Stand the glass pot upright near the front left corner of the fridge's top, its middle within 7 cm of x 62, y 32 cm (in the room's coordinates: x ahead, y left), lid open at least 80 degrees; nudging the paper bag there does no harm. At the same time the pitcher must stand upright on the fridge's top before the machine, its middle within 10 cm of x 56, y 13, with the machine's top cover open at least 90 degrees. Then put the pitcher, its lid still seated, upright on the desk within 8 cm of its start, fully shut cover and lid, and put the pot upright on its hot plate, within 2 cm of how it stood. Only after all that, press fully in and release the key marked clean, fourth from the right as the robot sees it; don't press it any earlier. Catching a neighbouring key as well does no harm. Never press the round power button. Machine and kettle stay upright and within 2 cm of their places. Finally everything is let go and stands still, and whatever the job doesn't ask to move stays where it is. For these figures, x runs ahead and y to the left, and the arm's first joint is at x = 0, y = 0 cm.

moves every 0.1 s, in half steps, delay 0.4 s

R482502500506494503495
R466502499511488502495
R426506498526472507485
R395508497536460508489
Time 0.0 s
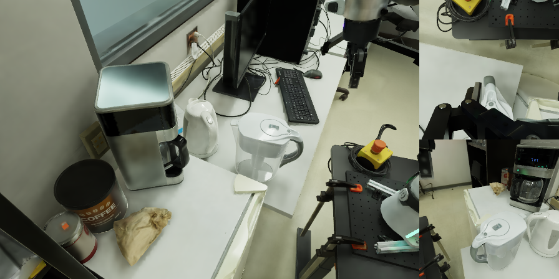C548 R597609399518598488474493404087e682533337

R381510497544452508482
R379510496544452508490
R404510502540456506487
R428508505534460504500
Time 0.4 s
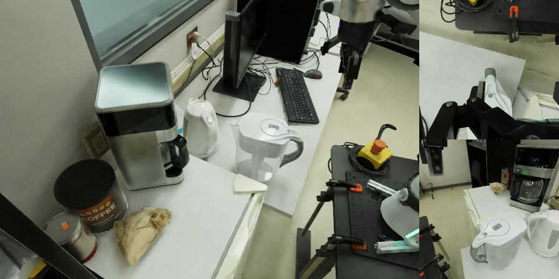C548 R590609398515599495480498402075e682533338

R441504509541450502491
R438502509548438500495
R432500503558424501489
R428502497564416501493
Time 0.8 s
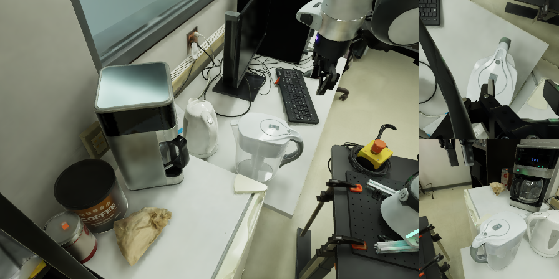C548 R572611397509597522505521402056e678532338

R433500493561416501489
R442500493559418500495
R449496494554426500492
R455494497550432499500
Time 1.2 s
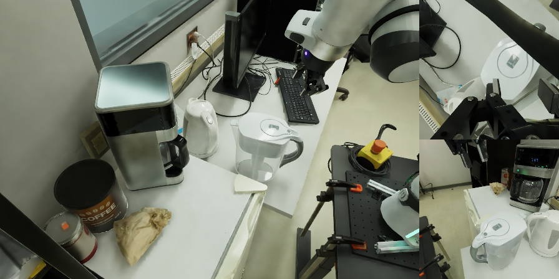C548 R560611398496587548536547419043e678532338

R462494498544442499492
R465494500540448501500
R457494499537452495492
R449496497536454490495
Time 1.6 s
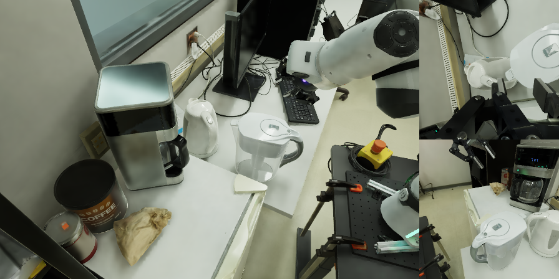C548 R550612397475572564559564451036e679532336

R435500495539454484489
R419504494539452481493
R406504496539450478488
R399504498539448478493
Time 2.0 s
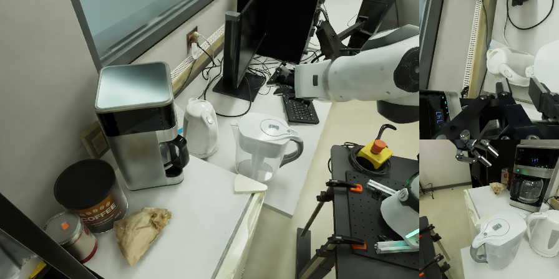C548 R543612397456557569571570488025e677532334

R395504500540448477486
R394506501540448477491
R391506498540448477491
R388508496540448477500
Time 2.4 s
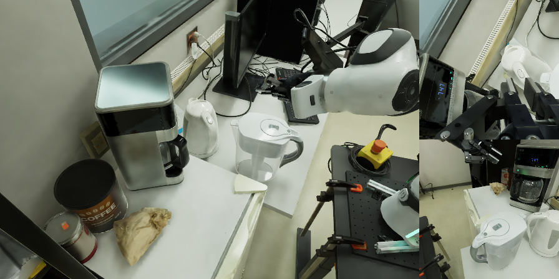C548 R535612396445549568577562517015e671530335

R384508494541446478500
R378508492543444477500
R375510489543444477500
R372510487544444475500
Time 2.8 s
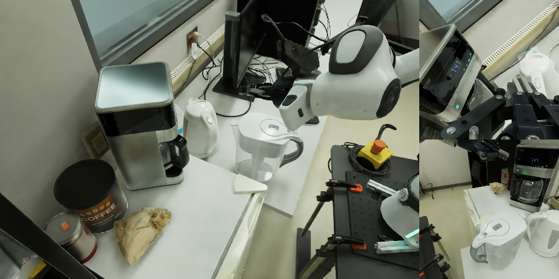C548 R520613395432541561573541554001e658528340

R386510489539450478498
R402510492533458481498
R433508496521472486498
R459504498511484491498
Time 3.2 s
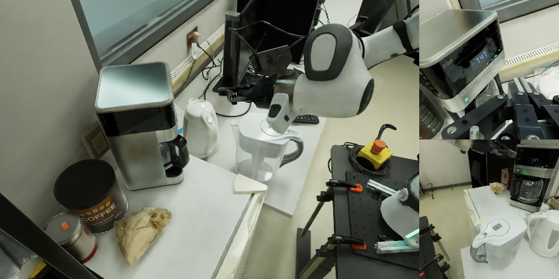C548 R505613394421535550558517579001e645528345

R477500498505490494498
R487496496504494496498
R491496498501494496498
R494496497
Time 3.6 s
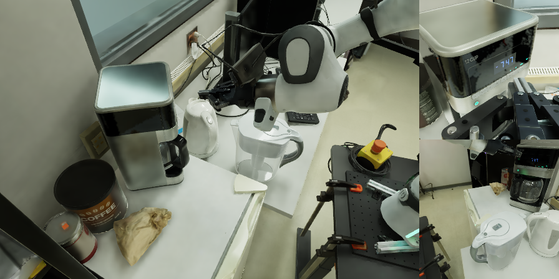C548 R495615394416534542546503589001e637530349

R494496500
R496498502
R497502500
R497504500
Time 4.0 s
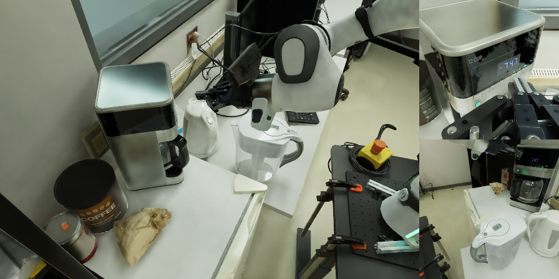C548 R493615393416535541544501590001e635530350

hold
hold
hold
hold
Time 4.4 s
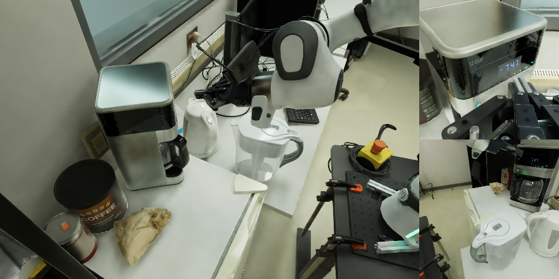C548 R493614393416536540543500590001e634530350

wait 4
R483496495
R467494492500500503498
R448494488
R436498488500500503498
R440502492
R450506495
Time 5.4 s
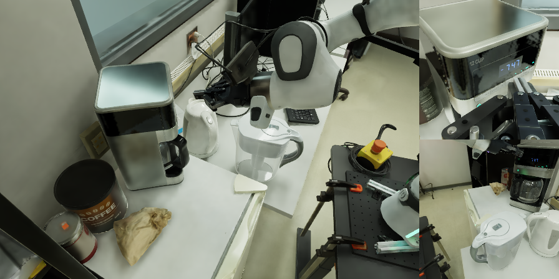C548 R491614393415536539542500591001e633531350

R460506499
R467504500
R469502499
R470502497
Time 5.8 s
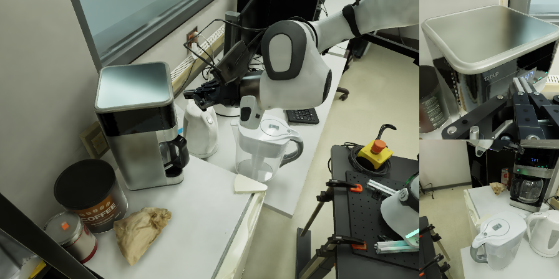C548 R484613391414534538541502591001e629532351

R477502498
R486502501
R490504502
R492502500
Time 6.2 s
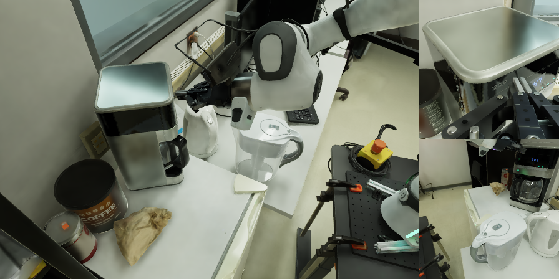C548 R480613391414534538541502591001e626533352

R492502500
R492502500
R492502500
R492502500
R492502500
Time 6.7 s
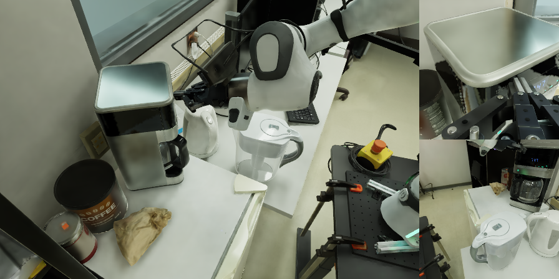C548 R479613391414534538541502591001e625534352

R492502500
R492502500
R492502500
R492502500
R492494503
R492486503
R492476503
R492466503503500500498
R489450503
R487436502
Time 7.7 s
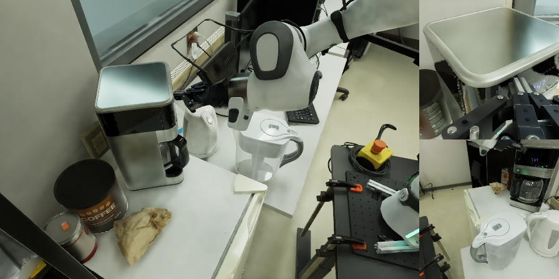C548 R479613391415535539542502591001e625534352

R484422499
R482416500
R471414496
R463416493
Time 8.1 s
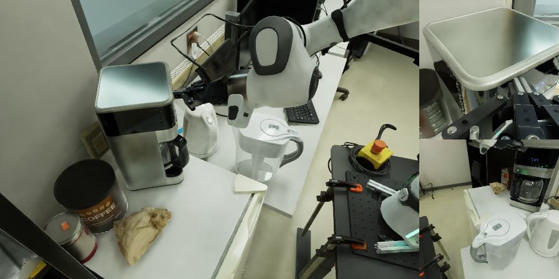C548 R479610391415536538542501591001e625534353

R450422493
R440428492
R432438492
R426446492
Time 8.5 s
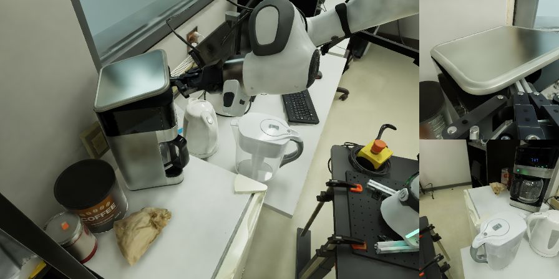C548 R475600390415535539542501591001e626533353

R423452493
R422454494
R418456493
R413458494
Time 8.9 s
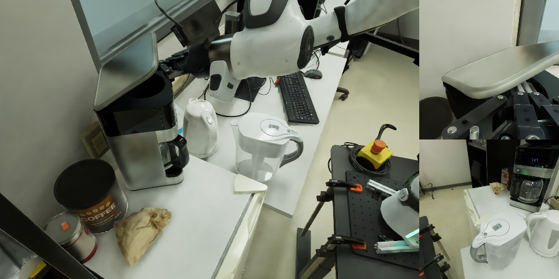C548 R466587388415534539542502591001e623534353

R403468493
R395478494
R401492496
R408504498
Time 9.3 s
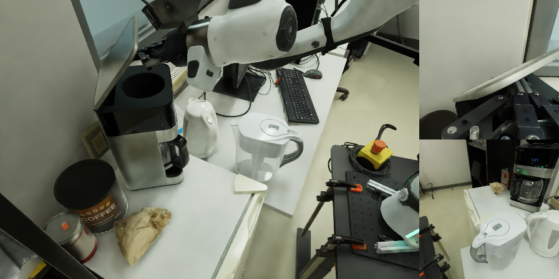C548 R457580386414534539542502591001e618537354

R425508502
R437510507
R451508510
R461508510501506499498
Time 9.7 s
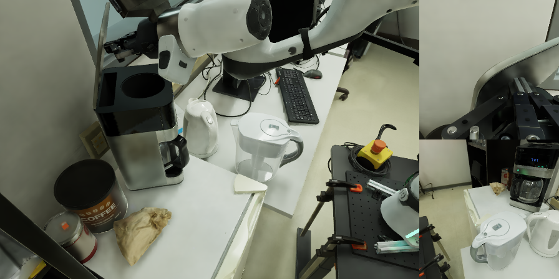C548 R444575383413534537540502592001e609542355

R468508512501506496498
R471508511501506496498
R472510510501506496498
R474510511501506496498
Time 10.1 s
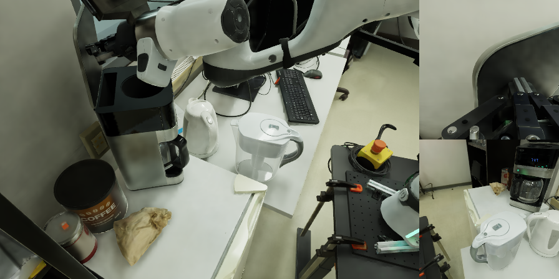C548 R435575382413533537539502592001e602548356

R481512512501506496498
R488512513500506494498
R492512515500506494498
R495510514500508494498
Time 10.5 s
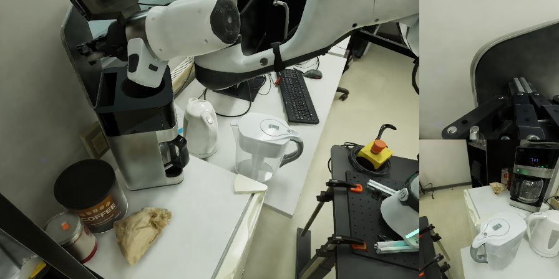C548 R432575381413532536539501592001e599550357

R498512514500508494498
R501512514500506494498
R499510510500504494498
R500508508
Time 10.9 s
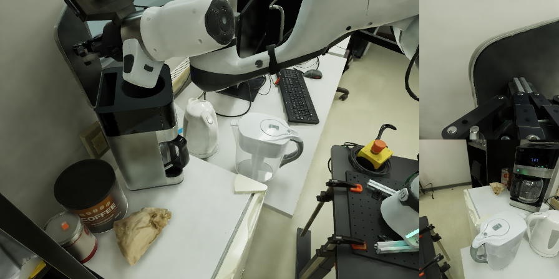C548 R430575381413532536539501592001e597552357

R500504506
R500502506
hold
hold
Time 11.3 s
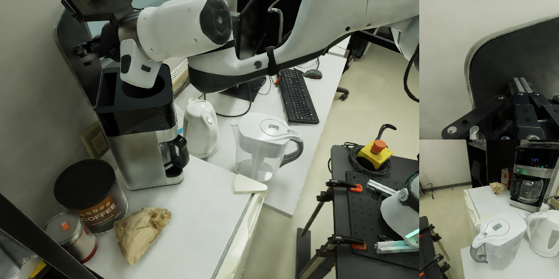C548 R430576382414534539541500591001e597552357

hold
hold
hold
hold
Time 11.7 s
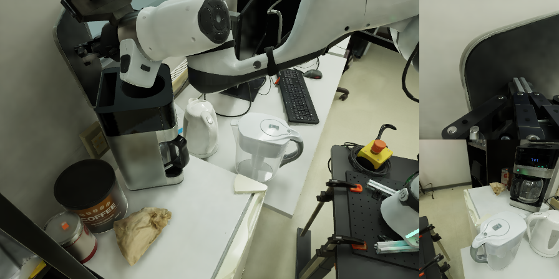C548 R430576383415535539542500591001e597552357

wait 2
R517502499500502500498
R534504501
R574512502499508499498
R613516503497512497498
R654520502497514494498
R687524502495518493498
R710544504495518490514
R724566503495520490507
R728592501495520490517
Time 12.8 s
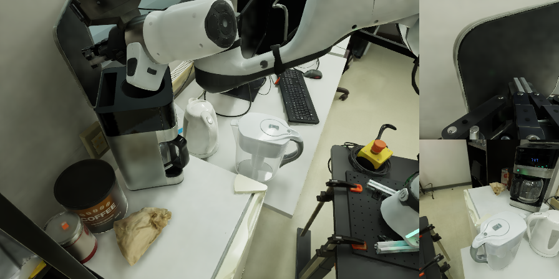C548 R435578383416535541544500590001e601549356

R728608499497520492509
R716616496498518493522
R702616494497516494514
R655626489494510495523
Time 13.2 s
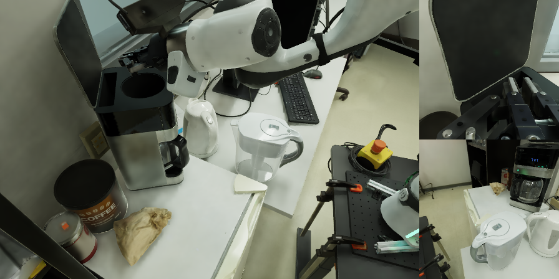C548 R457584384420539546549499587012e617537352

R613636486493504496516
R560656481491500495516
R523674478488496495508
R499672477488496495508
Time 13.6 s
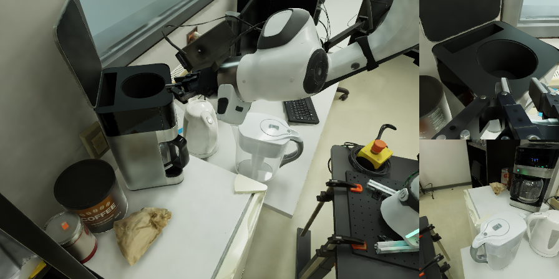C548 R484604383426544551556497583037e632531348

R486664479490496496500
R482626484490496499500
R481592485492496500500
R487548491494496503500
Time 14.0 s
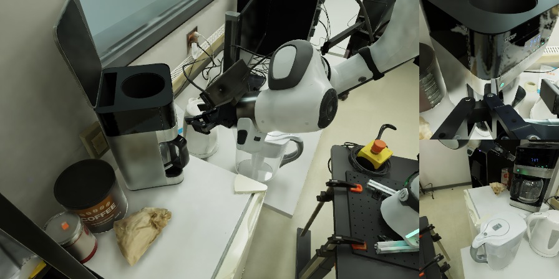C548 R491624380427548549555497584053e631531348

R494520495496498504500
R498502496496498504500
R503496497
R506498497
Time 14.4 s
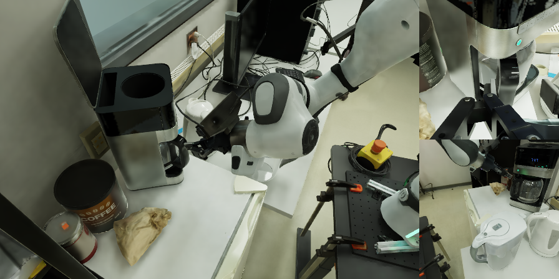C548 R489644378428552547554498584054e619536350

R508500497
R508502497
R510502498
R510502498
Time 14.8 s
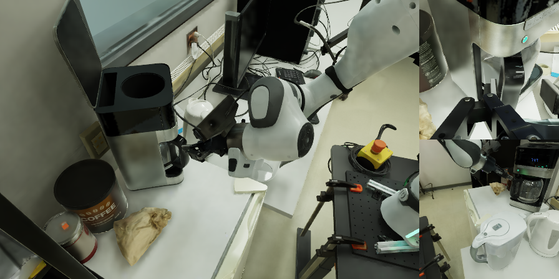C548 R487645378428552546553499585054e617537350

R510502498
R508500500
R507498498
R506496500
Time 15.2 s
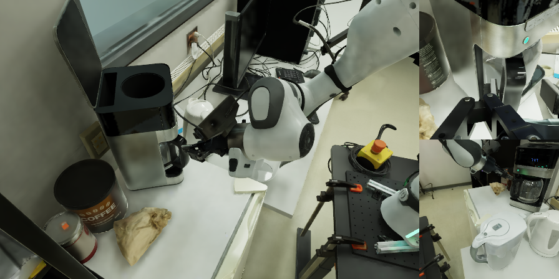C548 R487645378427551545553500585054e617537350

R504496498
R503496500
R503496500
hold
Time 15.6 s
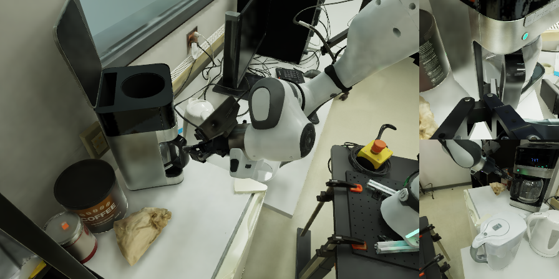C548 R488646377427552545553501585054e617537350

hold
hold
hold
hold
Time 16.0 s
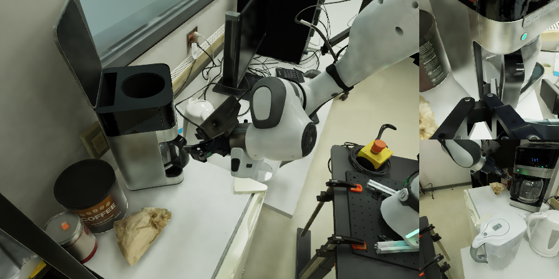C548 R488645377427552545553501585054e617537350

R488508508
R477514514498500496500
R460524523497500494500
R443534530495498493500
R431542535495498490500
R423550538497498489500
R428548535495498490500
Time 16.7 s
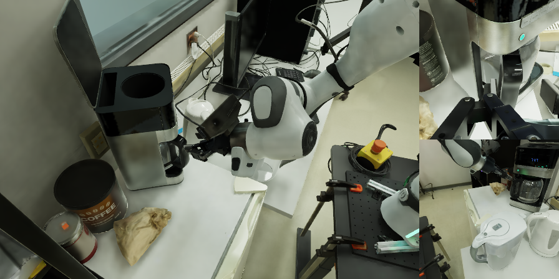C548 R488645378427552545553501585054e616537351

R432544530497500492500
R440540524497500494500
R444534523
R449532521
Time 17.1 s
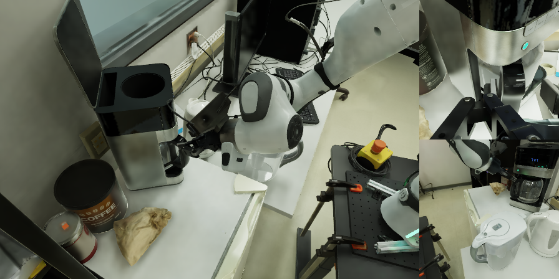C548 R482648382428554543552501585054e612540352

R453530522
R461526519
R469522513
R476518508
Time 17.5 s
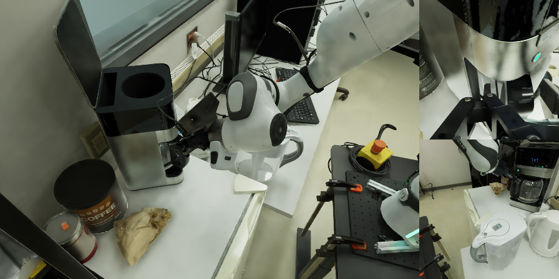C548 R476652385429556543552501585054e605545355

R481516507
R483514506
R483514506
R485514505
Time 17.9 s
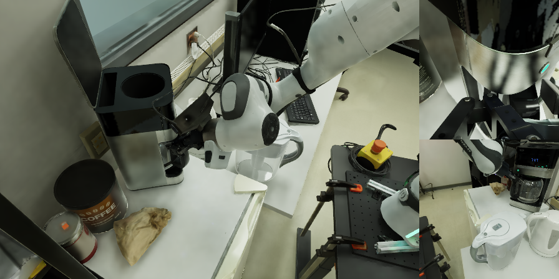C548 R473653387429556543552501585054e602547356

R489512503
R493508499
R497502497
R500498497
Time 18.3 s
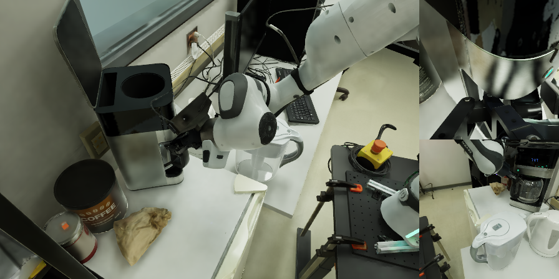C548 R472654388430557543552501585054e601548356

R503496497
R504496498
R504496501
R504496501
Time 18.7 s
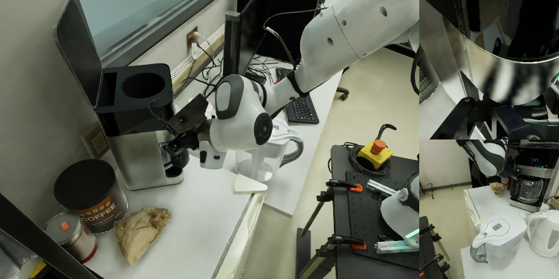C548 R471656388430557543552501585054e600549357

R504496501
R504496498
R504496498
R504496498
R504496498500500500460
R506496500500500500460
R506498500501500499460
R506500500501500499460
R503502500500500500467
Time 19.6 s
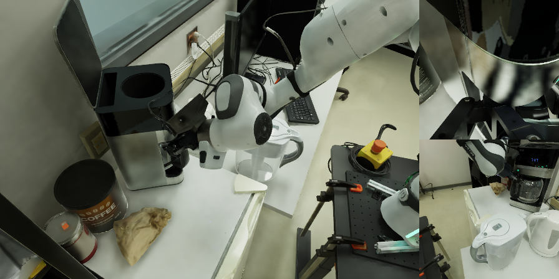C548 R470655388430557542552501585052e600549357

R503502500500500500469
R503502500500500500469
R503502500500500500469
hold
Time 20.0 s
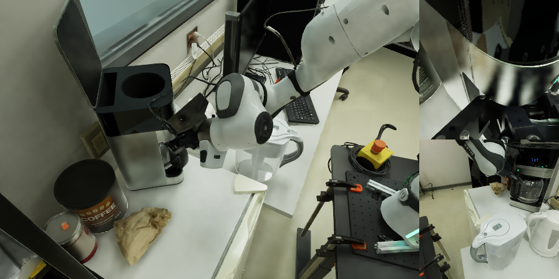C548 R471655388430557542552500585030e600549357

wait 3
R510498501
R520494502
R534492504
R547492508
R564490512
R576488517
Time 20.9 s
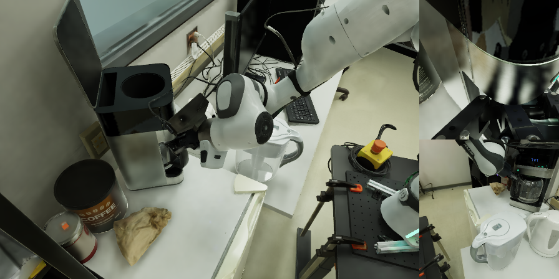C548 R471655388430557542552500586030e601548357

R589486518
R597484518
R603480512
R605474506
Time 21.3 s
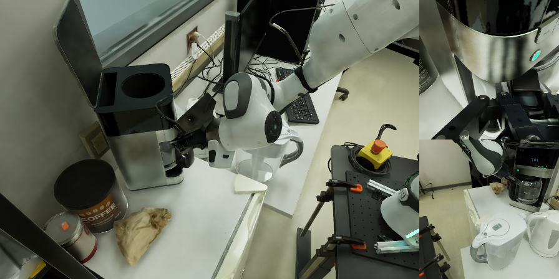C548 R479655388430558542551500586030e605545356

R610468492
R611462482503502506490
R606456461503502508490
R598452446505504510490
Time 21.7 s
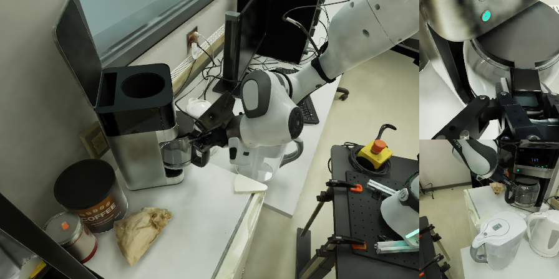C548 R494656390431560541551500586030e614540356

R568450419508506512490
R537448399506510514490
R508448381508512512490
R489446375511512512490
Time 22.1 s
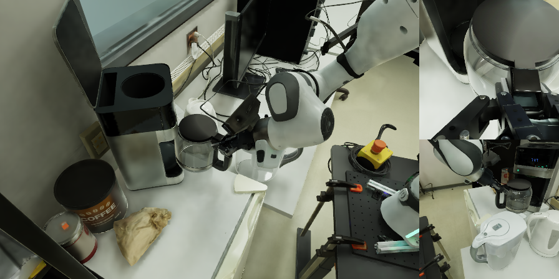C548 R512657384433563540551500586030e624534352

R479448371511512512490
R476452368509512511490
R468458374509510511490
R460462380509510508490
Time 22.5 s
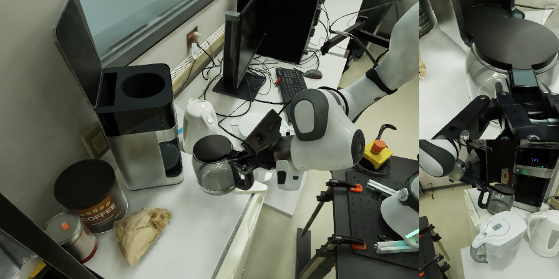C548 R519657369435563542555501583030e632531347

R448468394509508508490
R435476398507506507490
R419482402505502507490
R410488403503502506490
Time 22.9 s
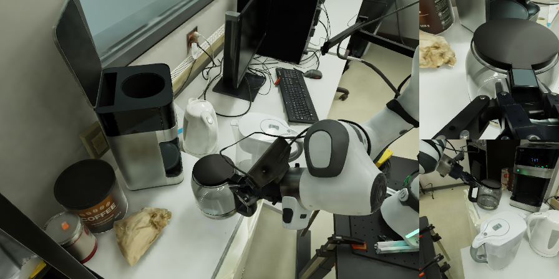C548 R519655345436561547560501580030e633531341

R406492401503502506490
R404494400504504504490
R406494396504504504490
R407496394504502504490
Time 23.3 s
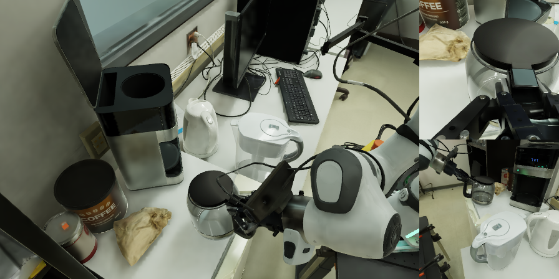C548 R516655331436560549561501579030e629532338

R407496394504502504490
R408496396504504504490
R418500412504504504490
R426506427504504504490
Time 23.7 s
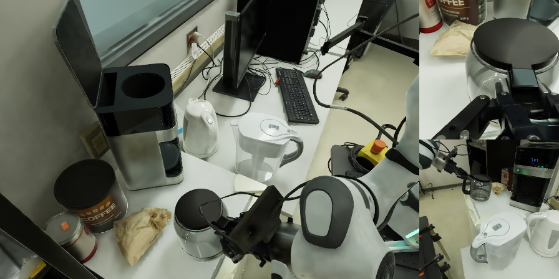C548 R508657317436559549561500579030e619536335

R442514453504504504490
R455522473503504503490
R465522485
R468522490
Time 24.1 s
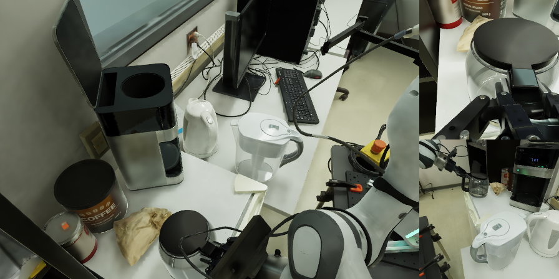C548 R500660302435559549560500580030e609542331

R471518493
R470516494502504504490
R470516494502502507490
R469514493502502507490
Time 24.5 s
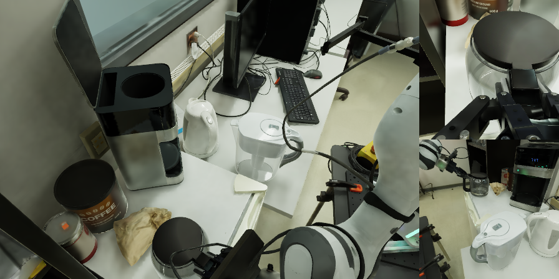C548 R498663300436559549561499579030e605546329

R469510493502502507490
R471508493500504506490
R471508493500504506490
R471508493500504506490
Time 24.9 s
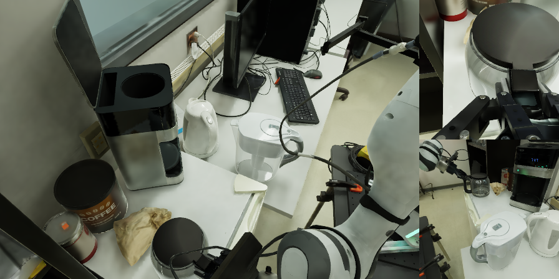C548 R498665300436559549561499580030e604547329

R471508493500504506490
R471508493500502506490
R477508493
R483508492
R488508495
R493508496
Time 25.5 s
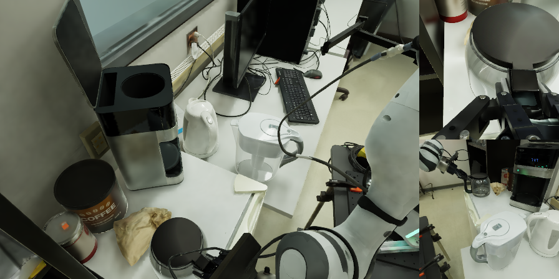C548 R497665300436559550561499579030e603547328

R497508497
R500508497
R503508497
R504508498
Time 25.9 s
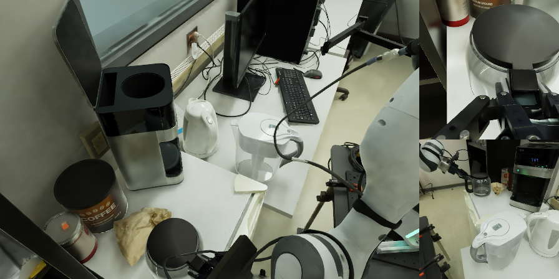C548 R494665300435557550561500579030e602549328

R504508498
R504508498
R504508498
R504508498
R504508498
R504508498
R504508498499500499524
R504508498499500499524
R504508498499500499524
R501500499500500500517
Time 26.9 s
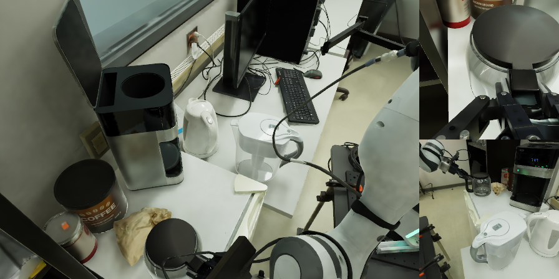C548 R494665299435557551562500579030e601549327

R497488497500500500508
R496482499
R504468496501496501500
R515458492503492503500
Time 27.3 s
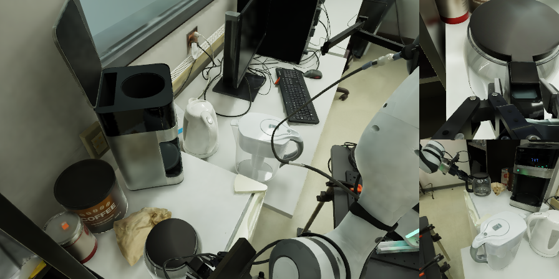C548 R494669299436558551562500578054e600550327

R525444487503488503500
R535434486504484501500
R539434492504482501500
R543434501507480501500
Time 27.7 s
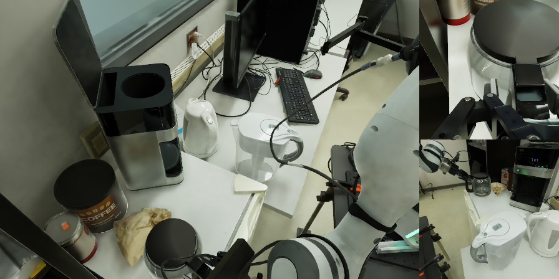C548 R493667298435557550562501579053e601549327

R541450521507470495511
R537464539507460490511
R534476563509450484521
R532482583509446481513
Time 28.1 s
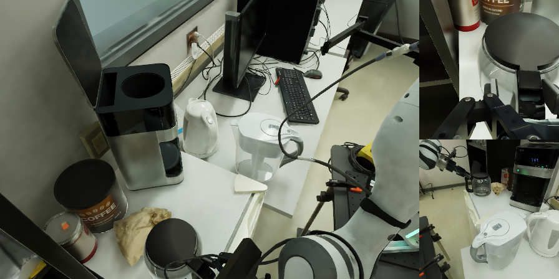C548 R495658295430555546556503582053e606545328

R534484585509448481522
R536484576509450484513
R535486551508466488507
R532490527507480493500
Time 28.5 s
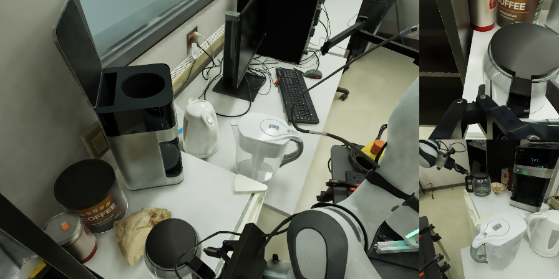C548 R496655297425557533540499592069e612540332

R527492506504490496500
R524494497504494498500
R520494499504496498500
R518494500
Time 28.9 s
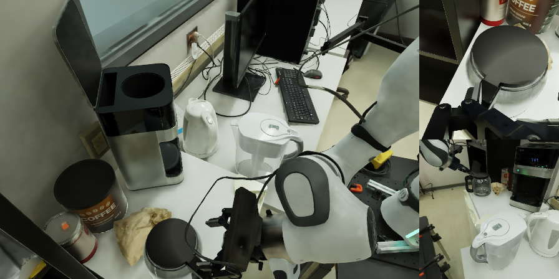C548 R498654308423562517518495598087e617537338

R516494503
R512494505
R507496504
R502498504
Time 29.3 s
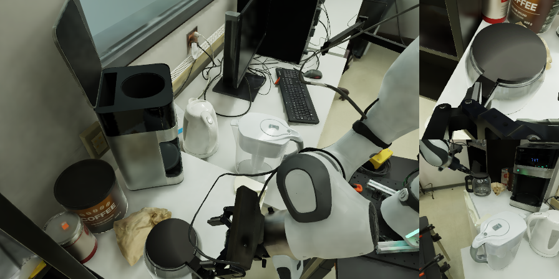C548 R499654308423562516516494598087e619536338

hold
R497502503
R499504501
R499504499
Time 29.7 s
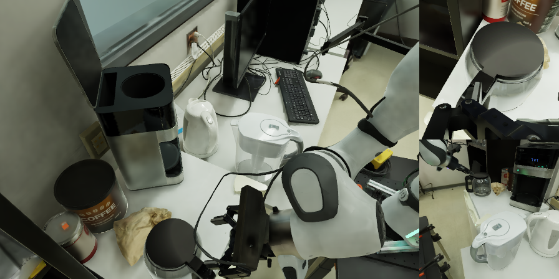C548 R501652308423562517515492599087e620535338

R499504499
R499504499
R499504499
R499504499
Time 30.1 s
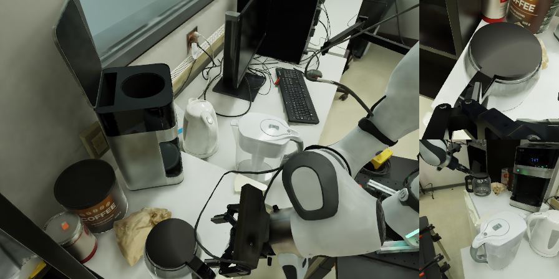C548 R501652308423562517515492599087e620535339

R499504499
R486506501
R473508503
R458510505499502499500
R446512506
R442516504499504499500
R444522503
R456530501
R467538500
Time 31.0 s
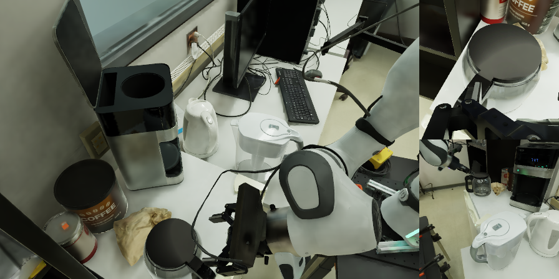C548 R499653309423562517516493598087e619536339

R477540498
R482540500
R480526501
R483520501
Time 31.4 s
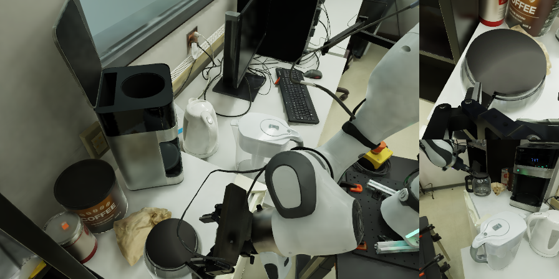C548 R493656310424563518517493598087e614538339

R486518504
R487518502
R489518503
R489518503
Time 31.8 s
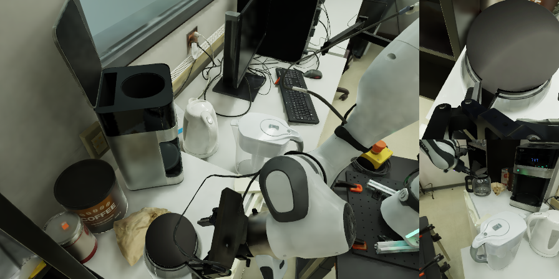C548 R492659309425564517517493598087e611540340

R489518503
R493518502
R496518502
R497518500
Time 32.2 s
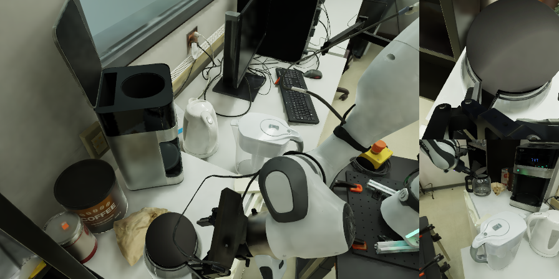C548 R492659310424563517517494598087e611540340

R499518501
R499518501
R499518501
R499518501
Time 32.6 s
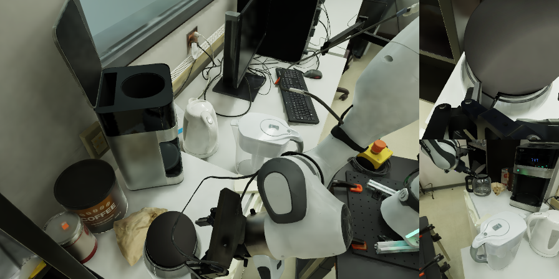C548 R491659310424562517517494598087e610540340

R499518501
R499518501
R499518501
R494518500503490500500
R490518499503478500500
R486518498501468499500
R486518498498462496500
R487518496497462494500
R487518496497462494500
R488516495497464494500
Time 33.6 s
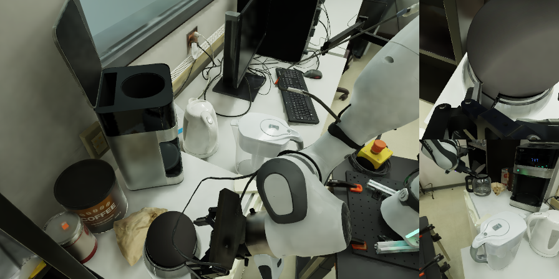C548 R490658309421560512509492599087e609541340

R490514493498466493500
R494514495498476493500
R497514494498486493500
R501514496498494496500
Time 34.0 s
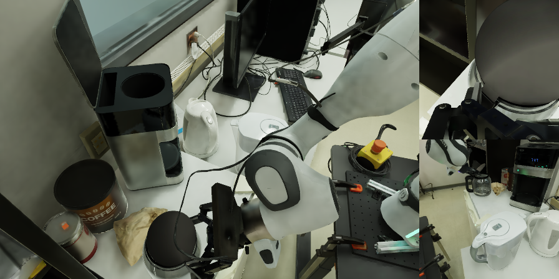C548 R487658309420560496489492599087e607542344

R503514497
R504514496
R504514496
R506514497
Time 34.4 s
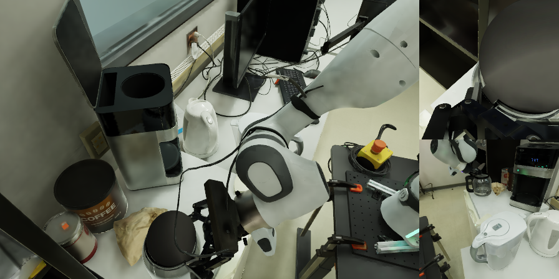C548 R486658309421561489480492598087e605544347

R506514497
R506514497
R506514497
R506514497
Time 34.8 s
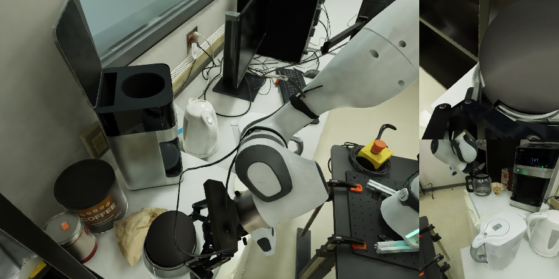C548 R486658308421561488480492598087e605544347

R506514497
R506514497
R501498499
R499484499
R494460497
R489438498500500497500
R488416489
R493402478
R511400461501502501500
R524404449502504504500
R540418441502506504500e572456468
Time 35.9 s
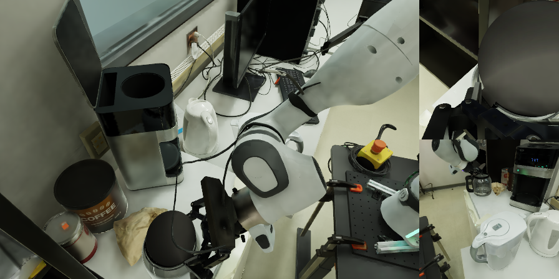C548 R485656309423563488480494598087e606544346

R555432442503508503500
R560448457503510503500
R558458472504510504500
R545464489506508505500
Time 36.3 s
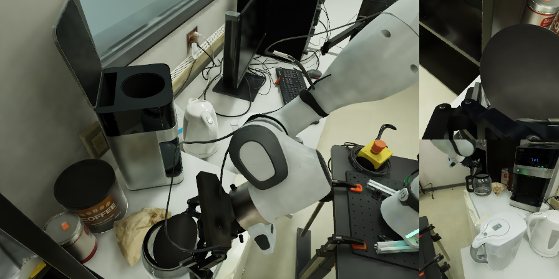C548 R484647304423563489481494598087e609541343

R530468503506508505500
R519470512504506504500
R515470513504506504500
R511472512504504504500
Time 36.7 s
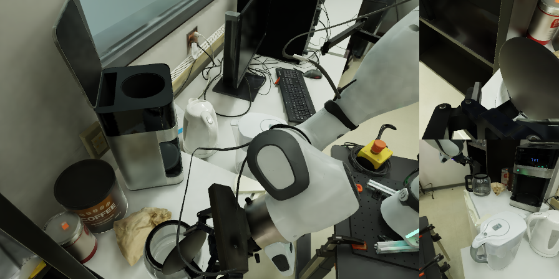C548 R491643294423564490483495598087e614538340

R510472509504504504500
R510474507503504506500
R510480504
R507488501
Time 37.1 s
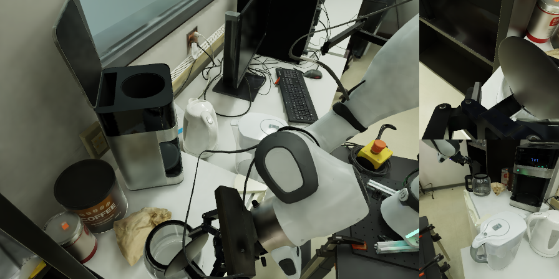C548 R492643295423564492485495599087e617537339

R503496500
R499502501
R497506500
R496506499
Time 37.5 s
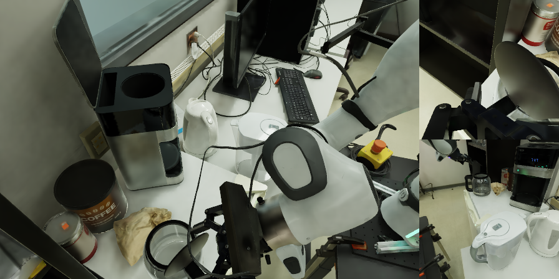C548 R494639296422562494486492599087e620535339

R496504496
R496504496
R496504496
R496504496
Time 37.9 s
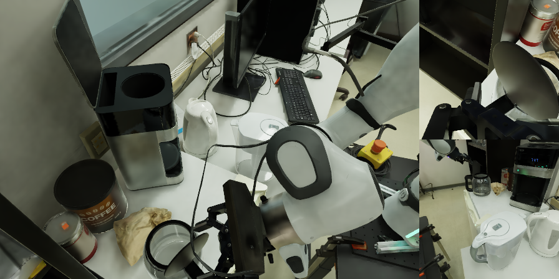C548 R494639296422562494487492599087e621535339

R496504496
R496504496
R496502496
R494500497
R494498497
R496498496
R497498497
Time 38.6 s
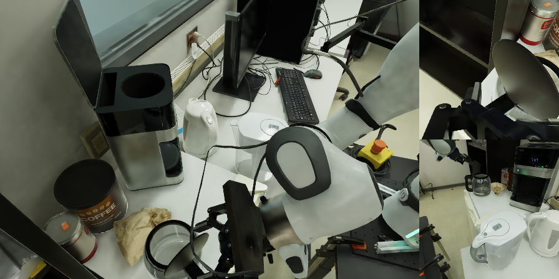C548 R494640296422562494487493599087e621535339

hold
hold
hold
hold
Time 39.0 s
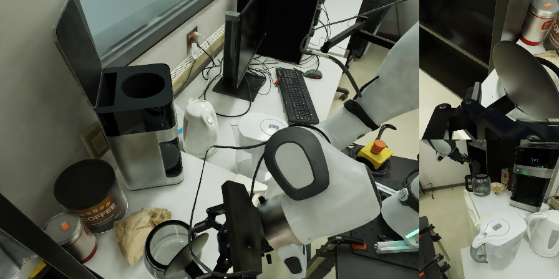C548 R494639296422562494487493599087e620535339

hold
R516500509500510500500
R532500518499522499500
R557502533499540499500
R581500544501552499500
R599496560504556498500
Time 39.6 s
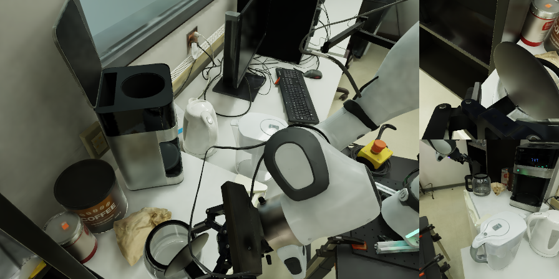C548 R494639296422562494487493599087e621535339

R610494575506558500500
R610502611503560500493
R609512639499564501493
R612524666494572503489
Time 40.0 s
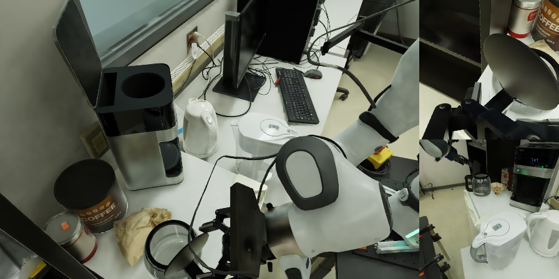C548 R497641298422562507506496600087e624534338

R617530681493578505494
R620534689493582505490
R621534691493584507494
R621534688498586509490
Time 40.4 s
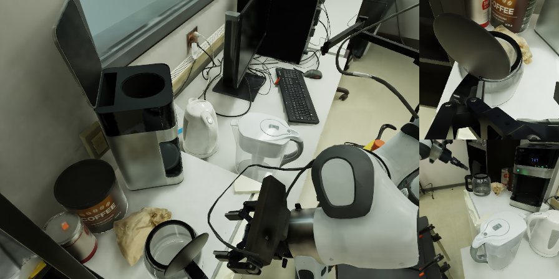C548 R509643311427561529535497594079e633531337

R622534684502586510494
R632544670505586507490
R638554657504584504494
R650572638504582501489
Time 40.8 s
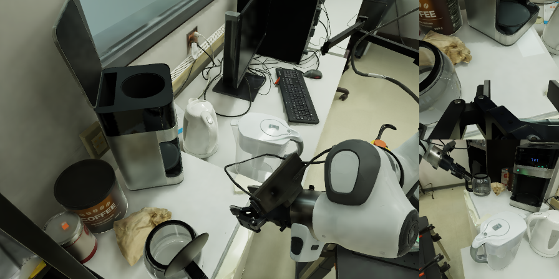C548 R525649340444559558573503568066e638530338

R658586624504580498494
R663594612507574493495
R664596605509568490500
R650588593511560488500
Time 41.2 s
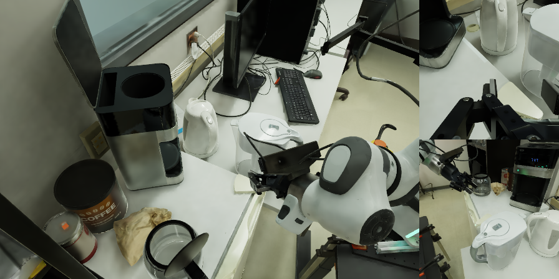C548 R539654361466555576593506537055e637530339

R637578581514554488500
R611558562511542488500
R587544547509534490500
R558524528505524491500
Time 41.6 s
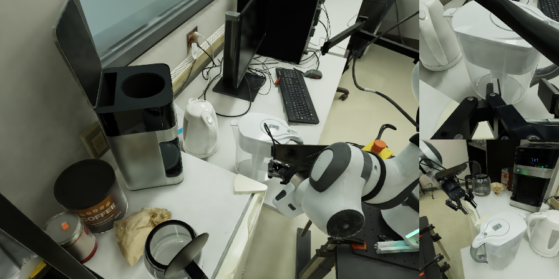C548 R560667378494552585600505503049e628532341

R538508515501516493500
R527500509500512494500
R524494506500510494500
R526494507500510494500
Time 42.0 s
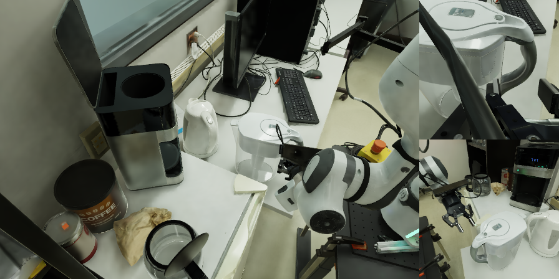C548 R574676387511548587599503485049e617536343

R527494506500510494500
R522494506500508494500
R514496505500504494500
R509496502
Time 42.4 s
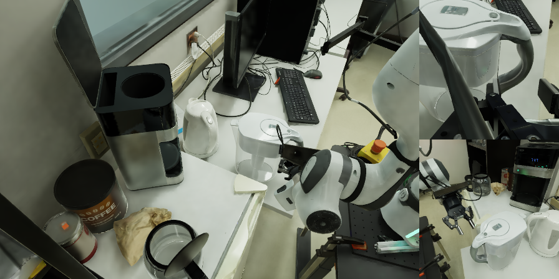C548 R575678388514547587598503482049e615537343

R504496501
hold
hold
hold
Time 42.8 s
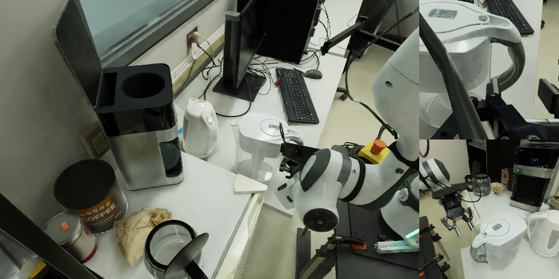C548 R577677388518547586598501479049e615537343

hold
hold
R505504513
R508514524500498500500
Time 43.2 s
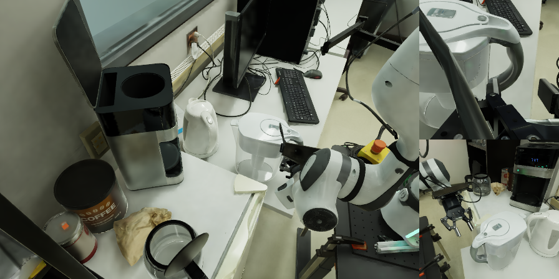C548 R578677388519547586598500479049e616537343

R515524538500496500500
R514532545499492501500
R512542549497492503500
R514550547497492503500
R512552546497492506500
R511550542497494506500
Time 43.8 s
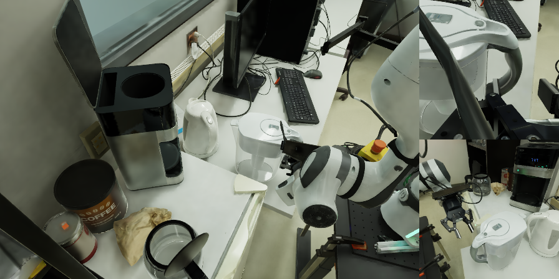C548 R580677393519545587598499479049e615537345

R510544536496494504500
R507538534496496504500
R504530531495496506500
R504526528495496506500
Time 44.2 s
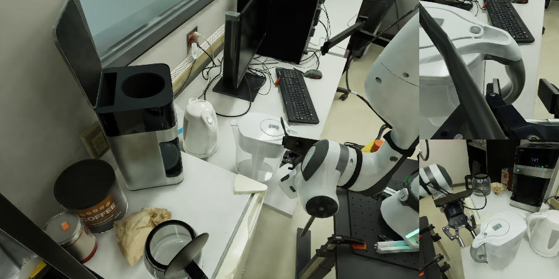C548 R582680400517545588598498481049e614538347

R504524528496496507493
R506522527496496507493
R505522524495496506490
R505522524495496506495
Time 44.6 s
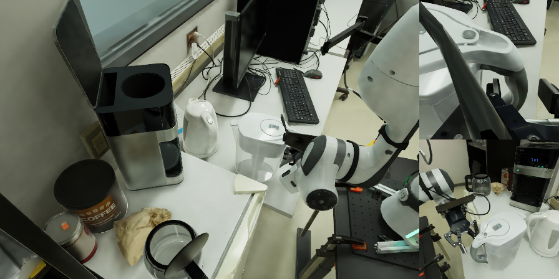C548 R584682407517545588598498482049e613539350

R502520515495498506491
R500520508496498504495
R496518502497496506500
R500518500496498504500
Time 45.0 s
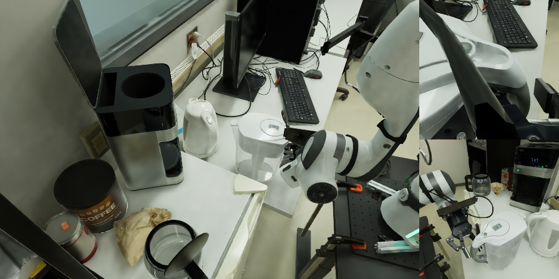C548 R585682411517545588598498482038e613539351

R500518500496498504500
R500518500496498504500
R500518500496498504500
R500514500
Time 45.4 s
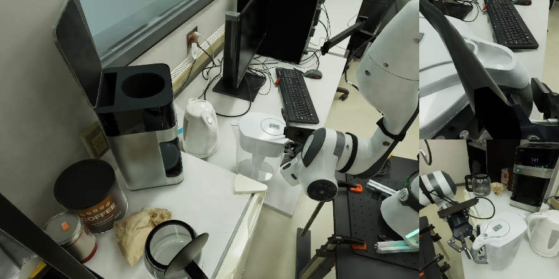C548 R585683412516545588598498482031e613539352

R499510499
R497506497
R497504497500500500468
R499502499500500500468
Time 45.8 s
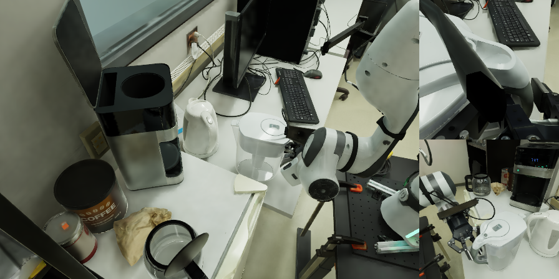C548 R585684412515547587599500483031e613539353

R499500499500500500471
R497500500501500501472
R497500500501500501472
hold
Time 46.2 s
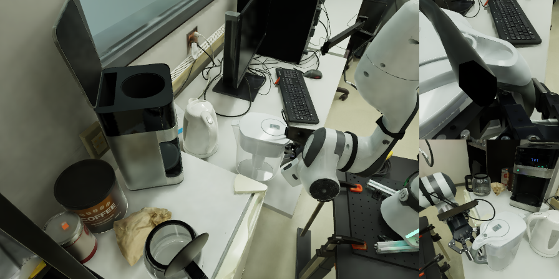C548 R585685412515547587599500483028e612540353

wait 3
R497488500
R497474500
R497462500
R497450500
R497450500
R499450499
R499452499
R500452500
R500452500
R500452500
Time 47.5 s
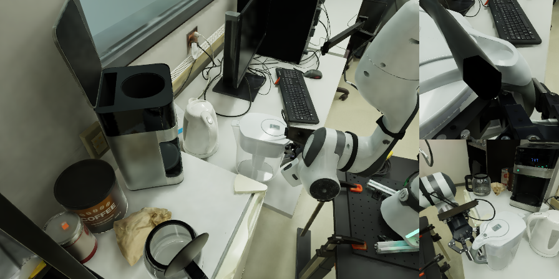C548 R585685412514547587599499484028e613540353

R499454501
R492456503
R487462505503500506490
R485470505503500506490
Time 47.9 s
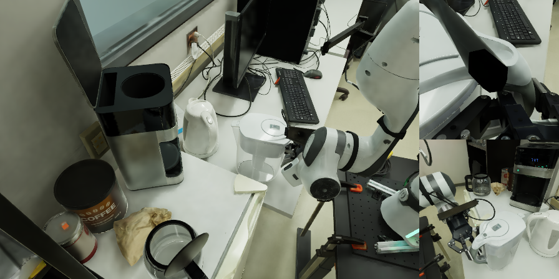C548 R586684412515548587599498484028e614539353

R487482505
R493492505
hold
R500504503
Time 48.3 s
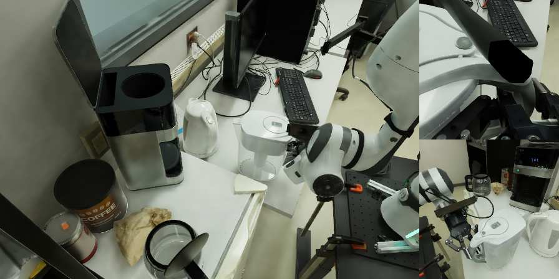C548 R586680411515548586599499484028e618536352

R500506503
R499506501
R499506501
R497506500
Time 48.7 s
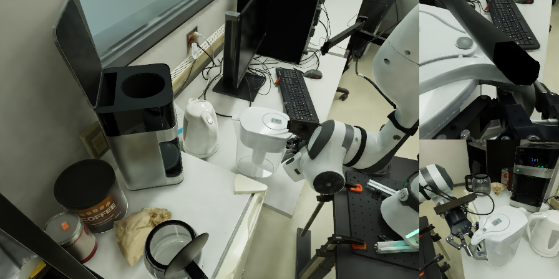C548 R585678412514548587599501483028e620535351

R497506500
R497506500
R496504502
R493502502
R493500502
R496500502
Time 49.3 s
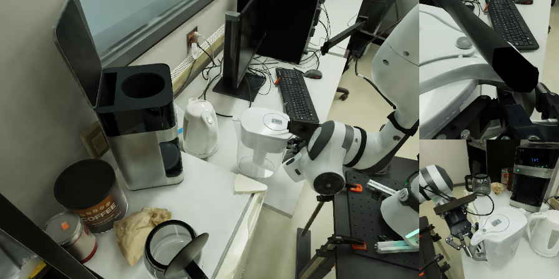C548 R586678412515547587599500484028e620536351

hold
hold
hold
hold
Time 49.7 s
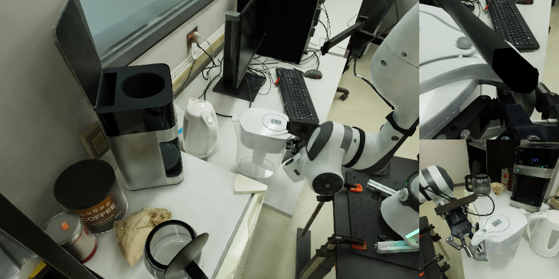C548 R585679412515547587599500484028e619536352

R501484499
R501468499
R500434497
R498400496500502500490
R501368493
R505350491
R509344490497498500490
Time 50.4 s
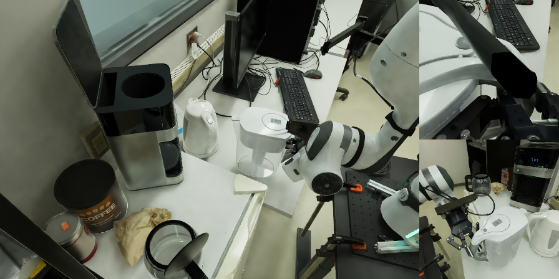C548 R585677412515547587598500483028e622535351

R512344487497498500490
R496356475496492499490
R477368463496486499490
R440396441497474500490
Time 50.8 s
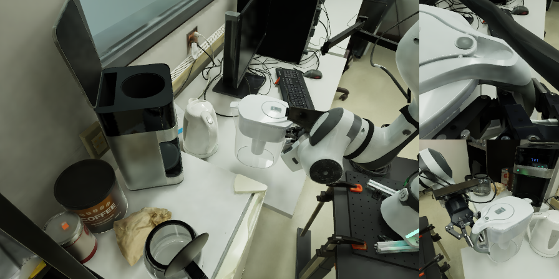C548 R583660413518546587598500480028e637530348

R411418425499464499490
R389438413499458499490
R375450409500456497490
R362464408499456499490
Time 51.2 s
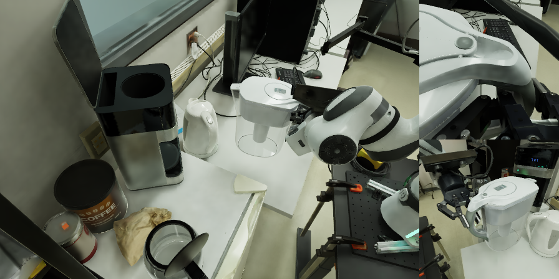C548 R581644410517547587598500481028e654528344

R355478407499456499490
R348498408497456497490
R344514410497454497490
R340526412498454496490
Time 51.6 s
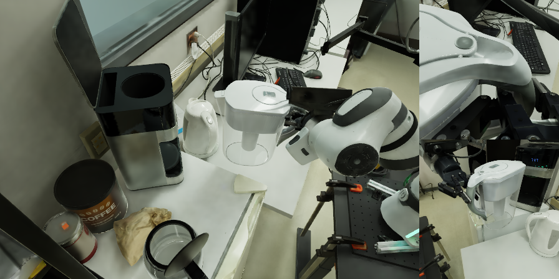C548 R566634395498546589600500502028e659528342

R340536412500454497490
R362550426499462499490
R382562439497468500490
R417568463497480500490
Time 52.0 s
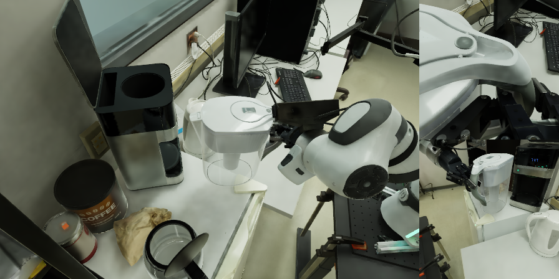C548 R550634383483547587598500519028e653528341

R442570480497486500490
R458558489496490502490
R466542493497492503490
R467530495497492503490
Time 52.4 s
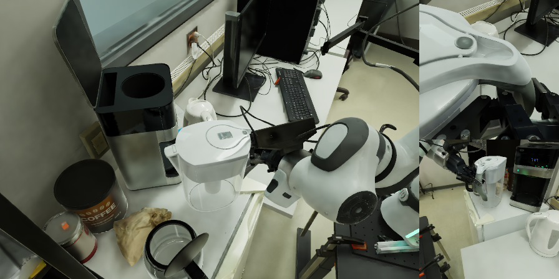C548 R535641372470546583594498535028e640529340

R470524494496492504490
R471514496497494503490
R476510497496494502490
R476508497497492500490
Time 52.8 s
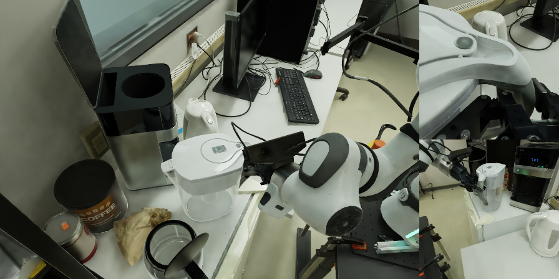C548 R532650371469547583593497537028e631531340

R479508497497492500490
R479508497497492500490
R479508497497492500490
R481508497497494500490
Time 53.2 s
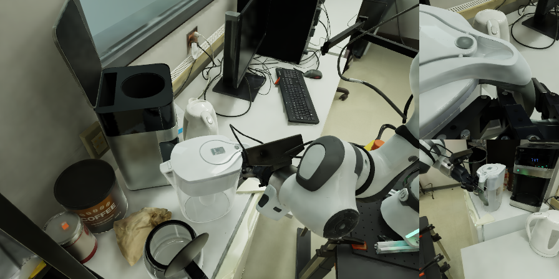C548 R531652371468546583593499536028e629532340

R487508499
R493508499
R497508500
R500508500
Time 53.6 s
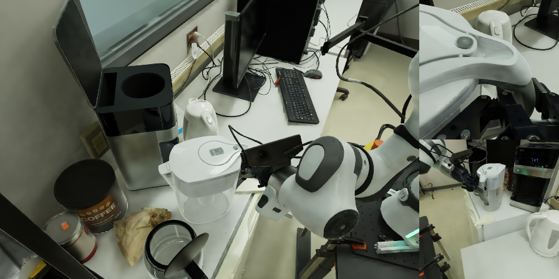C548 R530652371466546582592499538028e628532340

R501508499
R503508500
R503506500
R504506498
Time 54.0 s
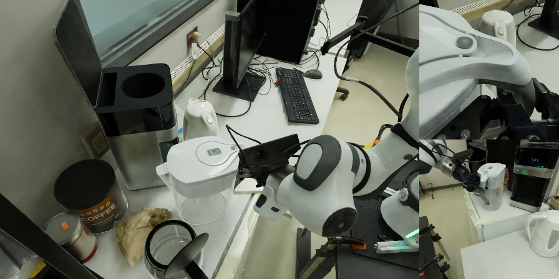C548 R528652371465546582592500539028e628532340

R504506498
R504506498
R504506498
R504506498
R503506500499500499514
R503508500499500499509
R503508500499500499509
R504504504
R504502504
R504500504
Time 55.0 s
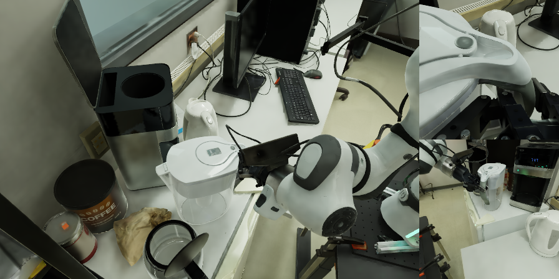C548 R528652370465547581592501539034e628532340

R511504494503496497500
R516506482503492500500
R524506465503492500500
R531502447503492500500
R535492437501494501508
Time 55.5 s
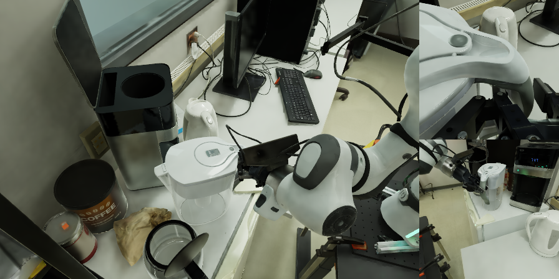C548 R528653370465548581592501539036e627532340

R539480436503498503508
R545458441503502503508
R548440447503506503500
R547432454504506501500
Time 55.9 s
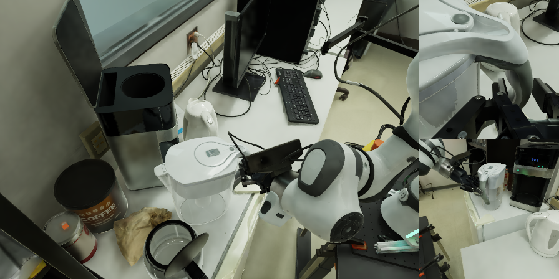C548 R530655365461548579590500544039e628532339

R546430461506506500500
R540446477507504498500
R533462490506504497500
R530476500506504497500
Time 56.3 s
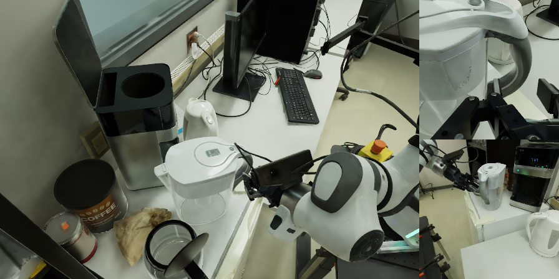C548 R532653356461549578590502544047e631531337

R527484506506504497500
R526486504506504497500
R524486503506504497500
R520486499
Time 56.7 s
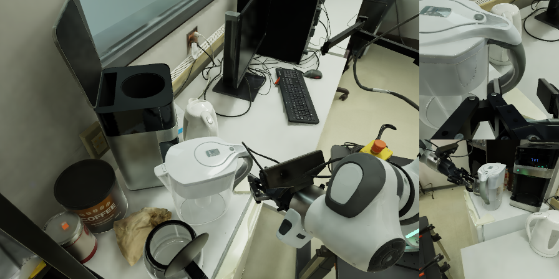C548 R534647352461548578590503543047e637530337

R513488498
R507492498
R503496500
hold
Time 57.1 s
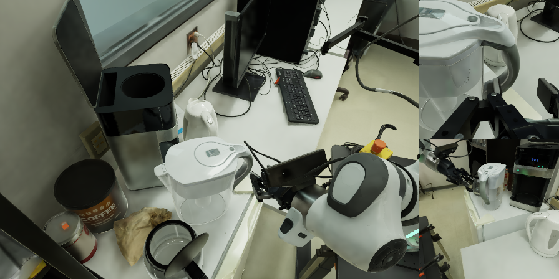C548 R537646353463547580591501542047e638530336

hold
hold
hold
hold
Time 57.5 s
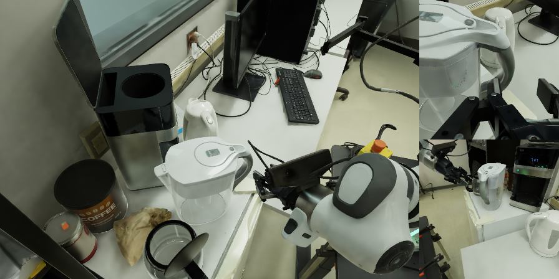C548 R538644352463547580591501542047e640529336

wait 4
R491512510
R483520522
R472530534
R461538543
R453542546
R450546544496496502500
R452540541494496503500
R456532536494496503500
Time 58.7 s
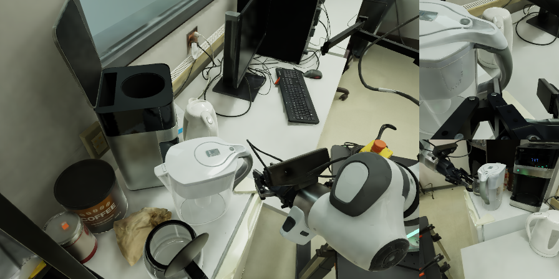C548 R537646356464546581591499541047e637530337

R462522533496496504500
R463514532495496506500
R466512531495496506495
R469510531495496506495
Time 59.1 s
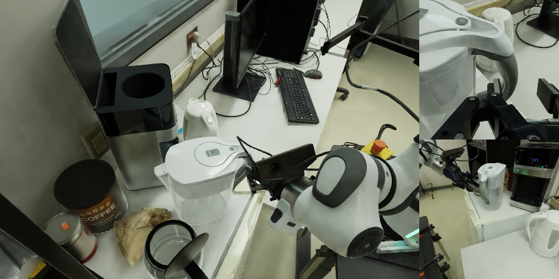C548 R534650362464546581591498541047e633531338

R470510530494496503491
R472512531494496503494
R476512524494498503491
R481512518
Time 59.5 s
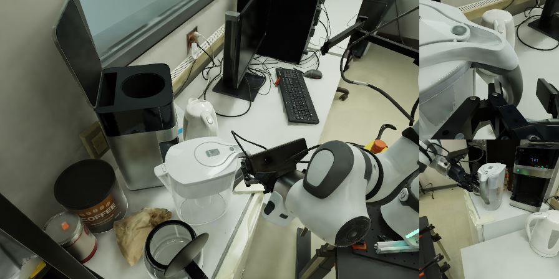C548 R531651367464546581591498541044e630531339

R484512512
R485514508
R485514508
R485514508
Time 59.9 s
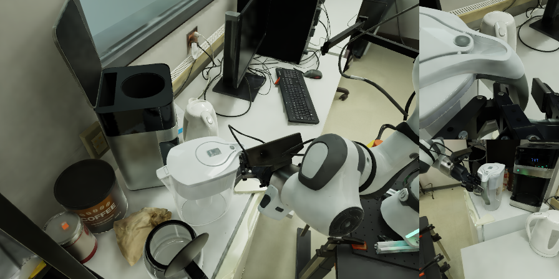C548 R529651370464546581591499541033e630531340

R486512506
R489508501
R490504496
R491500495
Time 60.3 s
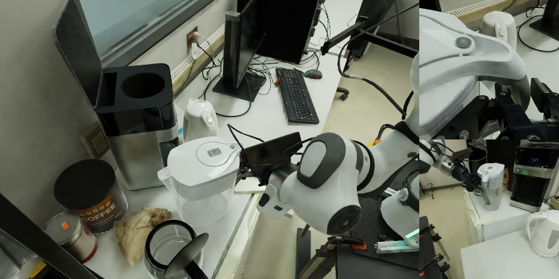C548 R529651371464546581591499541031e630532340

R493498496500498503468
R496498496501498501468
R499498499500498500471
R500498497500500500472
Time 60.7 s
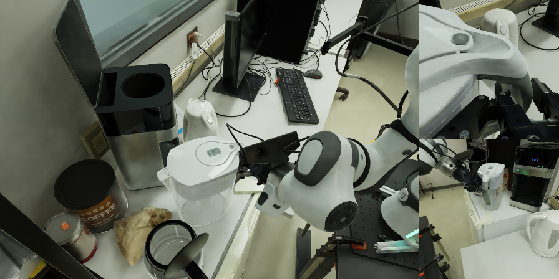C548 R528653372463547580591500542031e628532341

R500498497500500500472
hold
hold
hold
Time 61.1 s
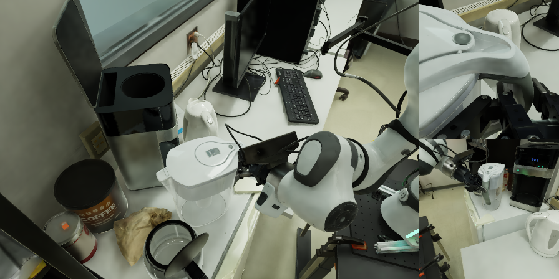C548 R527652372462547580590500543027e628532341

hold
R500486497
R500472497
R500460497
R501448499
R503448500
R506450503
R507452504
R509454505502504504490
R509454505500504506490
R506456505502504507490
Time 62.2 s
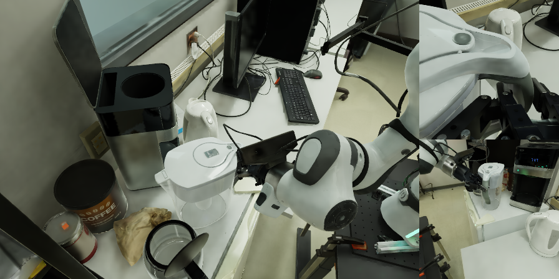C548 R526652371462548579590499544027e629532341

R506462505502502507490
R509474505
R509486505
R507498504
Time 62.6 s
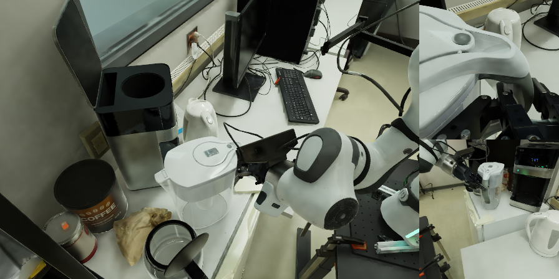C548 R526650371463549579590499543027e630531341

R503502503
R499504501
R497502500
R494502500
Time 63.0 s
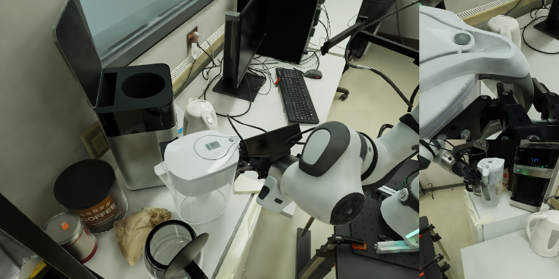C548 R527645371462547579590501543027e634530341

R494502500
R494502500
R496502499
R494504497
R494504497
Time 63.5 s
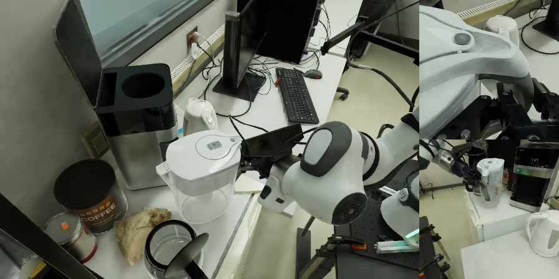C548 R528646372462547580590500543027e634530341

R494504500
R494502500
R494502500
hold
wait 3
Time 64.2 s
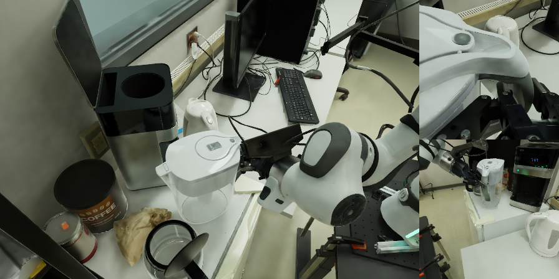C548 R528646371462547580590500543027e634530341

hold
hold
R505484494500510500490
R508468488501518499490
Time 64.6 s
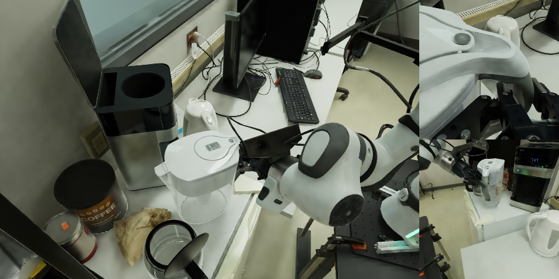C548 R527646371462547580590501543027e633530340

R528456499501528499490
R546448509500532497490
R578448539501534496490
R604446564501534496490
R625450583501536496490
R639456596500536497490
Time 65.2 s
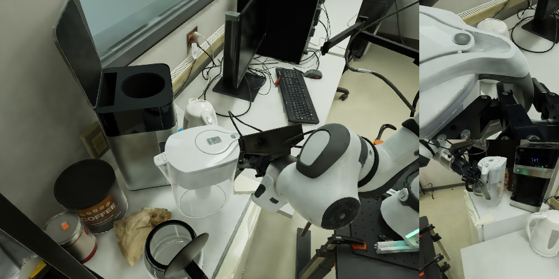C548 R530642372473547584595502530027e635530340

R648468602498538496490
R649478600498538496490
R649496597498536496490
R644508595498536496490
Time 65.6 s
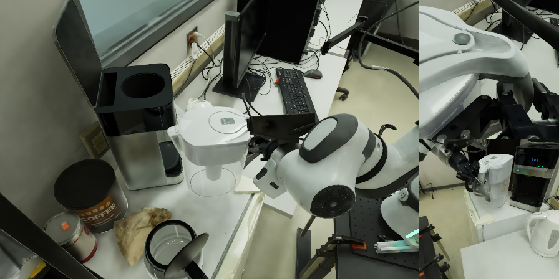C548 R542637380489546588599501512027e640529340

R638524589499536499490
R633534585499538501490
R605558566499530501490
R579576547500520500490
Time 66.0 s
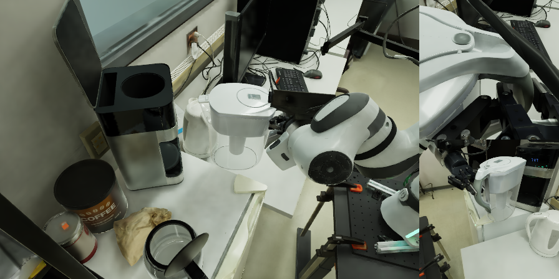C548 R564636397511546588599500488027e649528342

R542598525500508500490
R512616511
R497626506
R493632505
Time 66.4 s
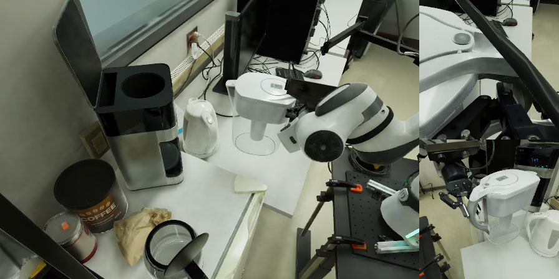C548 R580641408526547585596500471027e650528344

R493632507
R492630512
R492618512
R494608513
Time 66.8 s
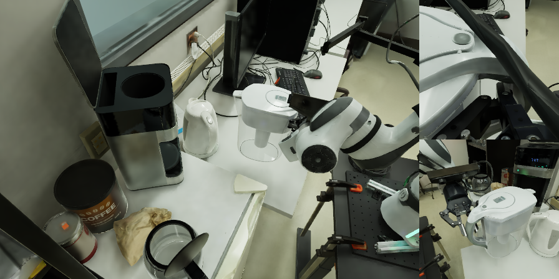C548 R585659409528547584595500468027e636530347

R498582511
R499560510
R502544510
R503534508
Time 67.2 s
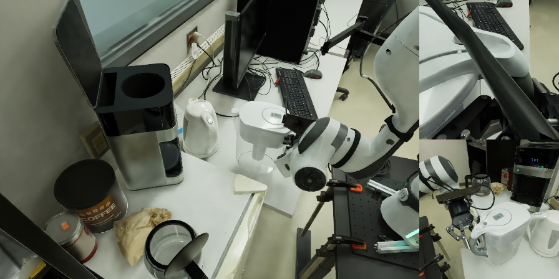C548 R584676409528547584595500469027e619536350

R506522508
R509514508
R510508509
R512504508
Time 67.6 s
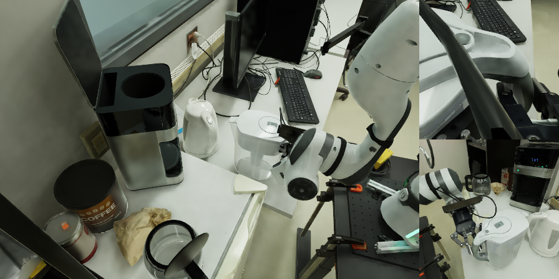C548 R583684409528546584595500469027e610541352

R513504506
R511502502
R510502498
R508502497
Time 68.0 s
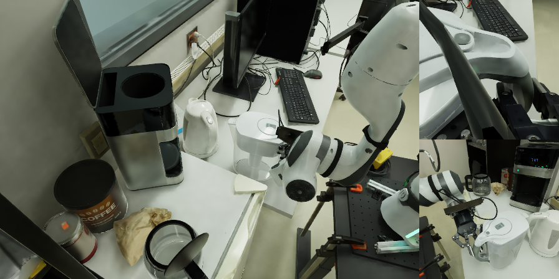C548 R582685410527546584595500469027e608542353

R508502497
R508502497
R508502497
R508502497
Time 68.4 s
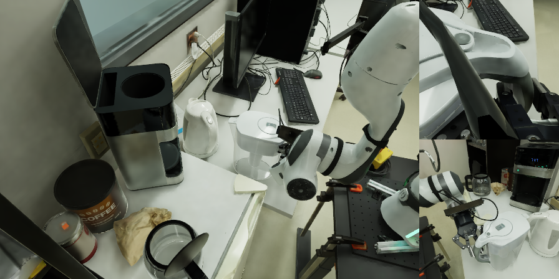C548 R583685411527546584595501469027e608543353

R507502495
R506502497
hold
hold
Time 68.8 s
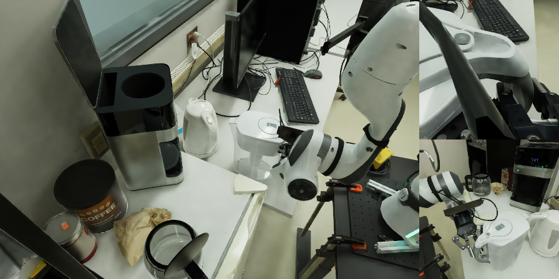C548 R583685411527546585595501469027e608542353

hold
hold
R500502500499500499514
R500502500499500499509
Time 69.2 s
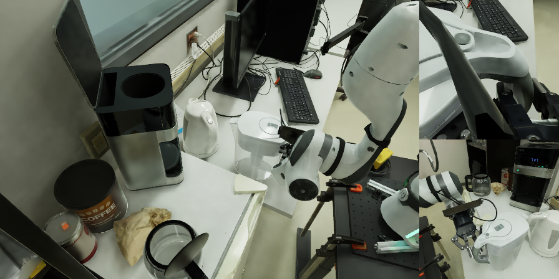C548 R584685410527546584595501469027e608542353

R500502500499500499509
hold
R496502499
R493504499
R493504502499488499500
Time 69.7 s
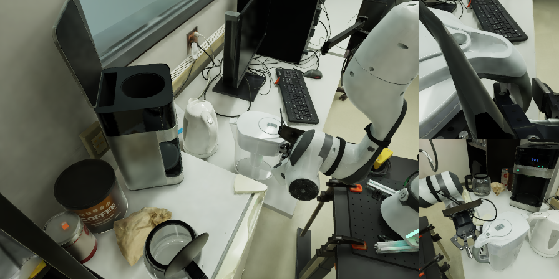C548 R584685410527546584595500469036e609542353

R493506505499476499500
R494504497500474500500
R496502486499478501500
R495502463500486503505
R492500447502488504505
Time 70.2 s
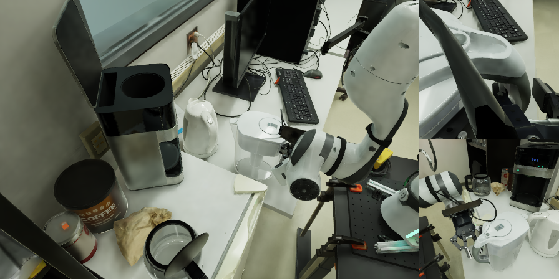C548 R584685410526547585596500471036e609542353

R487490437502492504506
R490478437503498503500
R493442448504508501500
R494410459506514500500
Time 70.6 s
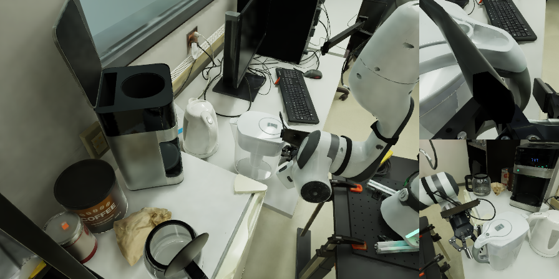C548 R583686409518548586598499480039e610541352

R486380471506516500500
R476362479506516500500
R456348492504510498500
R439340502504506498500
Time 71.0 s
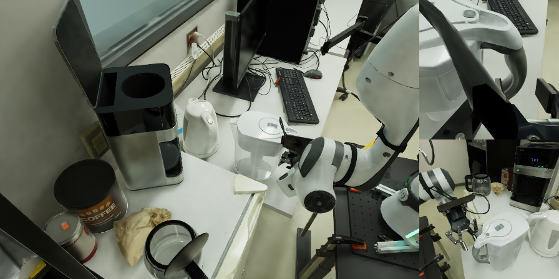C548 R581683401518549585598500479044e613539349

R418338510502506504500
R406340512500508508500
R392348512496510513509
R382354514491510516509
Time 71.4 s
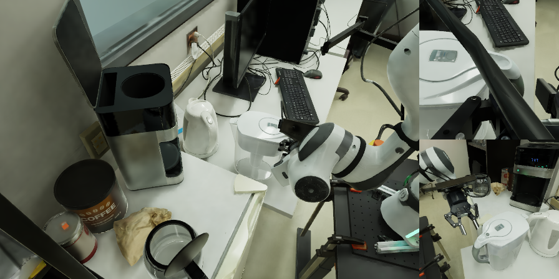C548 R576664399523548584596501472044e627533346

R367370507485504519512
R356382499480498522505
R345398487477492522509
R336408478473488524505
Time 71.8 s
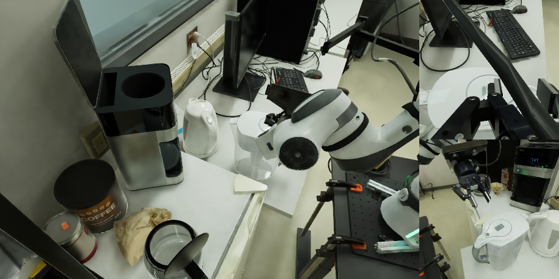C548 R558637401520552583595510470053e639529344

R330416476473484524511
R323420478474480523506
R318426478476478521510
R313430477476476521505
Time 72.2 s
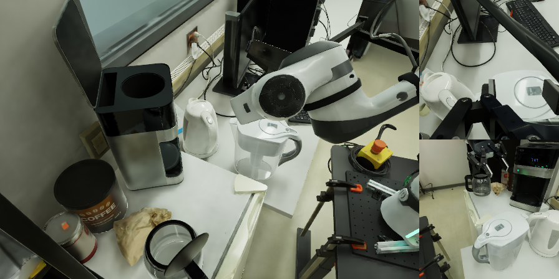C548 R539619401511561578594520472061e642529344

R311432477477474522509
R308432477479472524505
R305434477480470525507
R303434476479468527500
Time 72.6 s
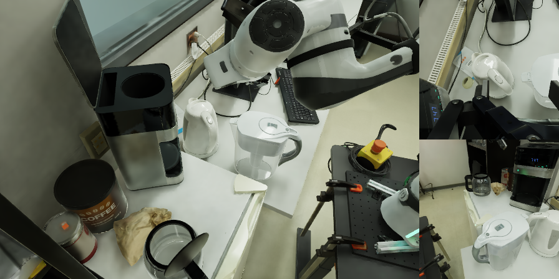C548 R515601398491571570593532480073e639529345

R302436477480466528506
R301436476482466529500
R299438475482466535500
R296440472484464539500
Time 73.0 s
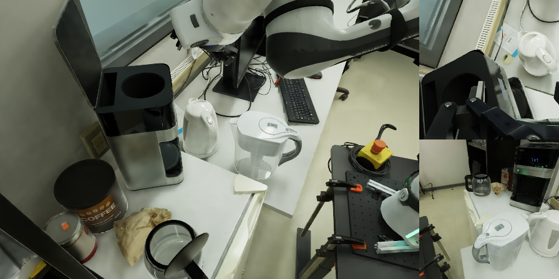C548 R487583394465574558588547493083e629532347

R310452474484468539500
R326462478486470536500
R357482482487478526500
R383498483488482519500
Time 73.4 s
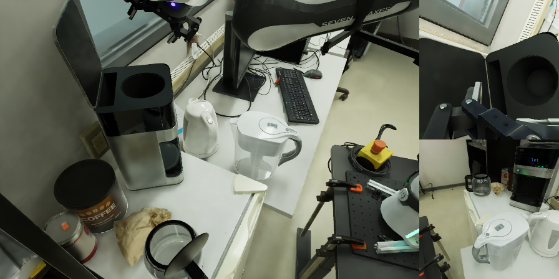C548 R466568392444569546578562503086e620536350

R417516484491488510500
R440530486492492503500
R458538487493496499500
R467542486493496496500
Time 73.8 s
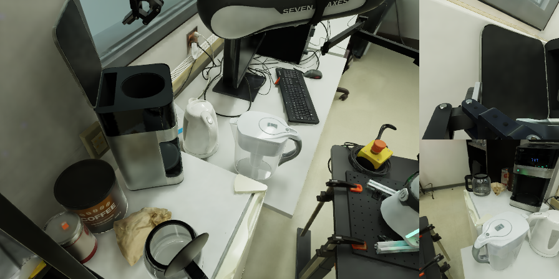C548 R444555390424556533562577511086e608543355

R470544486493496496500
R472546486491498495500
R474544490493498496500
R483534495496500496500
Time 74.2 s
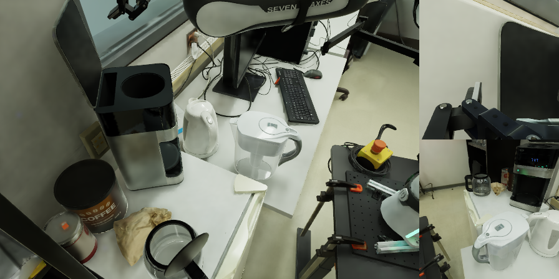C548 R441553390422554531559580512086e604546356

R490520499
R500504500
R504496498
R507496498
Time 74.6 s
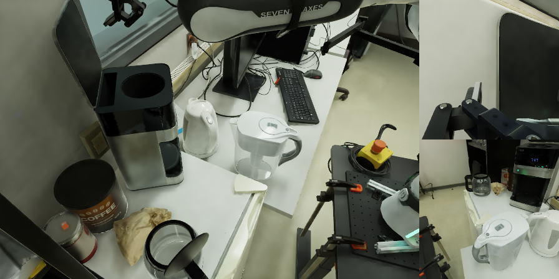C548 R437558388422556528560579510086e602548357

R507498498
R507502498
R507502498
R507502498
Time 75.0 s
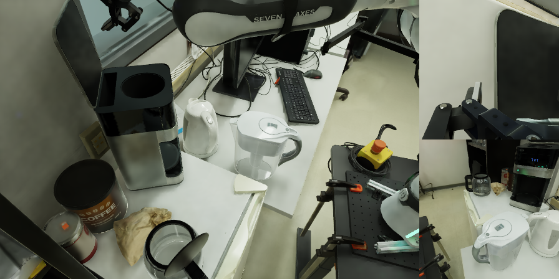C548 R436559388422556528560579510086e600549357

R507502498
R506502500
R506502500
R493512496
R480522495
R461534492
R444544490
R430548494
R422546497
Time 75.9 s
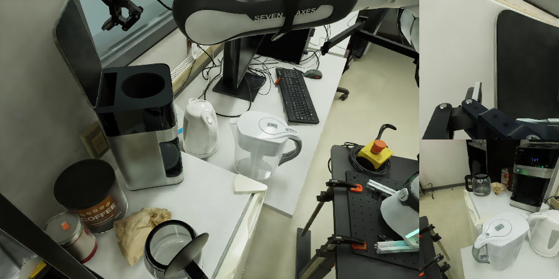C548 R436559388422557528561579509086e600550357

R435540503503502506500
R451534507503502506500
R467518510505504507500
R476504511505504507500
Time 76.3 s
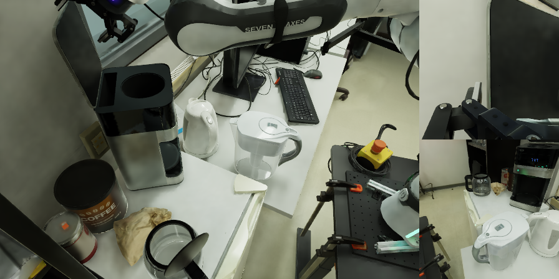C548 R431567385424559526563577509086e596554357

R481500509505504507500
R481498509503504506500
R481498509503504506500
R481498509503504506500
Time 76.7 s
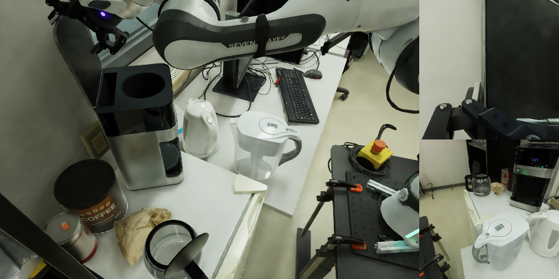C548 R427571385423559526563577509086e591559357

R483500506503504506500
R486500504
R492498500
R496496502
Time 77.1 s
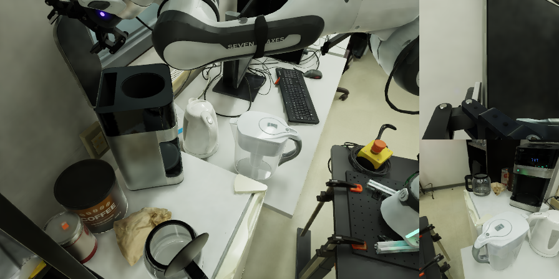C548 R427571385423558527562578510086e591559357

R499494501
R501496501
hold
hold
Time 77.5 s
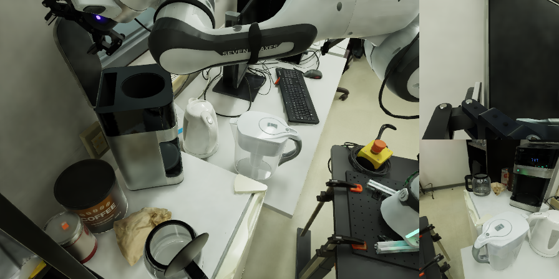C548 R425572386423557529561578509086e589562357

R503502500
R503502500
R503502500
R503502500
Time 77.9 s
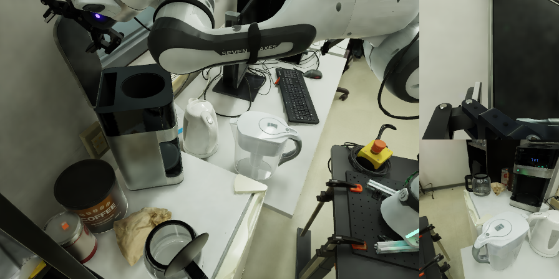C548 R425571386422556529561579510086e589561357

R503502500
R521504503
R537506507
R561510510
R583510513
R597516512501504496500
R605528512505508494500
R607540507507510493500
R605550506507512493500
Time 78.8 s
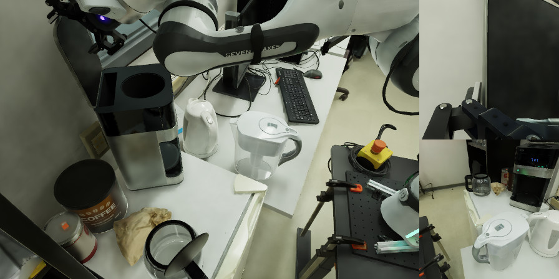C548 R427571387421554528559580510086e593557357

R602550503507512495500
R601546502507512495500
R601542502506512497500
R601540502506512497500
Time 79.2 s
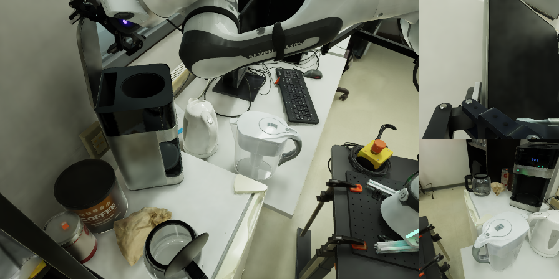C548 R438575390423553534560580511086e602548356

R594542501504510498500
R585542499503508497500
R575544498503506497500
R568544497501506499500
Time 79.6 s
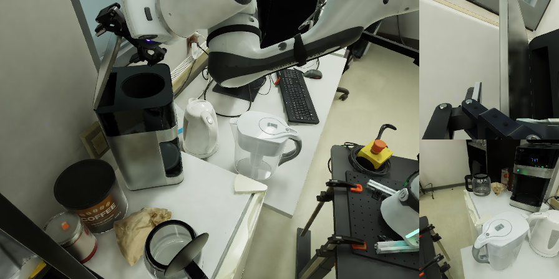C548 R449582392425552541561579511086e609542353

R558540496503506500500
R549536496
R542526495
R538520497501502501500
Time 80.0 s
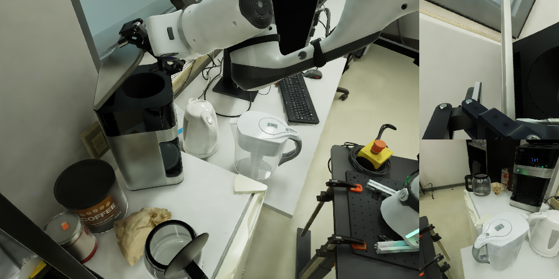C548 R458589393427551546562578511086e615538352

R542512498
R550508499
R557502500
R562498500
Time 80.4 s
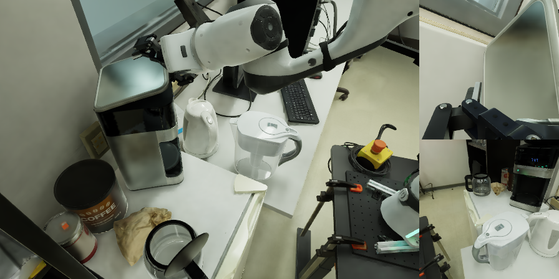C548 R463596394429551548562578510086e618537351

R564496501500502500500
R562496500
R549494496
R535494494
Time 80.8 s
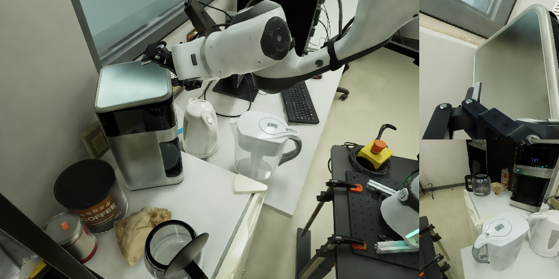C548 R468599395429551548562578510086e620536351

R522492493
R514492494
R511492494
R510490495
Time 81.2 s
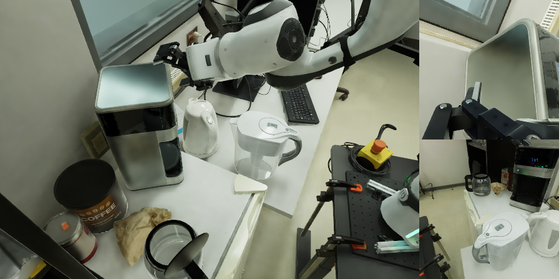C548 R475600396429551549562577510086e625534351

R510490495
R508492500
R506496500
hold
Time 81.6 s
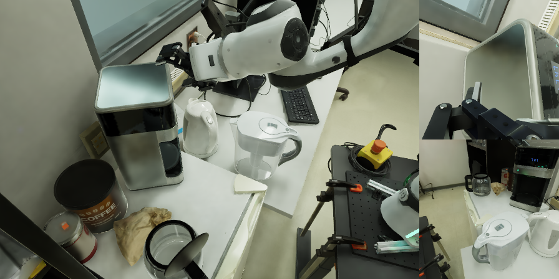C548 R476600395429551549562577510086e626533351

hold
hold
hold
hold
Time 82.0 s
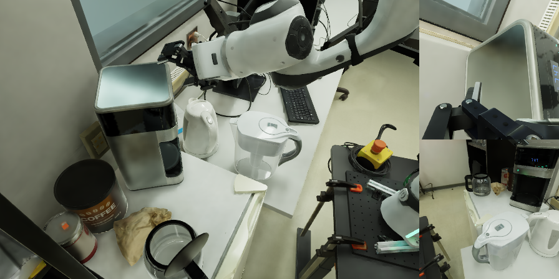C548 R477598395429551548562578510086e627533351

hold
hold
hold
R510506492503500497500
R522512482505498494500
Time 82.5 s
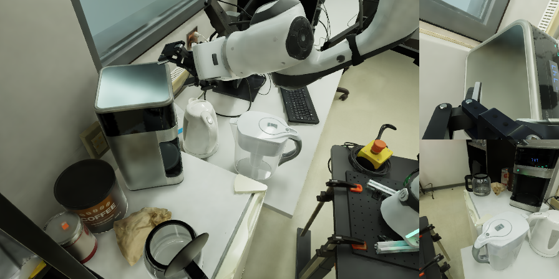C548 R477599395429551549562578510086e628532351

R550524459512496487500
R576532440517494481500
R605542417524490473500
R627548402531488469500
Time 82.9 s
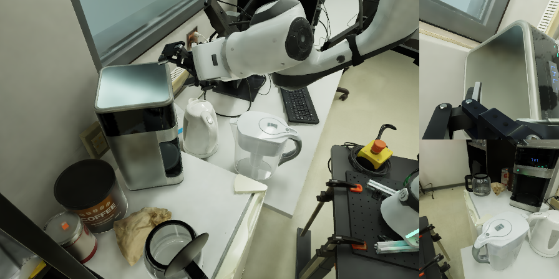C548 R477599394429551549563577510086e628532350

R627556380537480466500
R622560365539472465500
R602564352542464465500
R582564347544458467500
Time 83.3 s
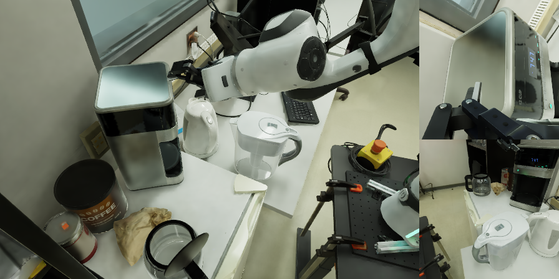C548 R487606384434553553570568520086e635530348

R567566345545454468500
R559566346545450471500
R553566346547448472500
R550566346545446474500
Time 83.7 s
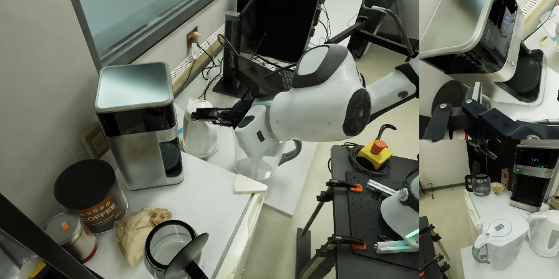C548 R501615364434553553575552540086e644528345

R546564350546446476500
R541566354544446478500
R515560376537456483500
R489556396530466484500
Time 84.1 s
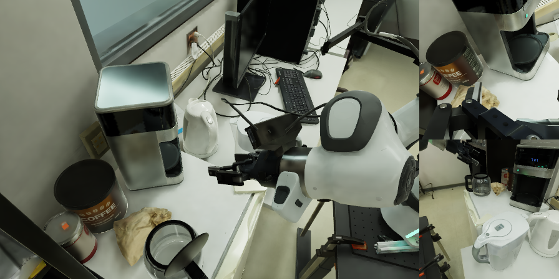C548 R509625339429552548567530568086e646528342

R450546425519480488500
R415540442511488491500
R401534472507494493500
R401534496504496493500
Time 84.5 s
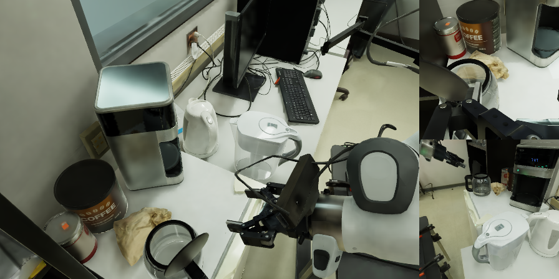C548 R516634315421549538547507588086e643529338

R410534521503498494500
R417532535501498493500
R424530539500498494500
R428530538498496493500
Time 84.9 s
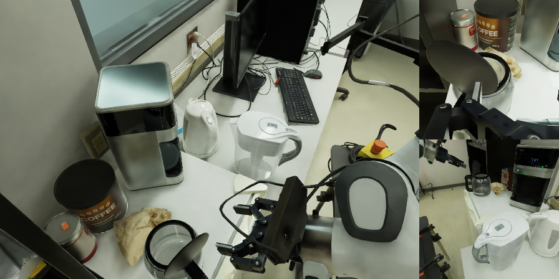C548 R508637310420548537543502590086e635531335

R434528532495494493500
R439528529495494493500
R455526514495496493500
R469524502495496493500
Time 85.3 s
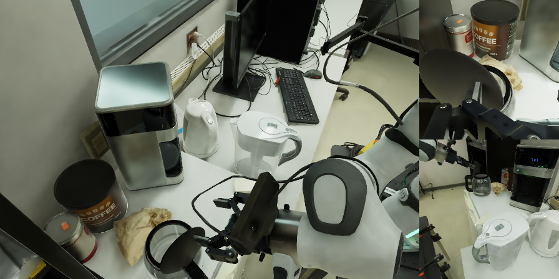C548 R496639317421547539544500590086e626533335

R485526478494498492500
R495528463494502492500
R506536440494508492494
R512542422495514493494
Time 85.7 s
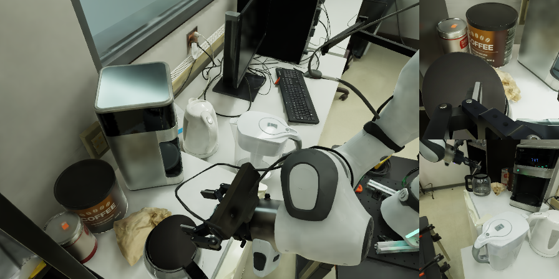C548 R491640322421547539544500590086e622535335

R517546410497518494492
R518552406498520493500
R518554408497522492491
R517554413497522492500
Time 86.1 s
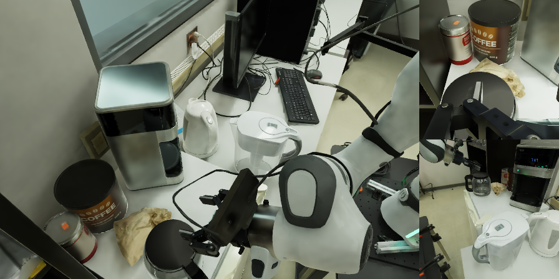C548 R492642316422548541547501588080e619536333

R514554416497522492492
R514554416494524492500
R510552426494522492494
R508548437494520492500
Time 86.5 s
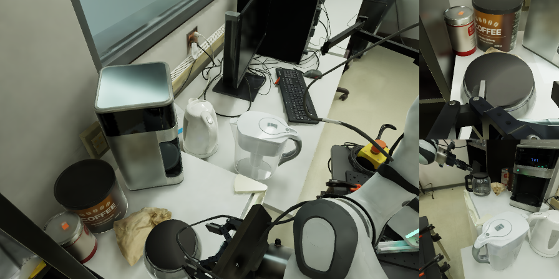C548 R496647302426548548555501584071e616539327

R501540460495514493500
R498532479495510493500
R495526490495508493500
R497520494495506493500
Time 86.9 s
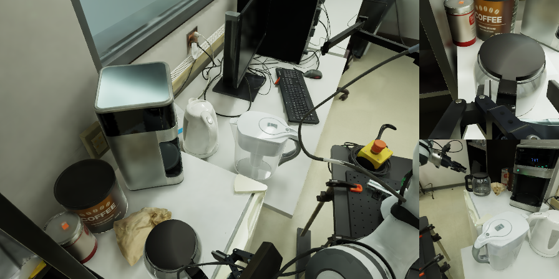C548 R499651291431548554562501579065e611543321

R498518496495506493500
R501518496495506493500
R500518497495504493500
R498514496
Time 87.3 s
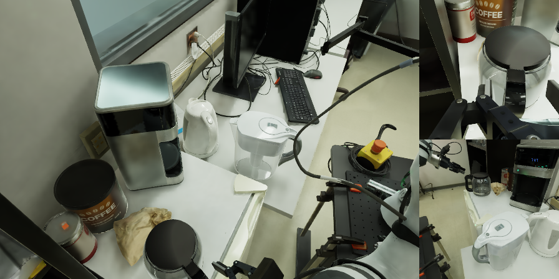C548 R499653289432548555563500577065e609546319

R499508499
hold
hold
hold
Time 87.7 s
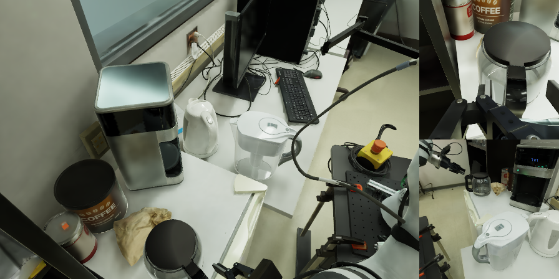C548 R499654289434550556565501576065e608546319

hold
hold
hold
R499516504497502497500
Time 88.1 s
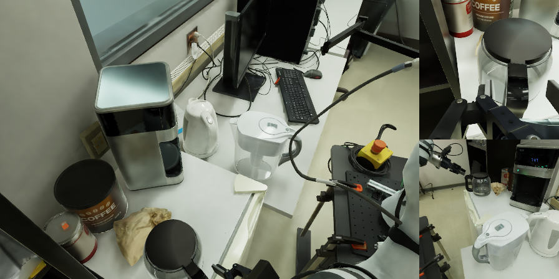C548 R499655289435552556566500575065e607547319

R496532510494502495500
R492546517491504492500
R488554522490504491500
R489548530493502493500
R489536533496502496500
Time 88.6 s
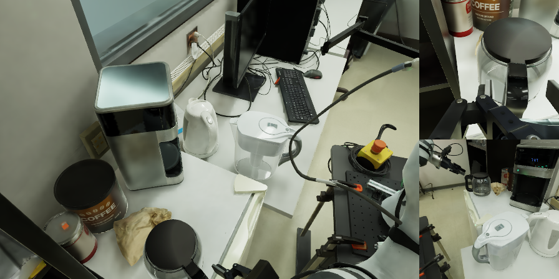C548 R499656289436552556566500575065e607547319

R482528529499500499494
R474520525499498501494
R467518519499496501490
R461516516500496503494
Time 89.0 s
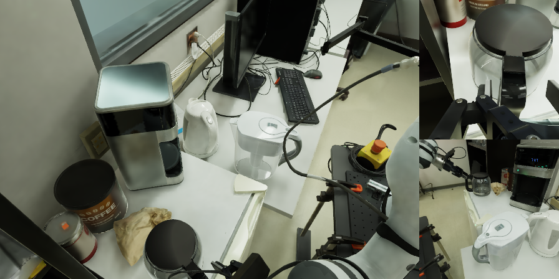C548 R498662293439557556568500574065e605548320

R467514510
R473510506
R480508498500494503500
R484504497500494503500
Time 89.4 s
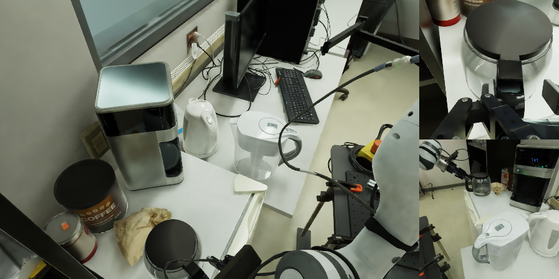C548 R496665297441558556569500573056e603550322

R487502496500494503500
R486502498502494504500
R490502499
R493504499
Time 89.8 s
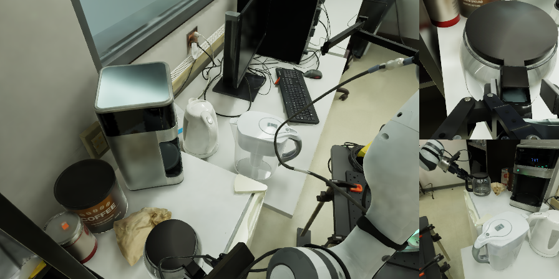C548 R494666298442559556569500572053e601551322

R497502497
hold
hold
hold
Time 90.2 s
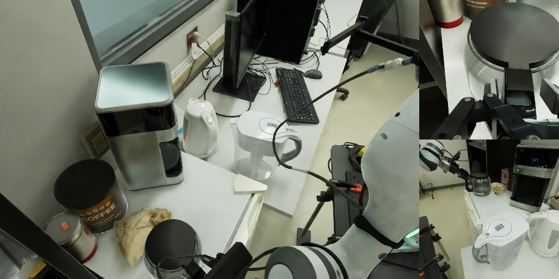C548 R493666298440558555567499574053e601551322

hold
hold
hold
hold
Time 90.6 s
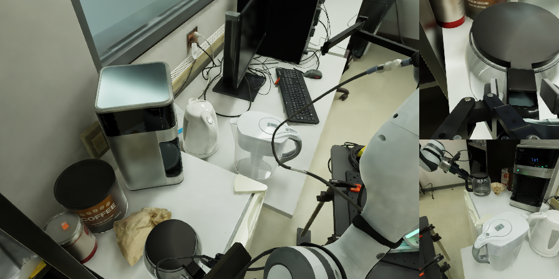C548 R492667298439557555567500574053e601551322

R500500503500500500460
R501500501500500500460
R501500501500500500460
R501500501500500500460
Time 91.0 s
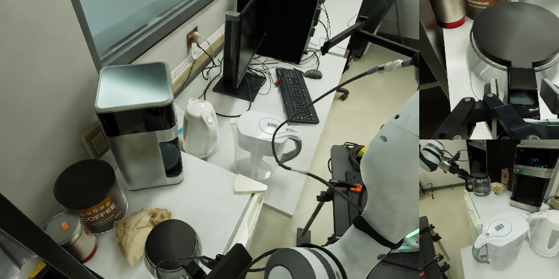C548 R492667298439557555567500574053e601551321

R501500501500500500467
R501500501500500500469
R501500501500500500469
R501500501500500500469
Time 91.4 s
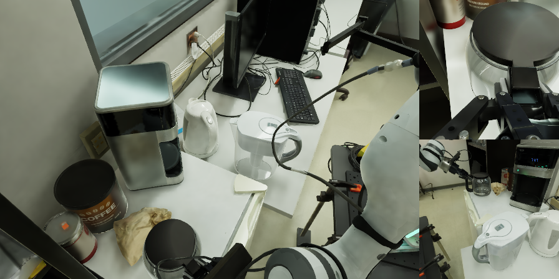C548 R492667298439557555567501574030e601551321

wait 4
R504484504500494500490
R506468505500488500490
R520458532500488500490
R534448558499492499490
R553438594
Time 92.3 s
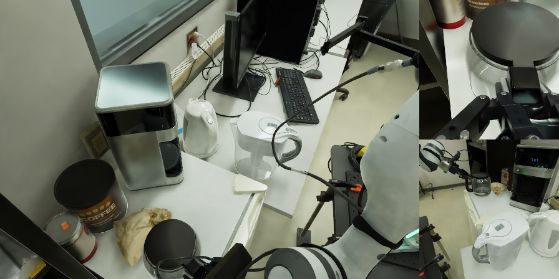C548 R492667298439557555567501574030e601551322

R564430617
R573424631
R579422636
R582422636503498506490
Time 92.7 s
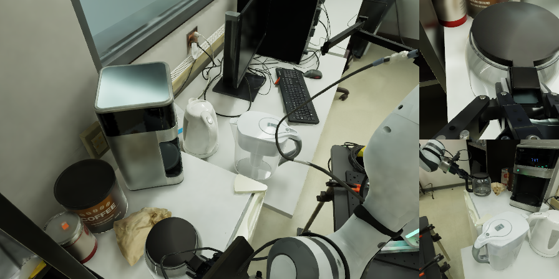C548 R494666301437558552564500577030e604548324

R582422633503498506490
R573428637503496506490
R564432638500494506490
R548440641500488506490
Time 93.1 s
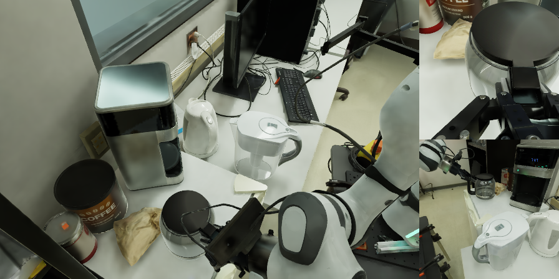C548 R504661322438559552564500577030e615539332

R535446643500484506490
R524454638502484507490
R514458631502484507490
R504462617502484507490
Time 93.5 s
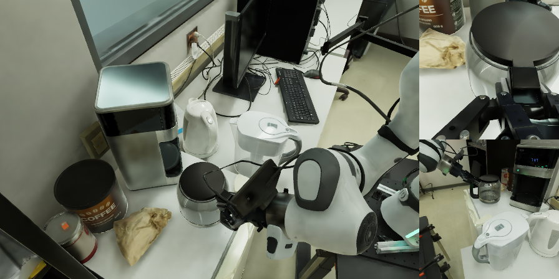C548 R513657343437559550562499579030e626533339

R498464609500484506490
R492462601500486506490
R485460597502486507490
R479458580500488508490
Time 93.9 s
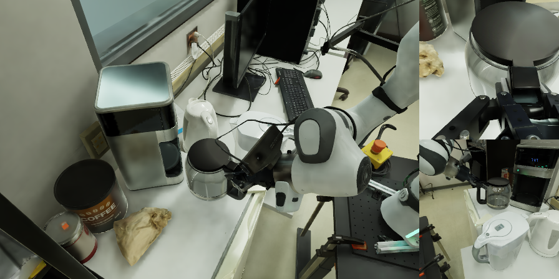C548 R517656362433559545556499583030e631531345

R476462565500490508490
R472466537500494506490
R471470517500496506490
R469470504500498506490
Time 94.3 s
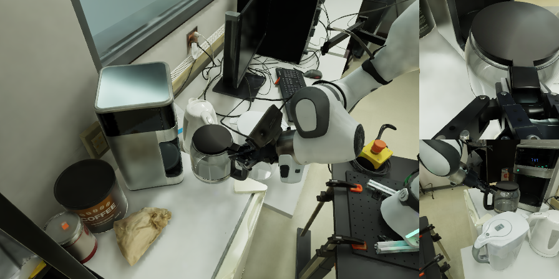C548 R519656378430560540549499587030e632531348

R472470501500498506490
R472468501502498507490
R472466501502498507490
R476470500500498506490
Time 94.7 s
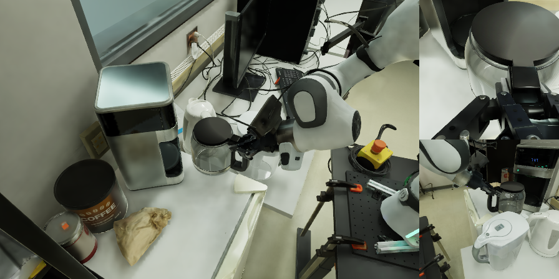C548 R520656384429559538547500588030e632531350

R484478499
R493488499
R500494500
R504498501
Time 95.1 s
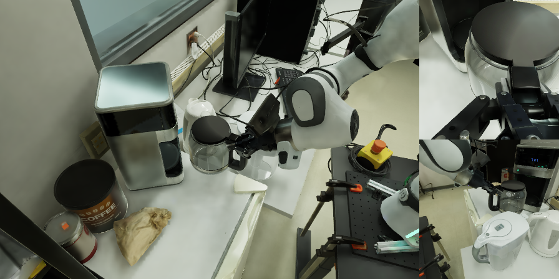C548 R517653385428558538547500588030e631531350

R507498501
R506498503
R504498501
R504498498
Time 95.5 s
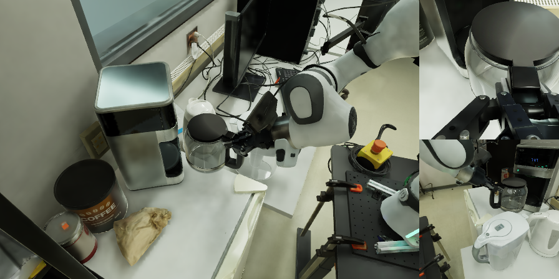C548 R515652384427558537546501589030e631531350

R504498498
R504498498
R504498498
R504500498
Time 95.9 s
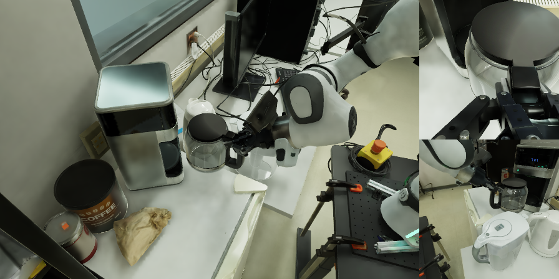C548 R516652385427558538546501589030e631531350

hold
hold
hold
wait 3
R485504508503502500490
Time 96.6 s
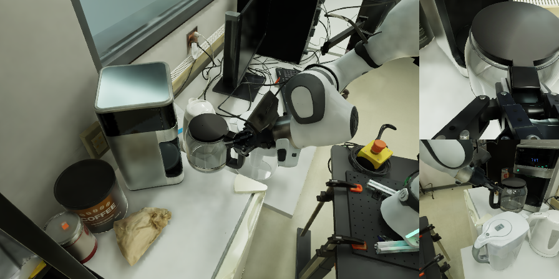C548 R516652384428558537546501589030e632531350

R469508513503506500490
R447510520503506500490
R428514526504508498490
R407518532506506497490
R396524535504504496490
R390528530
R391532525
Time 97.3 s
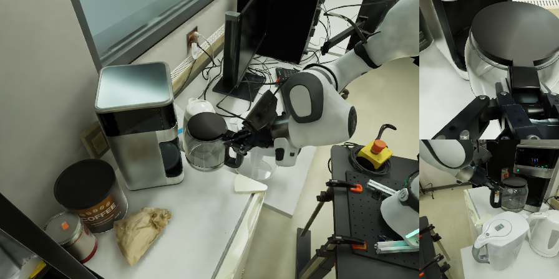C548 R514651385428557539548501588030e630532350

R392534515500500494490
R393532508500500494490
R398528502
R404526496
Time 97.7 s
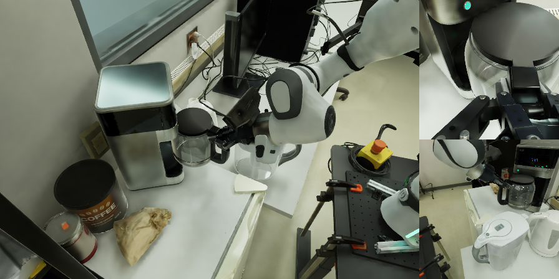C548 R502650389428556541550501587030e622535351

R409524490501498496490
R413524489503498494490
R423524490503498494490
R432524492503498494490
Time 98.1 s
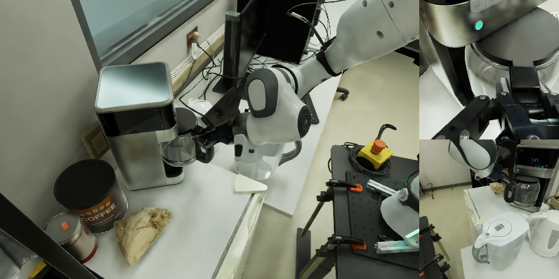C548 R489652390429556542551501586030e612540353

R440524494501496496490
R446524497501496496490
R450526498501498496490
R456528498503498494490
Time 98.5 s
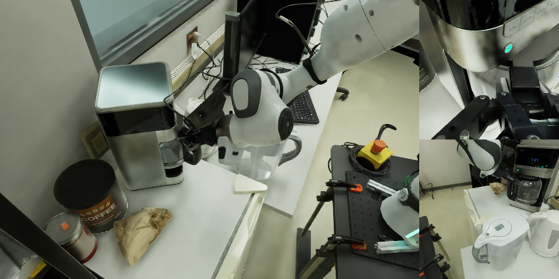C548 R481652389429556542551501586030e607543353

R464528498503498494490
R473526497503498494490
R479524500503498494490
R482522500
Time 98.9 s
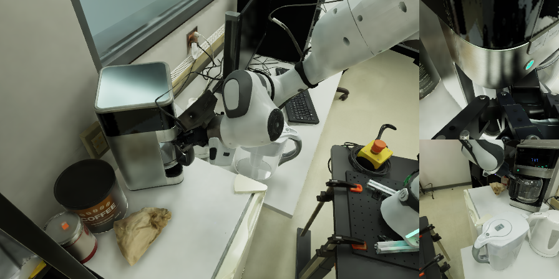C548 R475652388428556542551501586030e603546353

R483522501
R484522499
R484520499
R489516498
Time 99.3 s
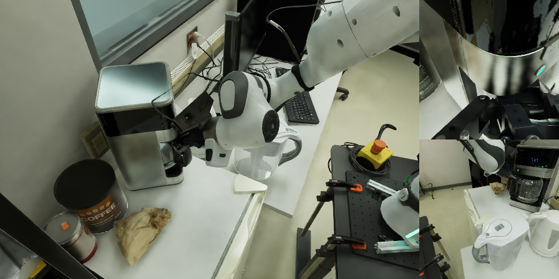C548 R473653388429556542551501586030e601547353

R493510499
R500510500
R506510500
R507510501
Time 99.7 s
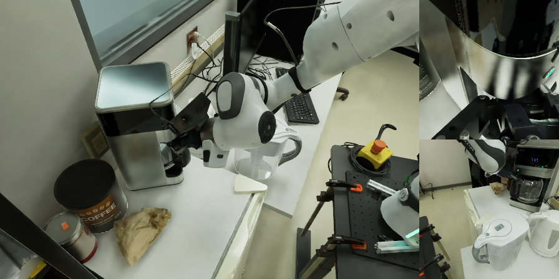C548 R472654388429557542551499586030e600549352

R508510500
R508510500
R508510500
R507510498
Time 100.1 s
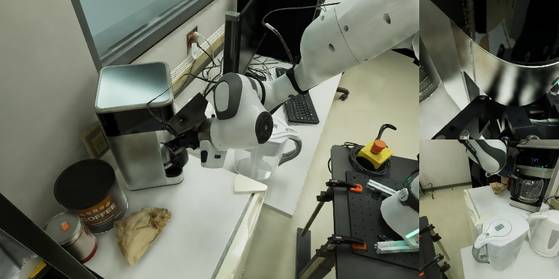C548 R471655388429557542550499586030e599549352

R507510498
R506510500
R506508500499500499524
R506508500499500499524
R506508500499500499524
R501500501499500501517
R499492501499500501508
R497488500
R510482492
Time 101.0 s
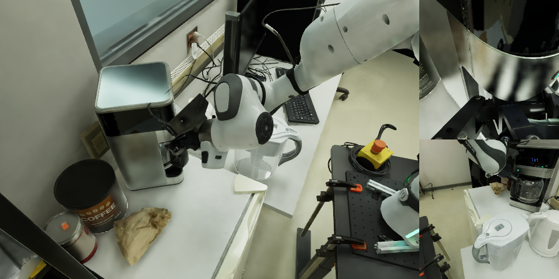C548 R471656388430558542550498586041e599550352

R520474483497502503500
R537466474
R554462468497504503500
R573454458499506504500
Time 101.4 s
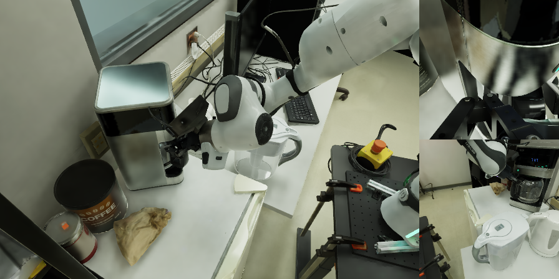C548 R472657388430558542550498586054e599550352

R587446452499506504500
R593442454502506504500
R593440463502506504500
R574444499505506507500
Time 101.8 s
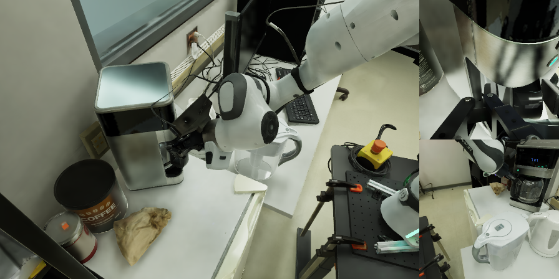C548 R476654384430559540550500587053e603546351

R554448533506506508500
R530454565509504511492
R516458584511504512492
R503460595509502514476
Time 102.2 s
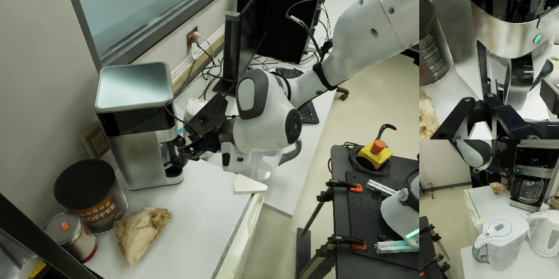C548 R486647378429559539550502587053e613539350

R495460595509502517482
R485456594509500517466
R481456593508498518476
R477462576506498517475
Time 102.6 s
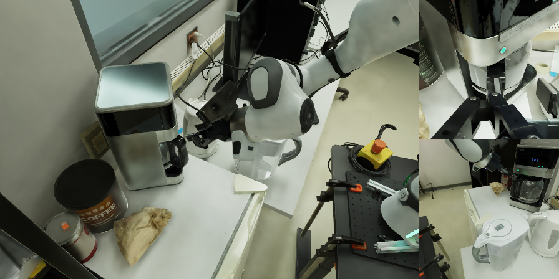C548 R489642386428555542550500587044e618537351

R476470562504498514484
R476482535502498510493
R477492514502498507500
R477498501
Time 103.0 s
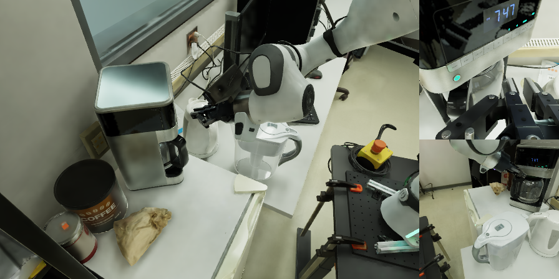C548 R490636403424548544550499587006e619536354

R480500498
R482498500
R483498501
R486496501
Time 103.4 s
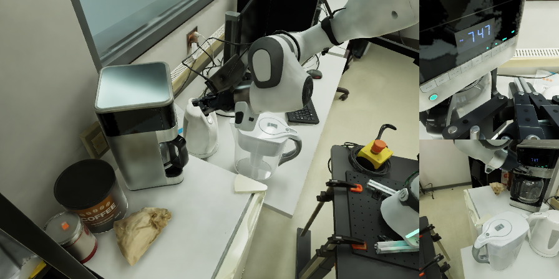C548 R489634408423545544550500587000e619537355

R490498502
R494500500
hold
hold
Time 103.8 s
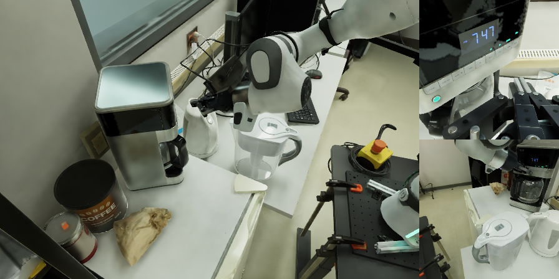C548 R488634407422545544549500587000e618537355

hold
hold
R489498498
R476496494
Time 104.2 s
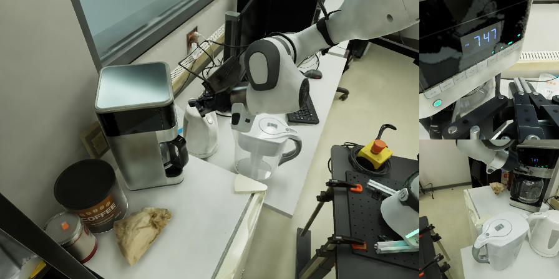C548 R487634408422544544549500587000e616538355

R463496491
R456498489
R461504489
R466506490
R473508491
R477506493
R480504493
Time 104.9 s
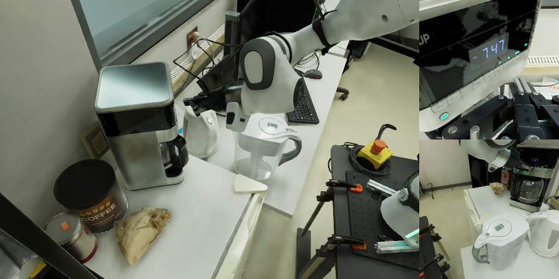C548 R481632407421542544549501587000e614539356

R480504493500500494500
R487504494500500494500
R493506493498500493500e493506507
R493504493500500494500e496504507
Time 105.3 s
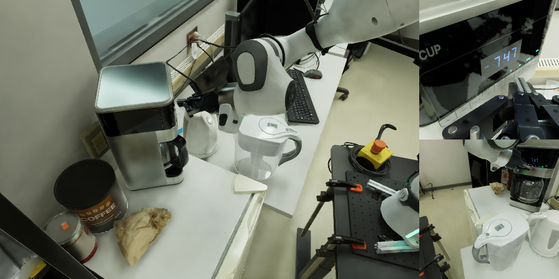C548 R478632406421542544549502587000e612540356

R493504493500498494500
R494504492
R494504492
R494504492
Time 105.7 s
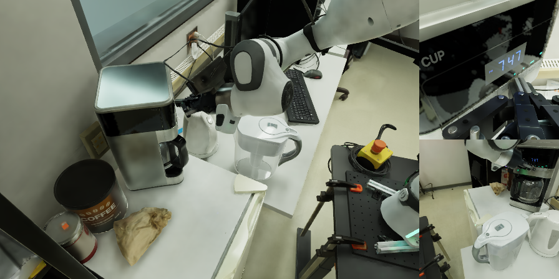C548 R477633406421542545550502587000e611541356

R494504492
R494504492
R494504492
R494504492
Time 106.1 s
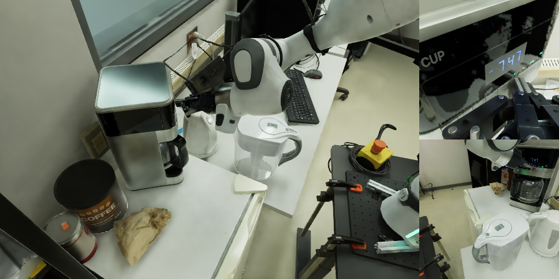C548 R477633406421543545550501587000e611541357

R494504492
R494504492
R491504492
R490504491
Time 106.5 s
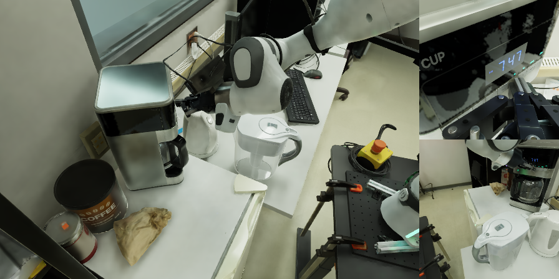C548 R477633406422544544550500587000e611541357

R490504491
R490504491
R510502495
R527502500
R545498503500500500514
R564492507500502500511
R578484509497504500528
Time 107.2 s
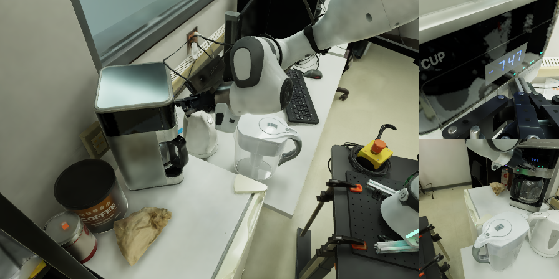C548 R477633406422544545550500587000e611541357

R588472510499506501520
R594464509499506501538
R598462511499508501530
R601464513499508501540
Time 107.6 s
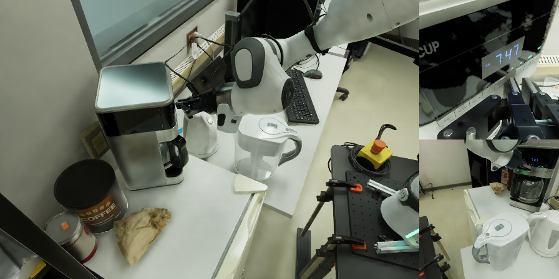C548 R479634407423545544550499587012e613540357

R601466513499510501533
R598470513500510500540
R596472514500510500533
R580480510500508500524
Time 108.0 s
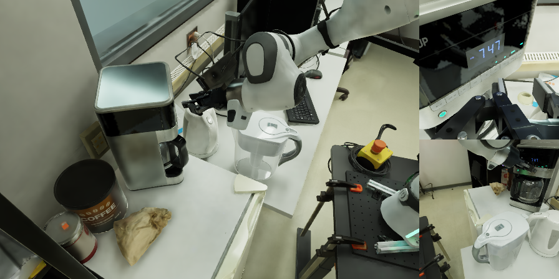C548 R486631408423545545551500586041e618537356

R564486507500506500516
R551492506500504500507
R544496505
R540498506
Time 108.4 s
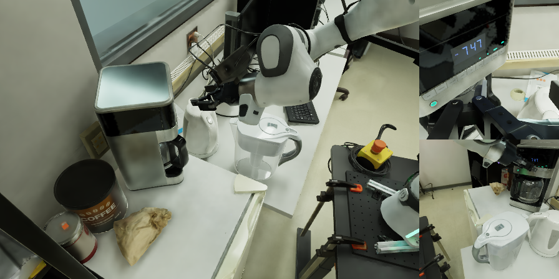C548 R494627409425545548553500585080e625534355

R539496508
R536496505
R527496503
R514498499
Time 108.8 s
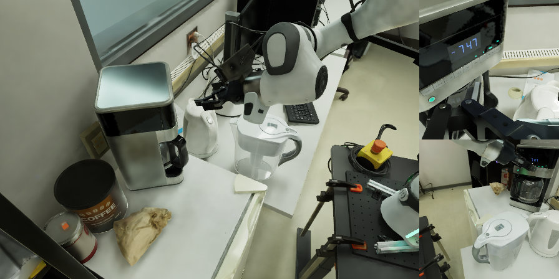C548 R496626409425546548554500584087e628533354

R504500498
hold
R492502500
R492502500
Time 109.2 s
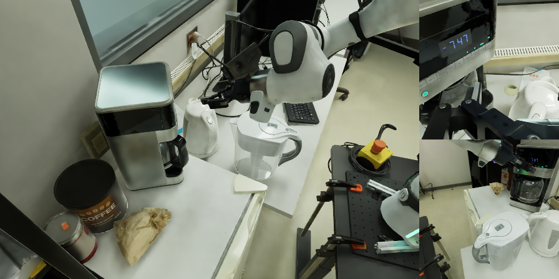C548 R501625410426546549555501583087e631532354

R492502500
R492502500
R494504500
R496504502
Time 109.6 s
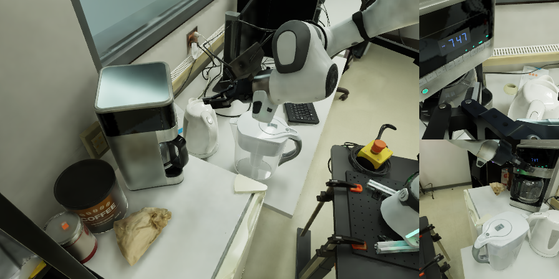C548 R502625410426546549555501583087e632531353

R496504502
R496504502
R496502502
R496500502
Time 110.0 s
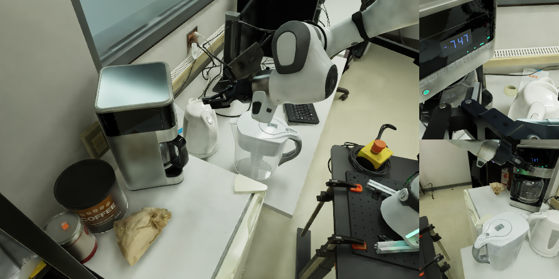C548 R501625409425545549555500584087e632531353

R496498502
R496498502
R497498500
hold
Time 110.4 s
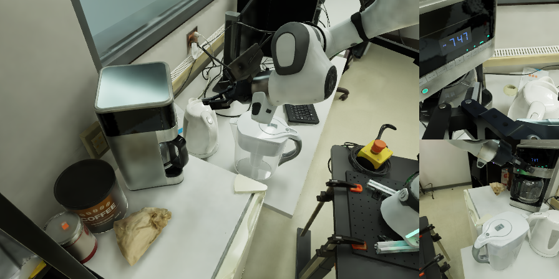C548 R501626409426545549555500584087e631532353

hold
hold
hold
hold
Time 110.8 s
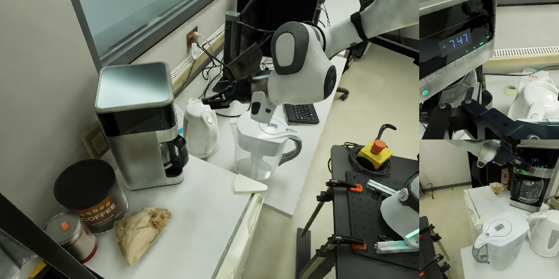C548 R501625410425545549555500583087e631532353

hold
hold
hold
hold
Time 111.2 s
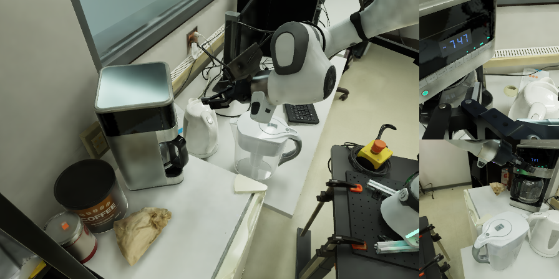C548 R501626410425545549555500583087e631532353

hold
hold
hold
hold
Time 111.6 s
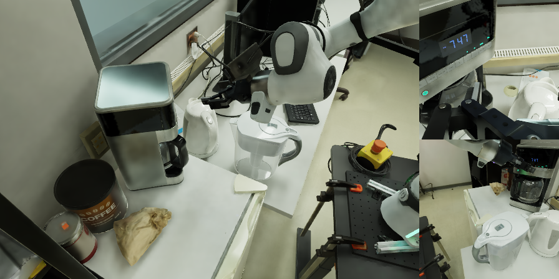C548 R501626410425545549555500583087e631532353

hold
hold
hold
hold
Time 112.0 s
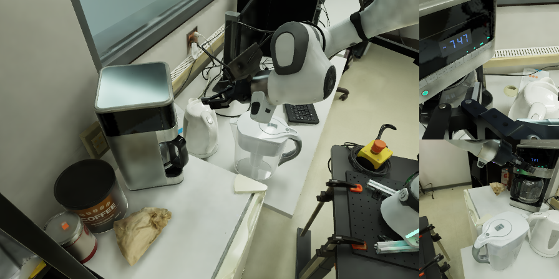C548 R501626410425545549555500583087e631532353

done
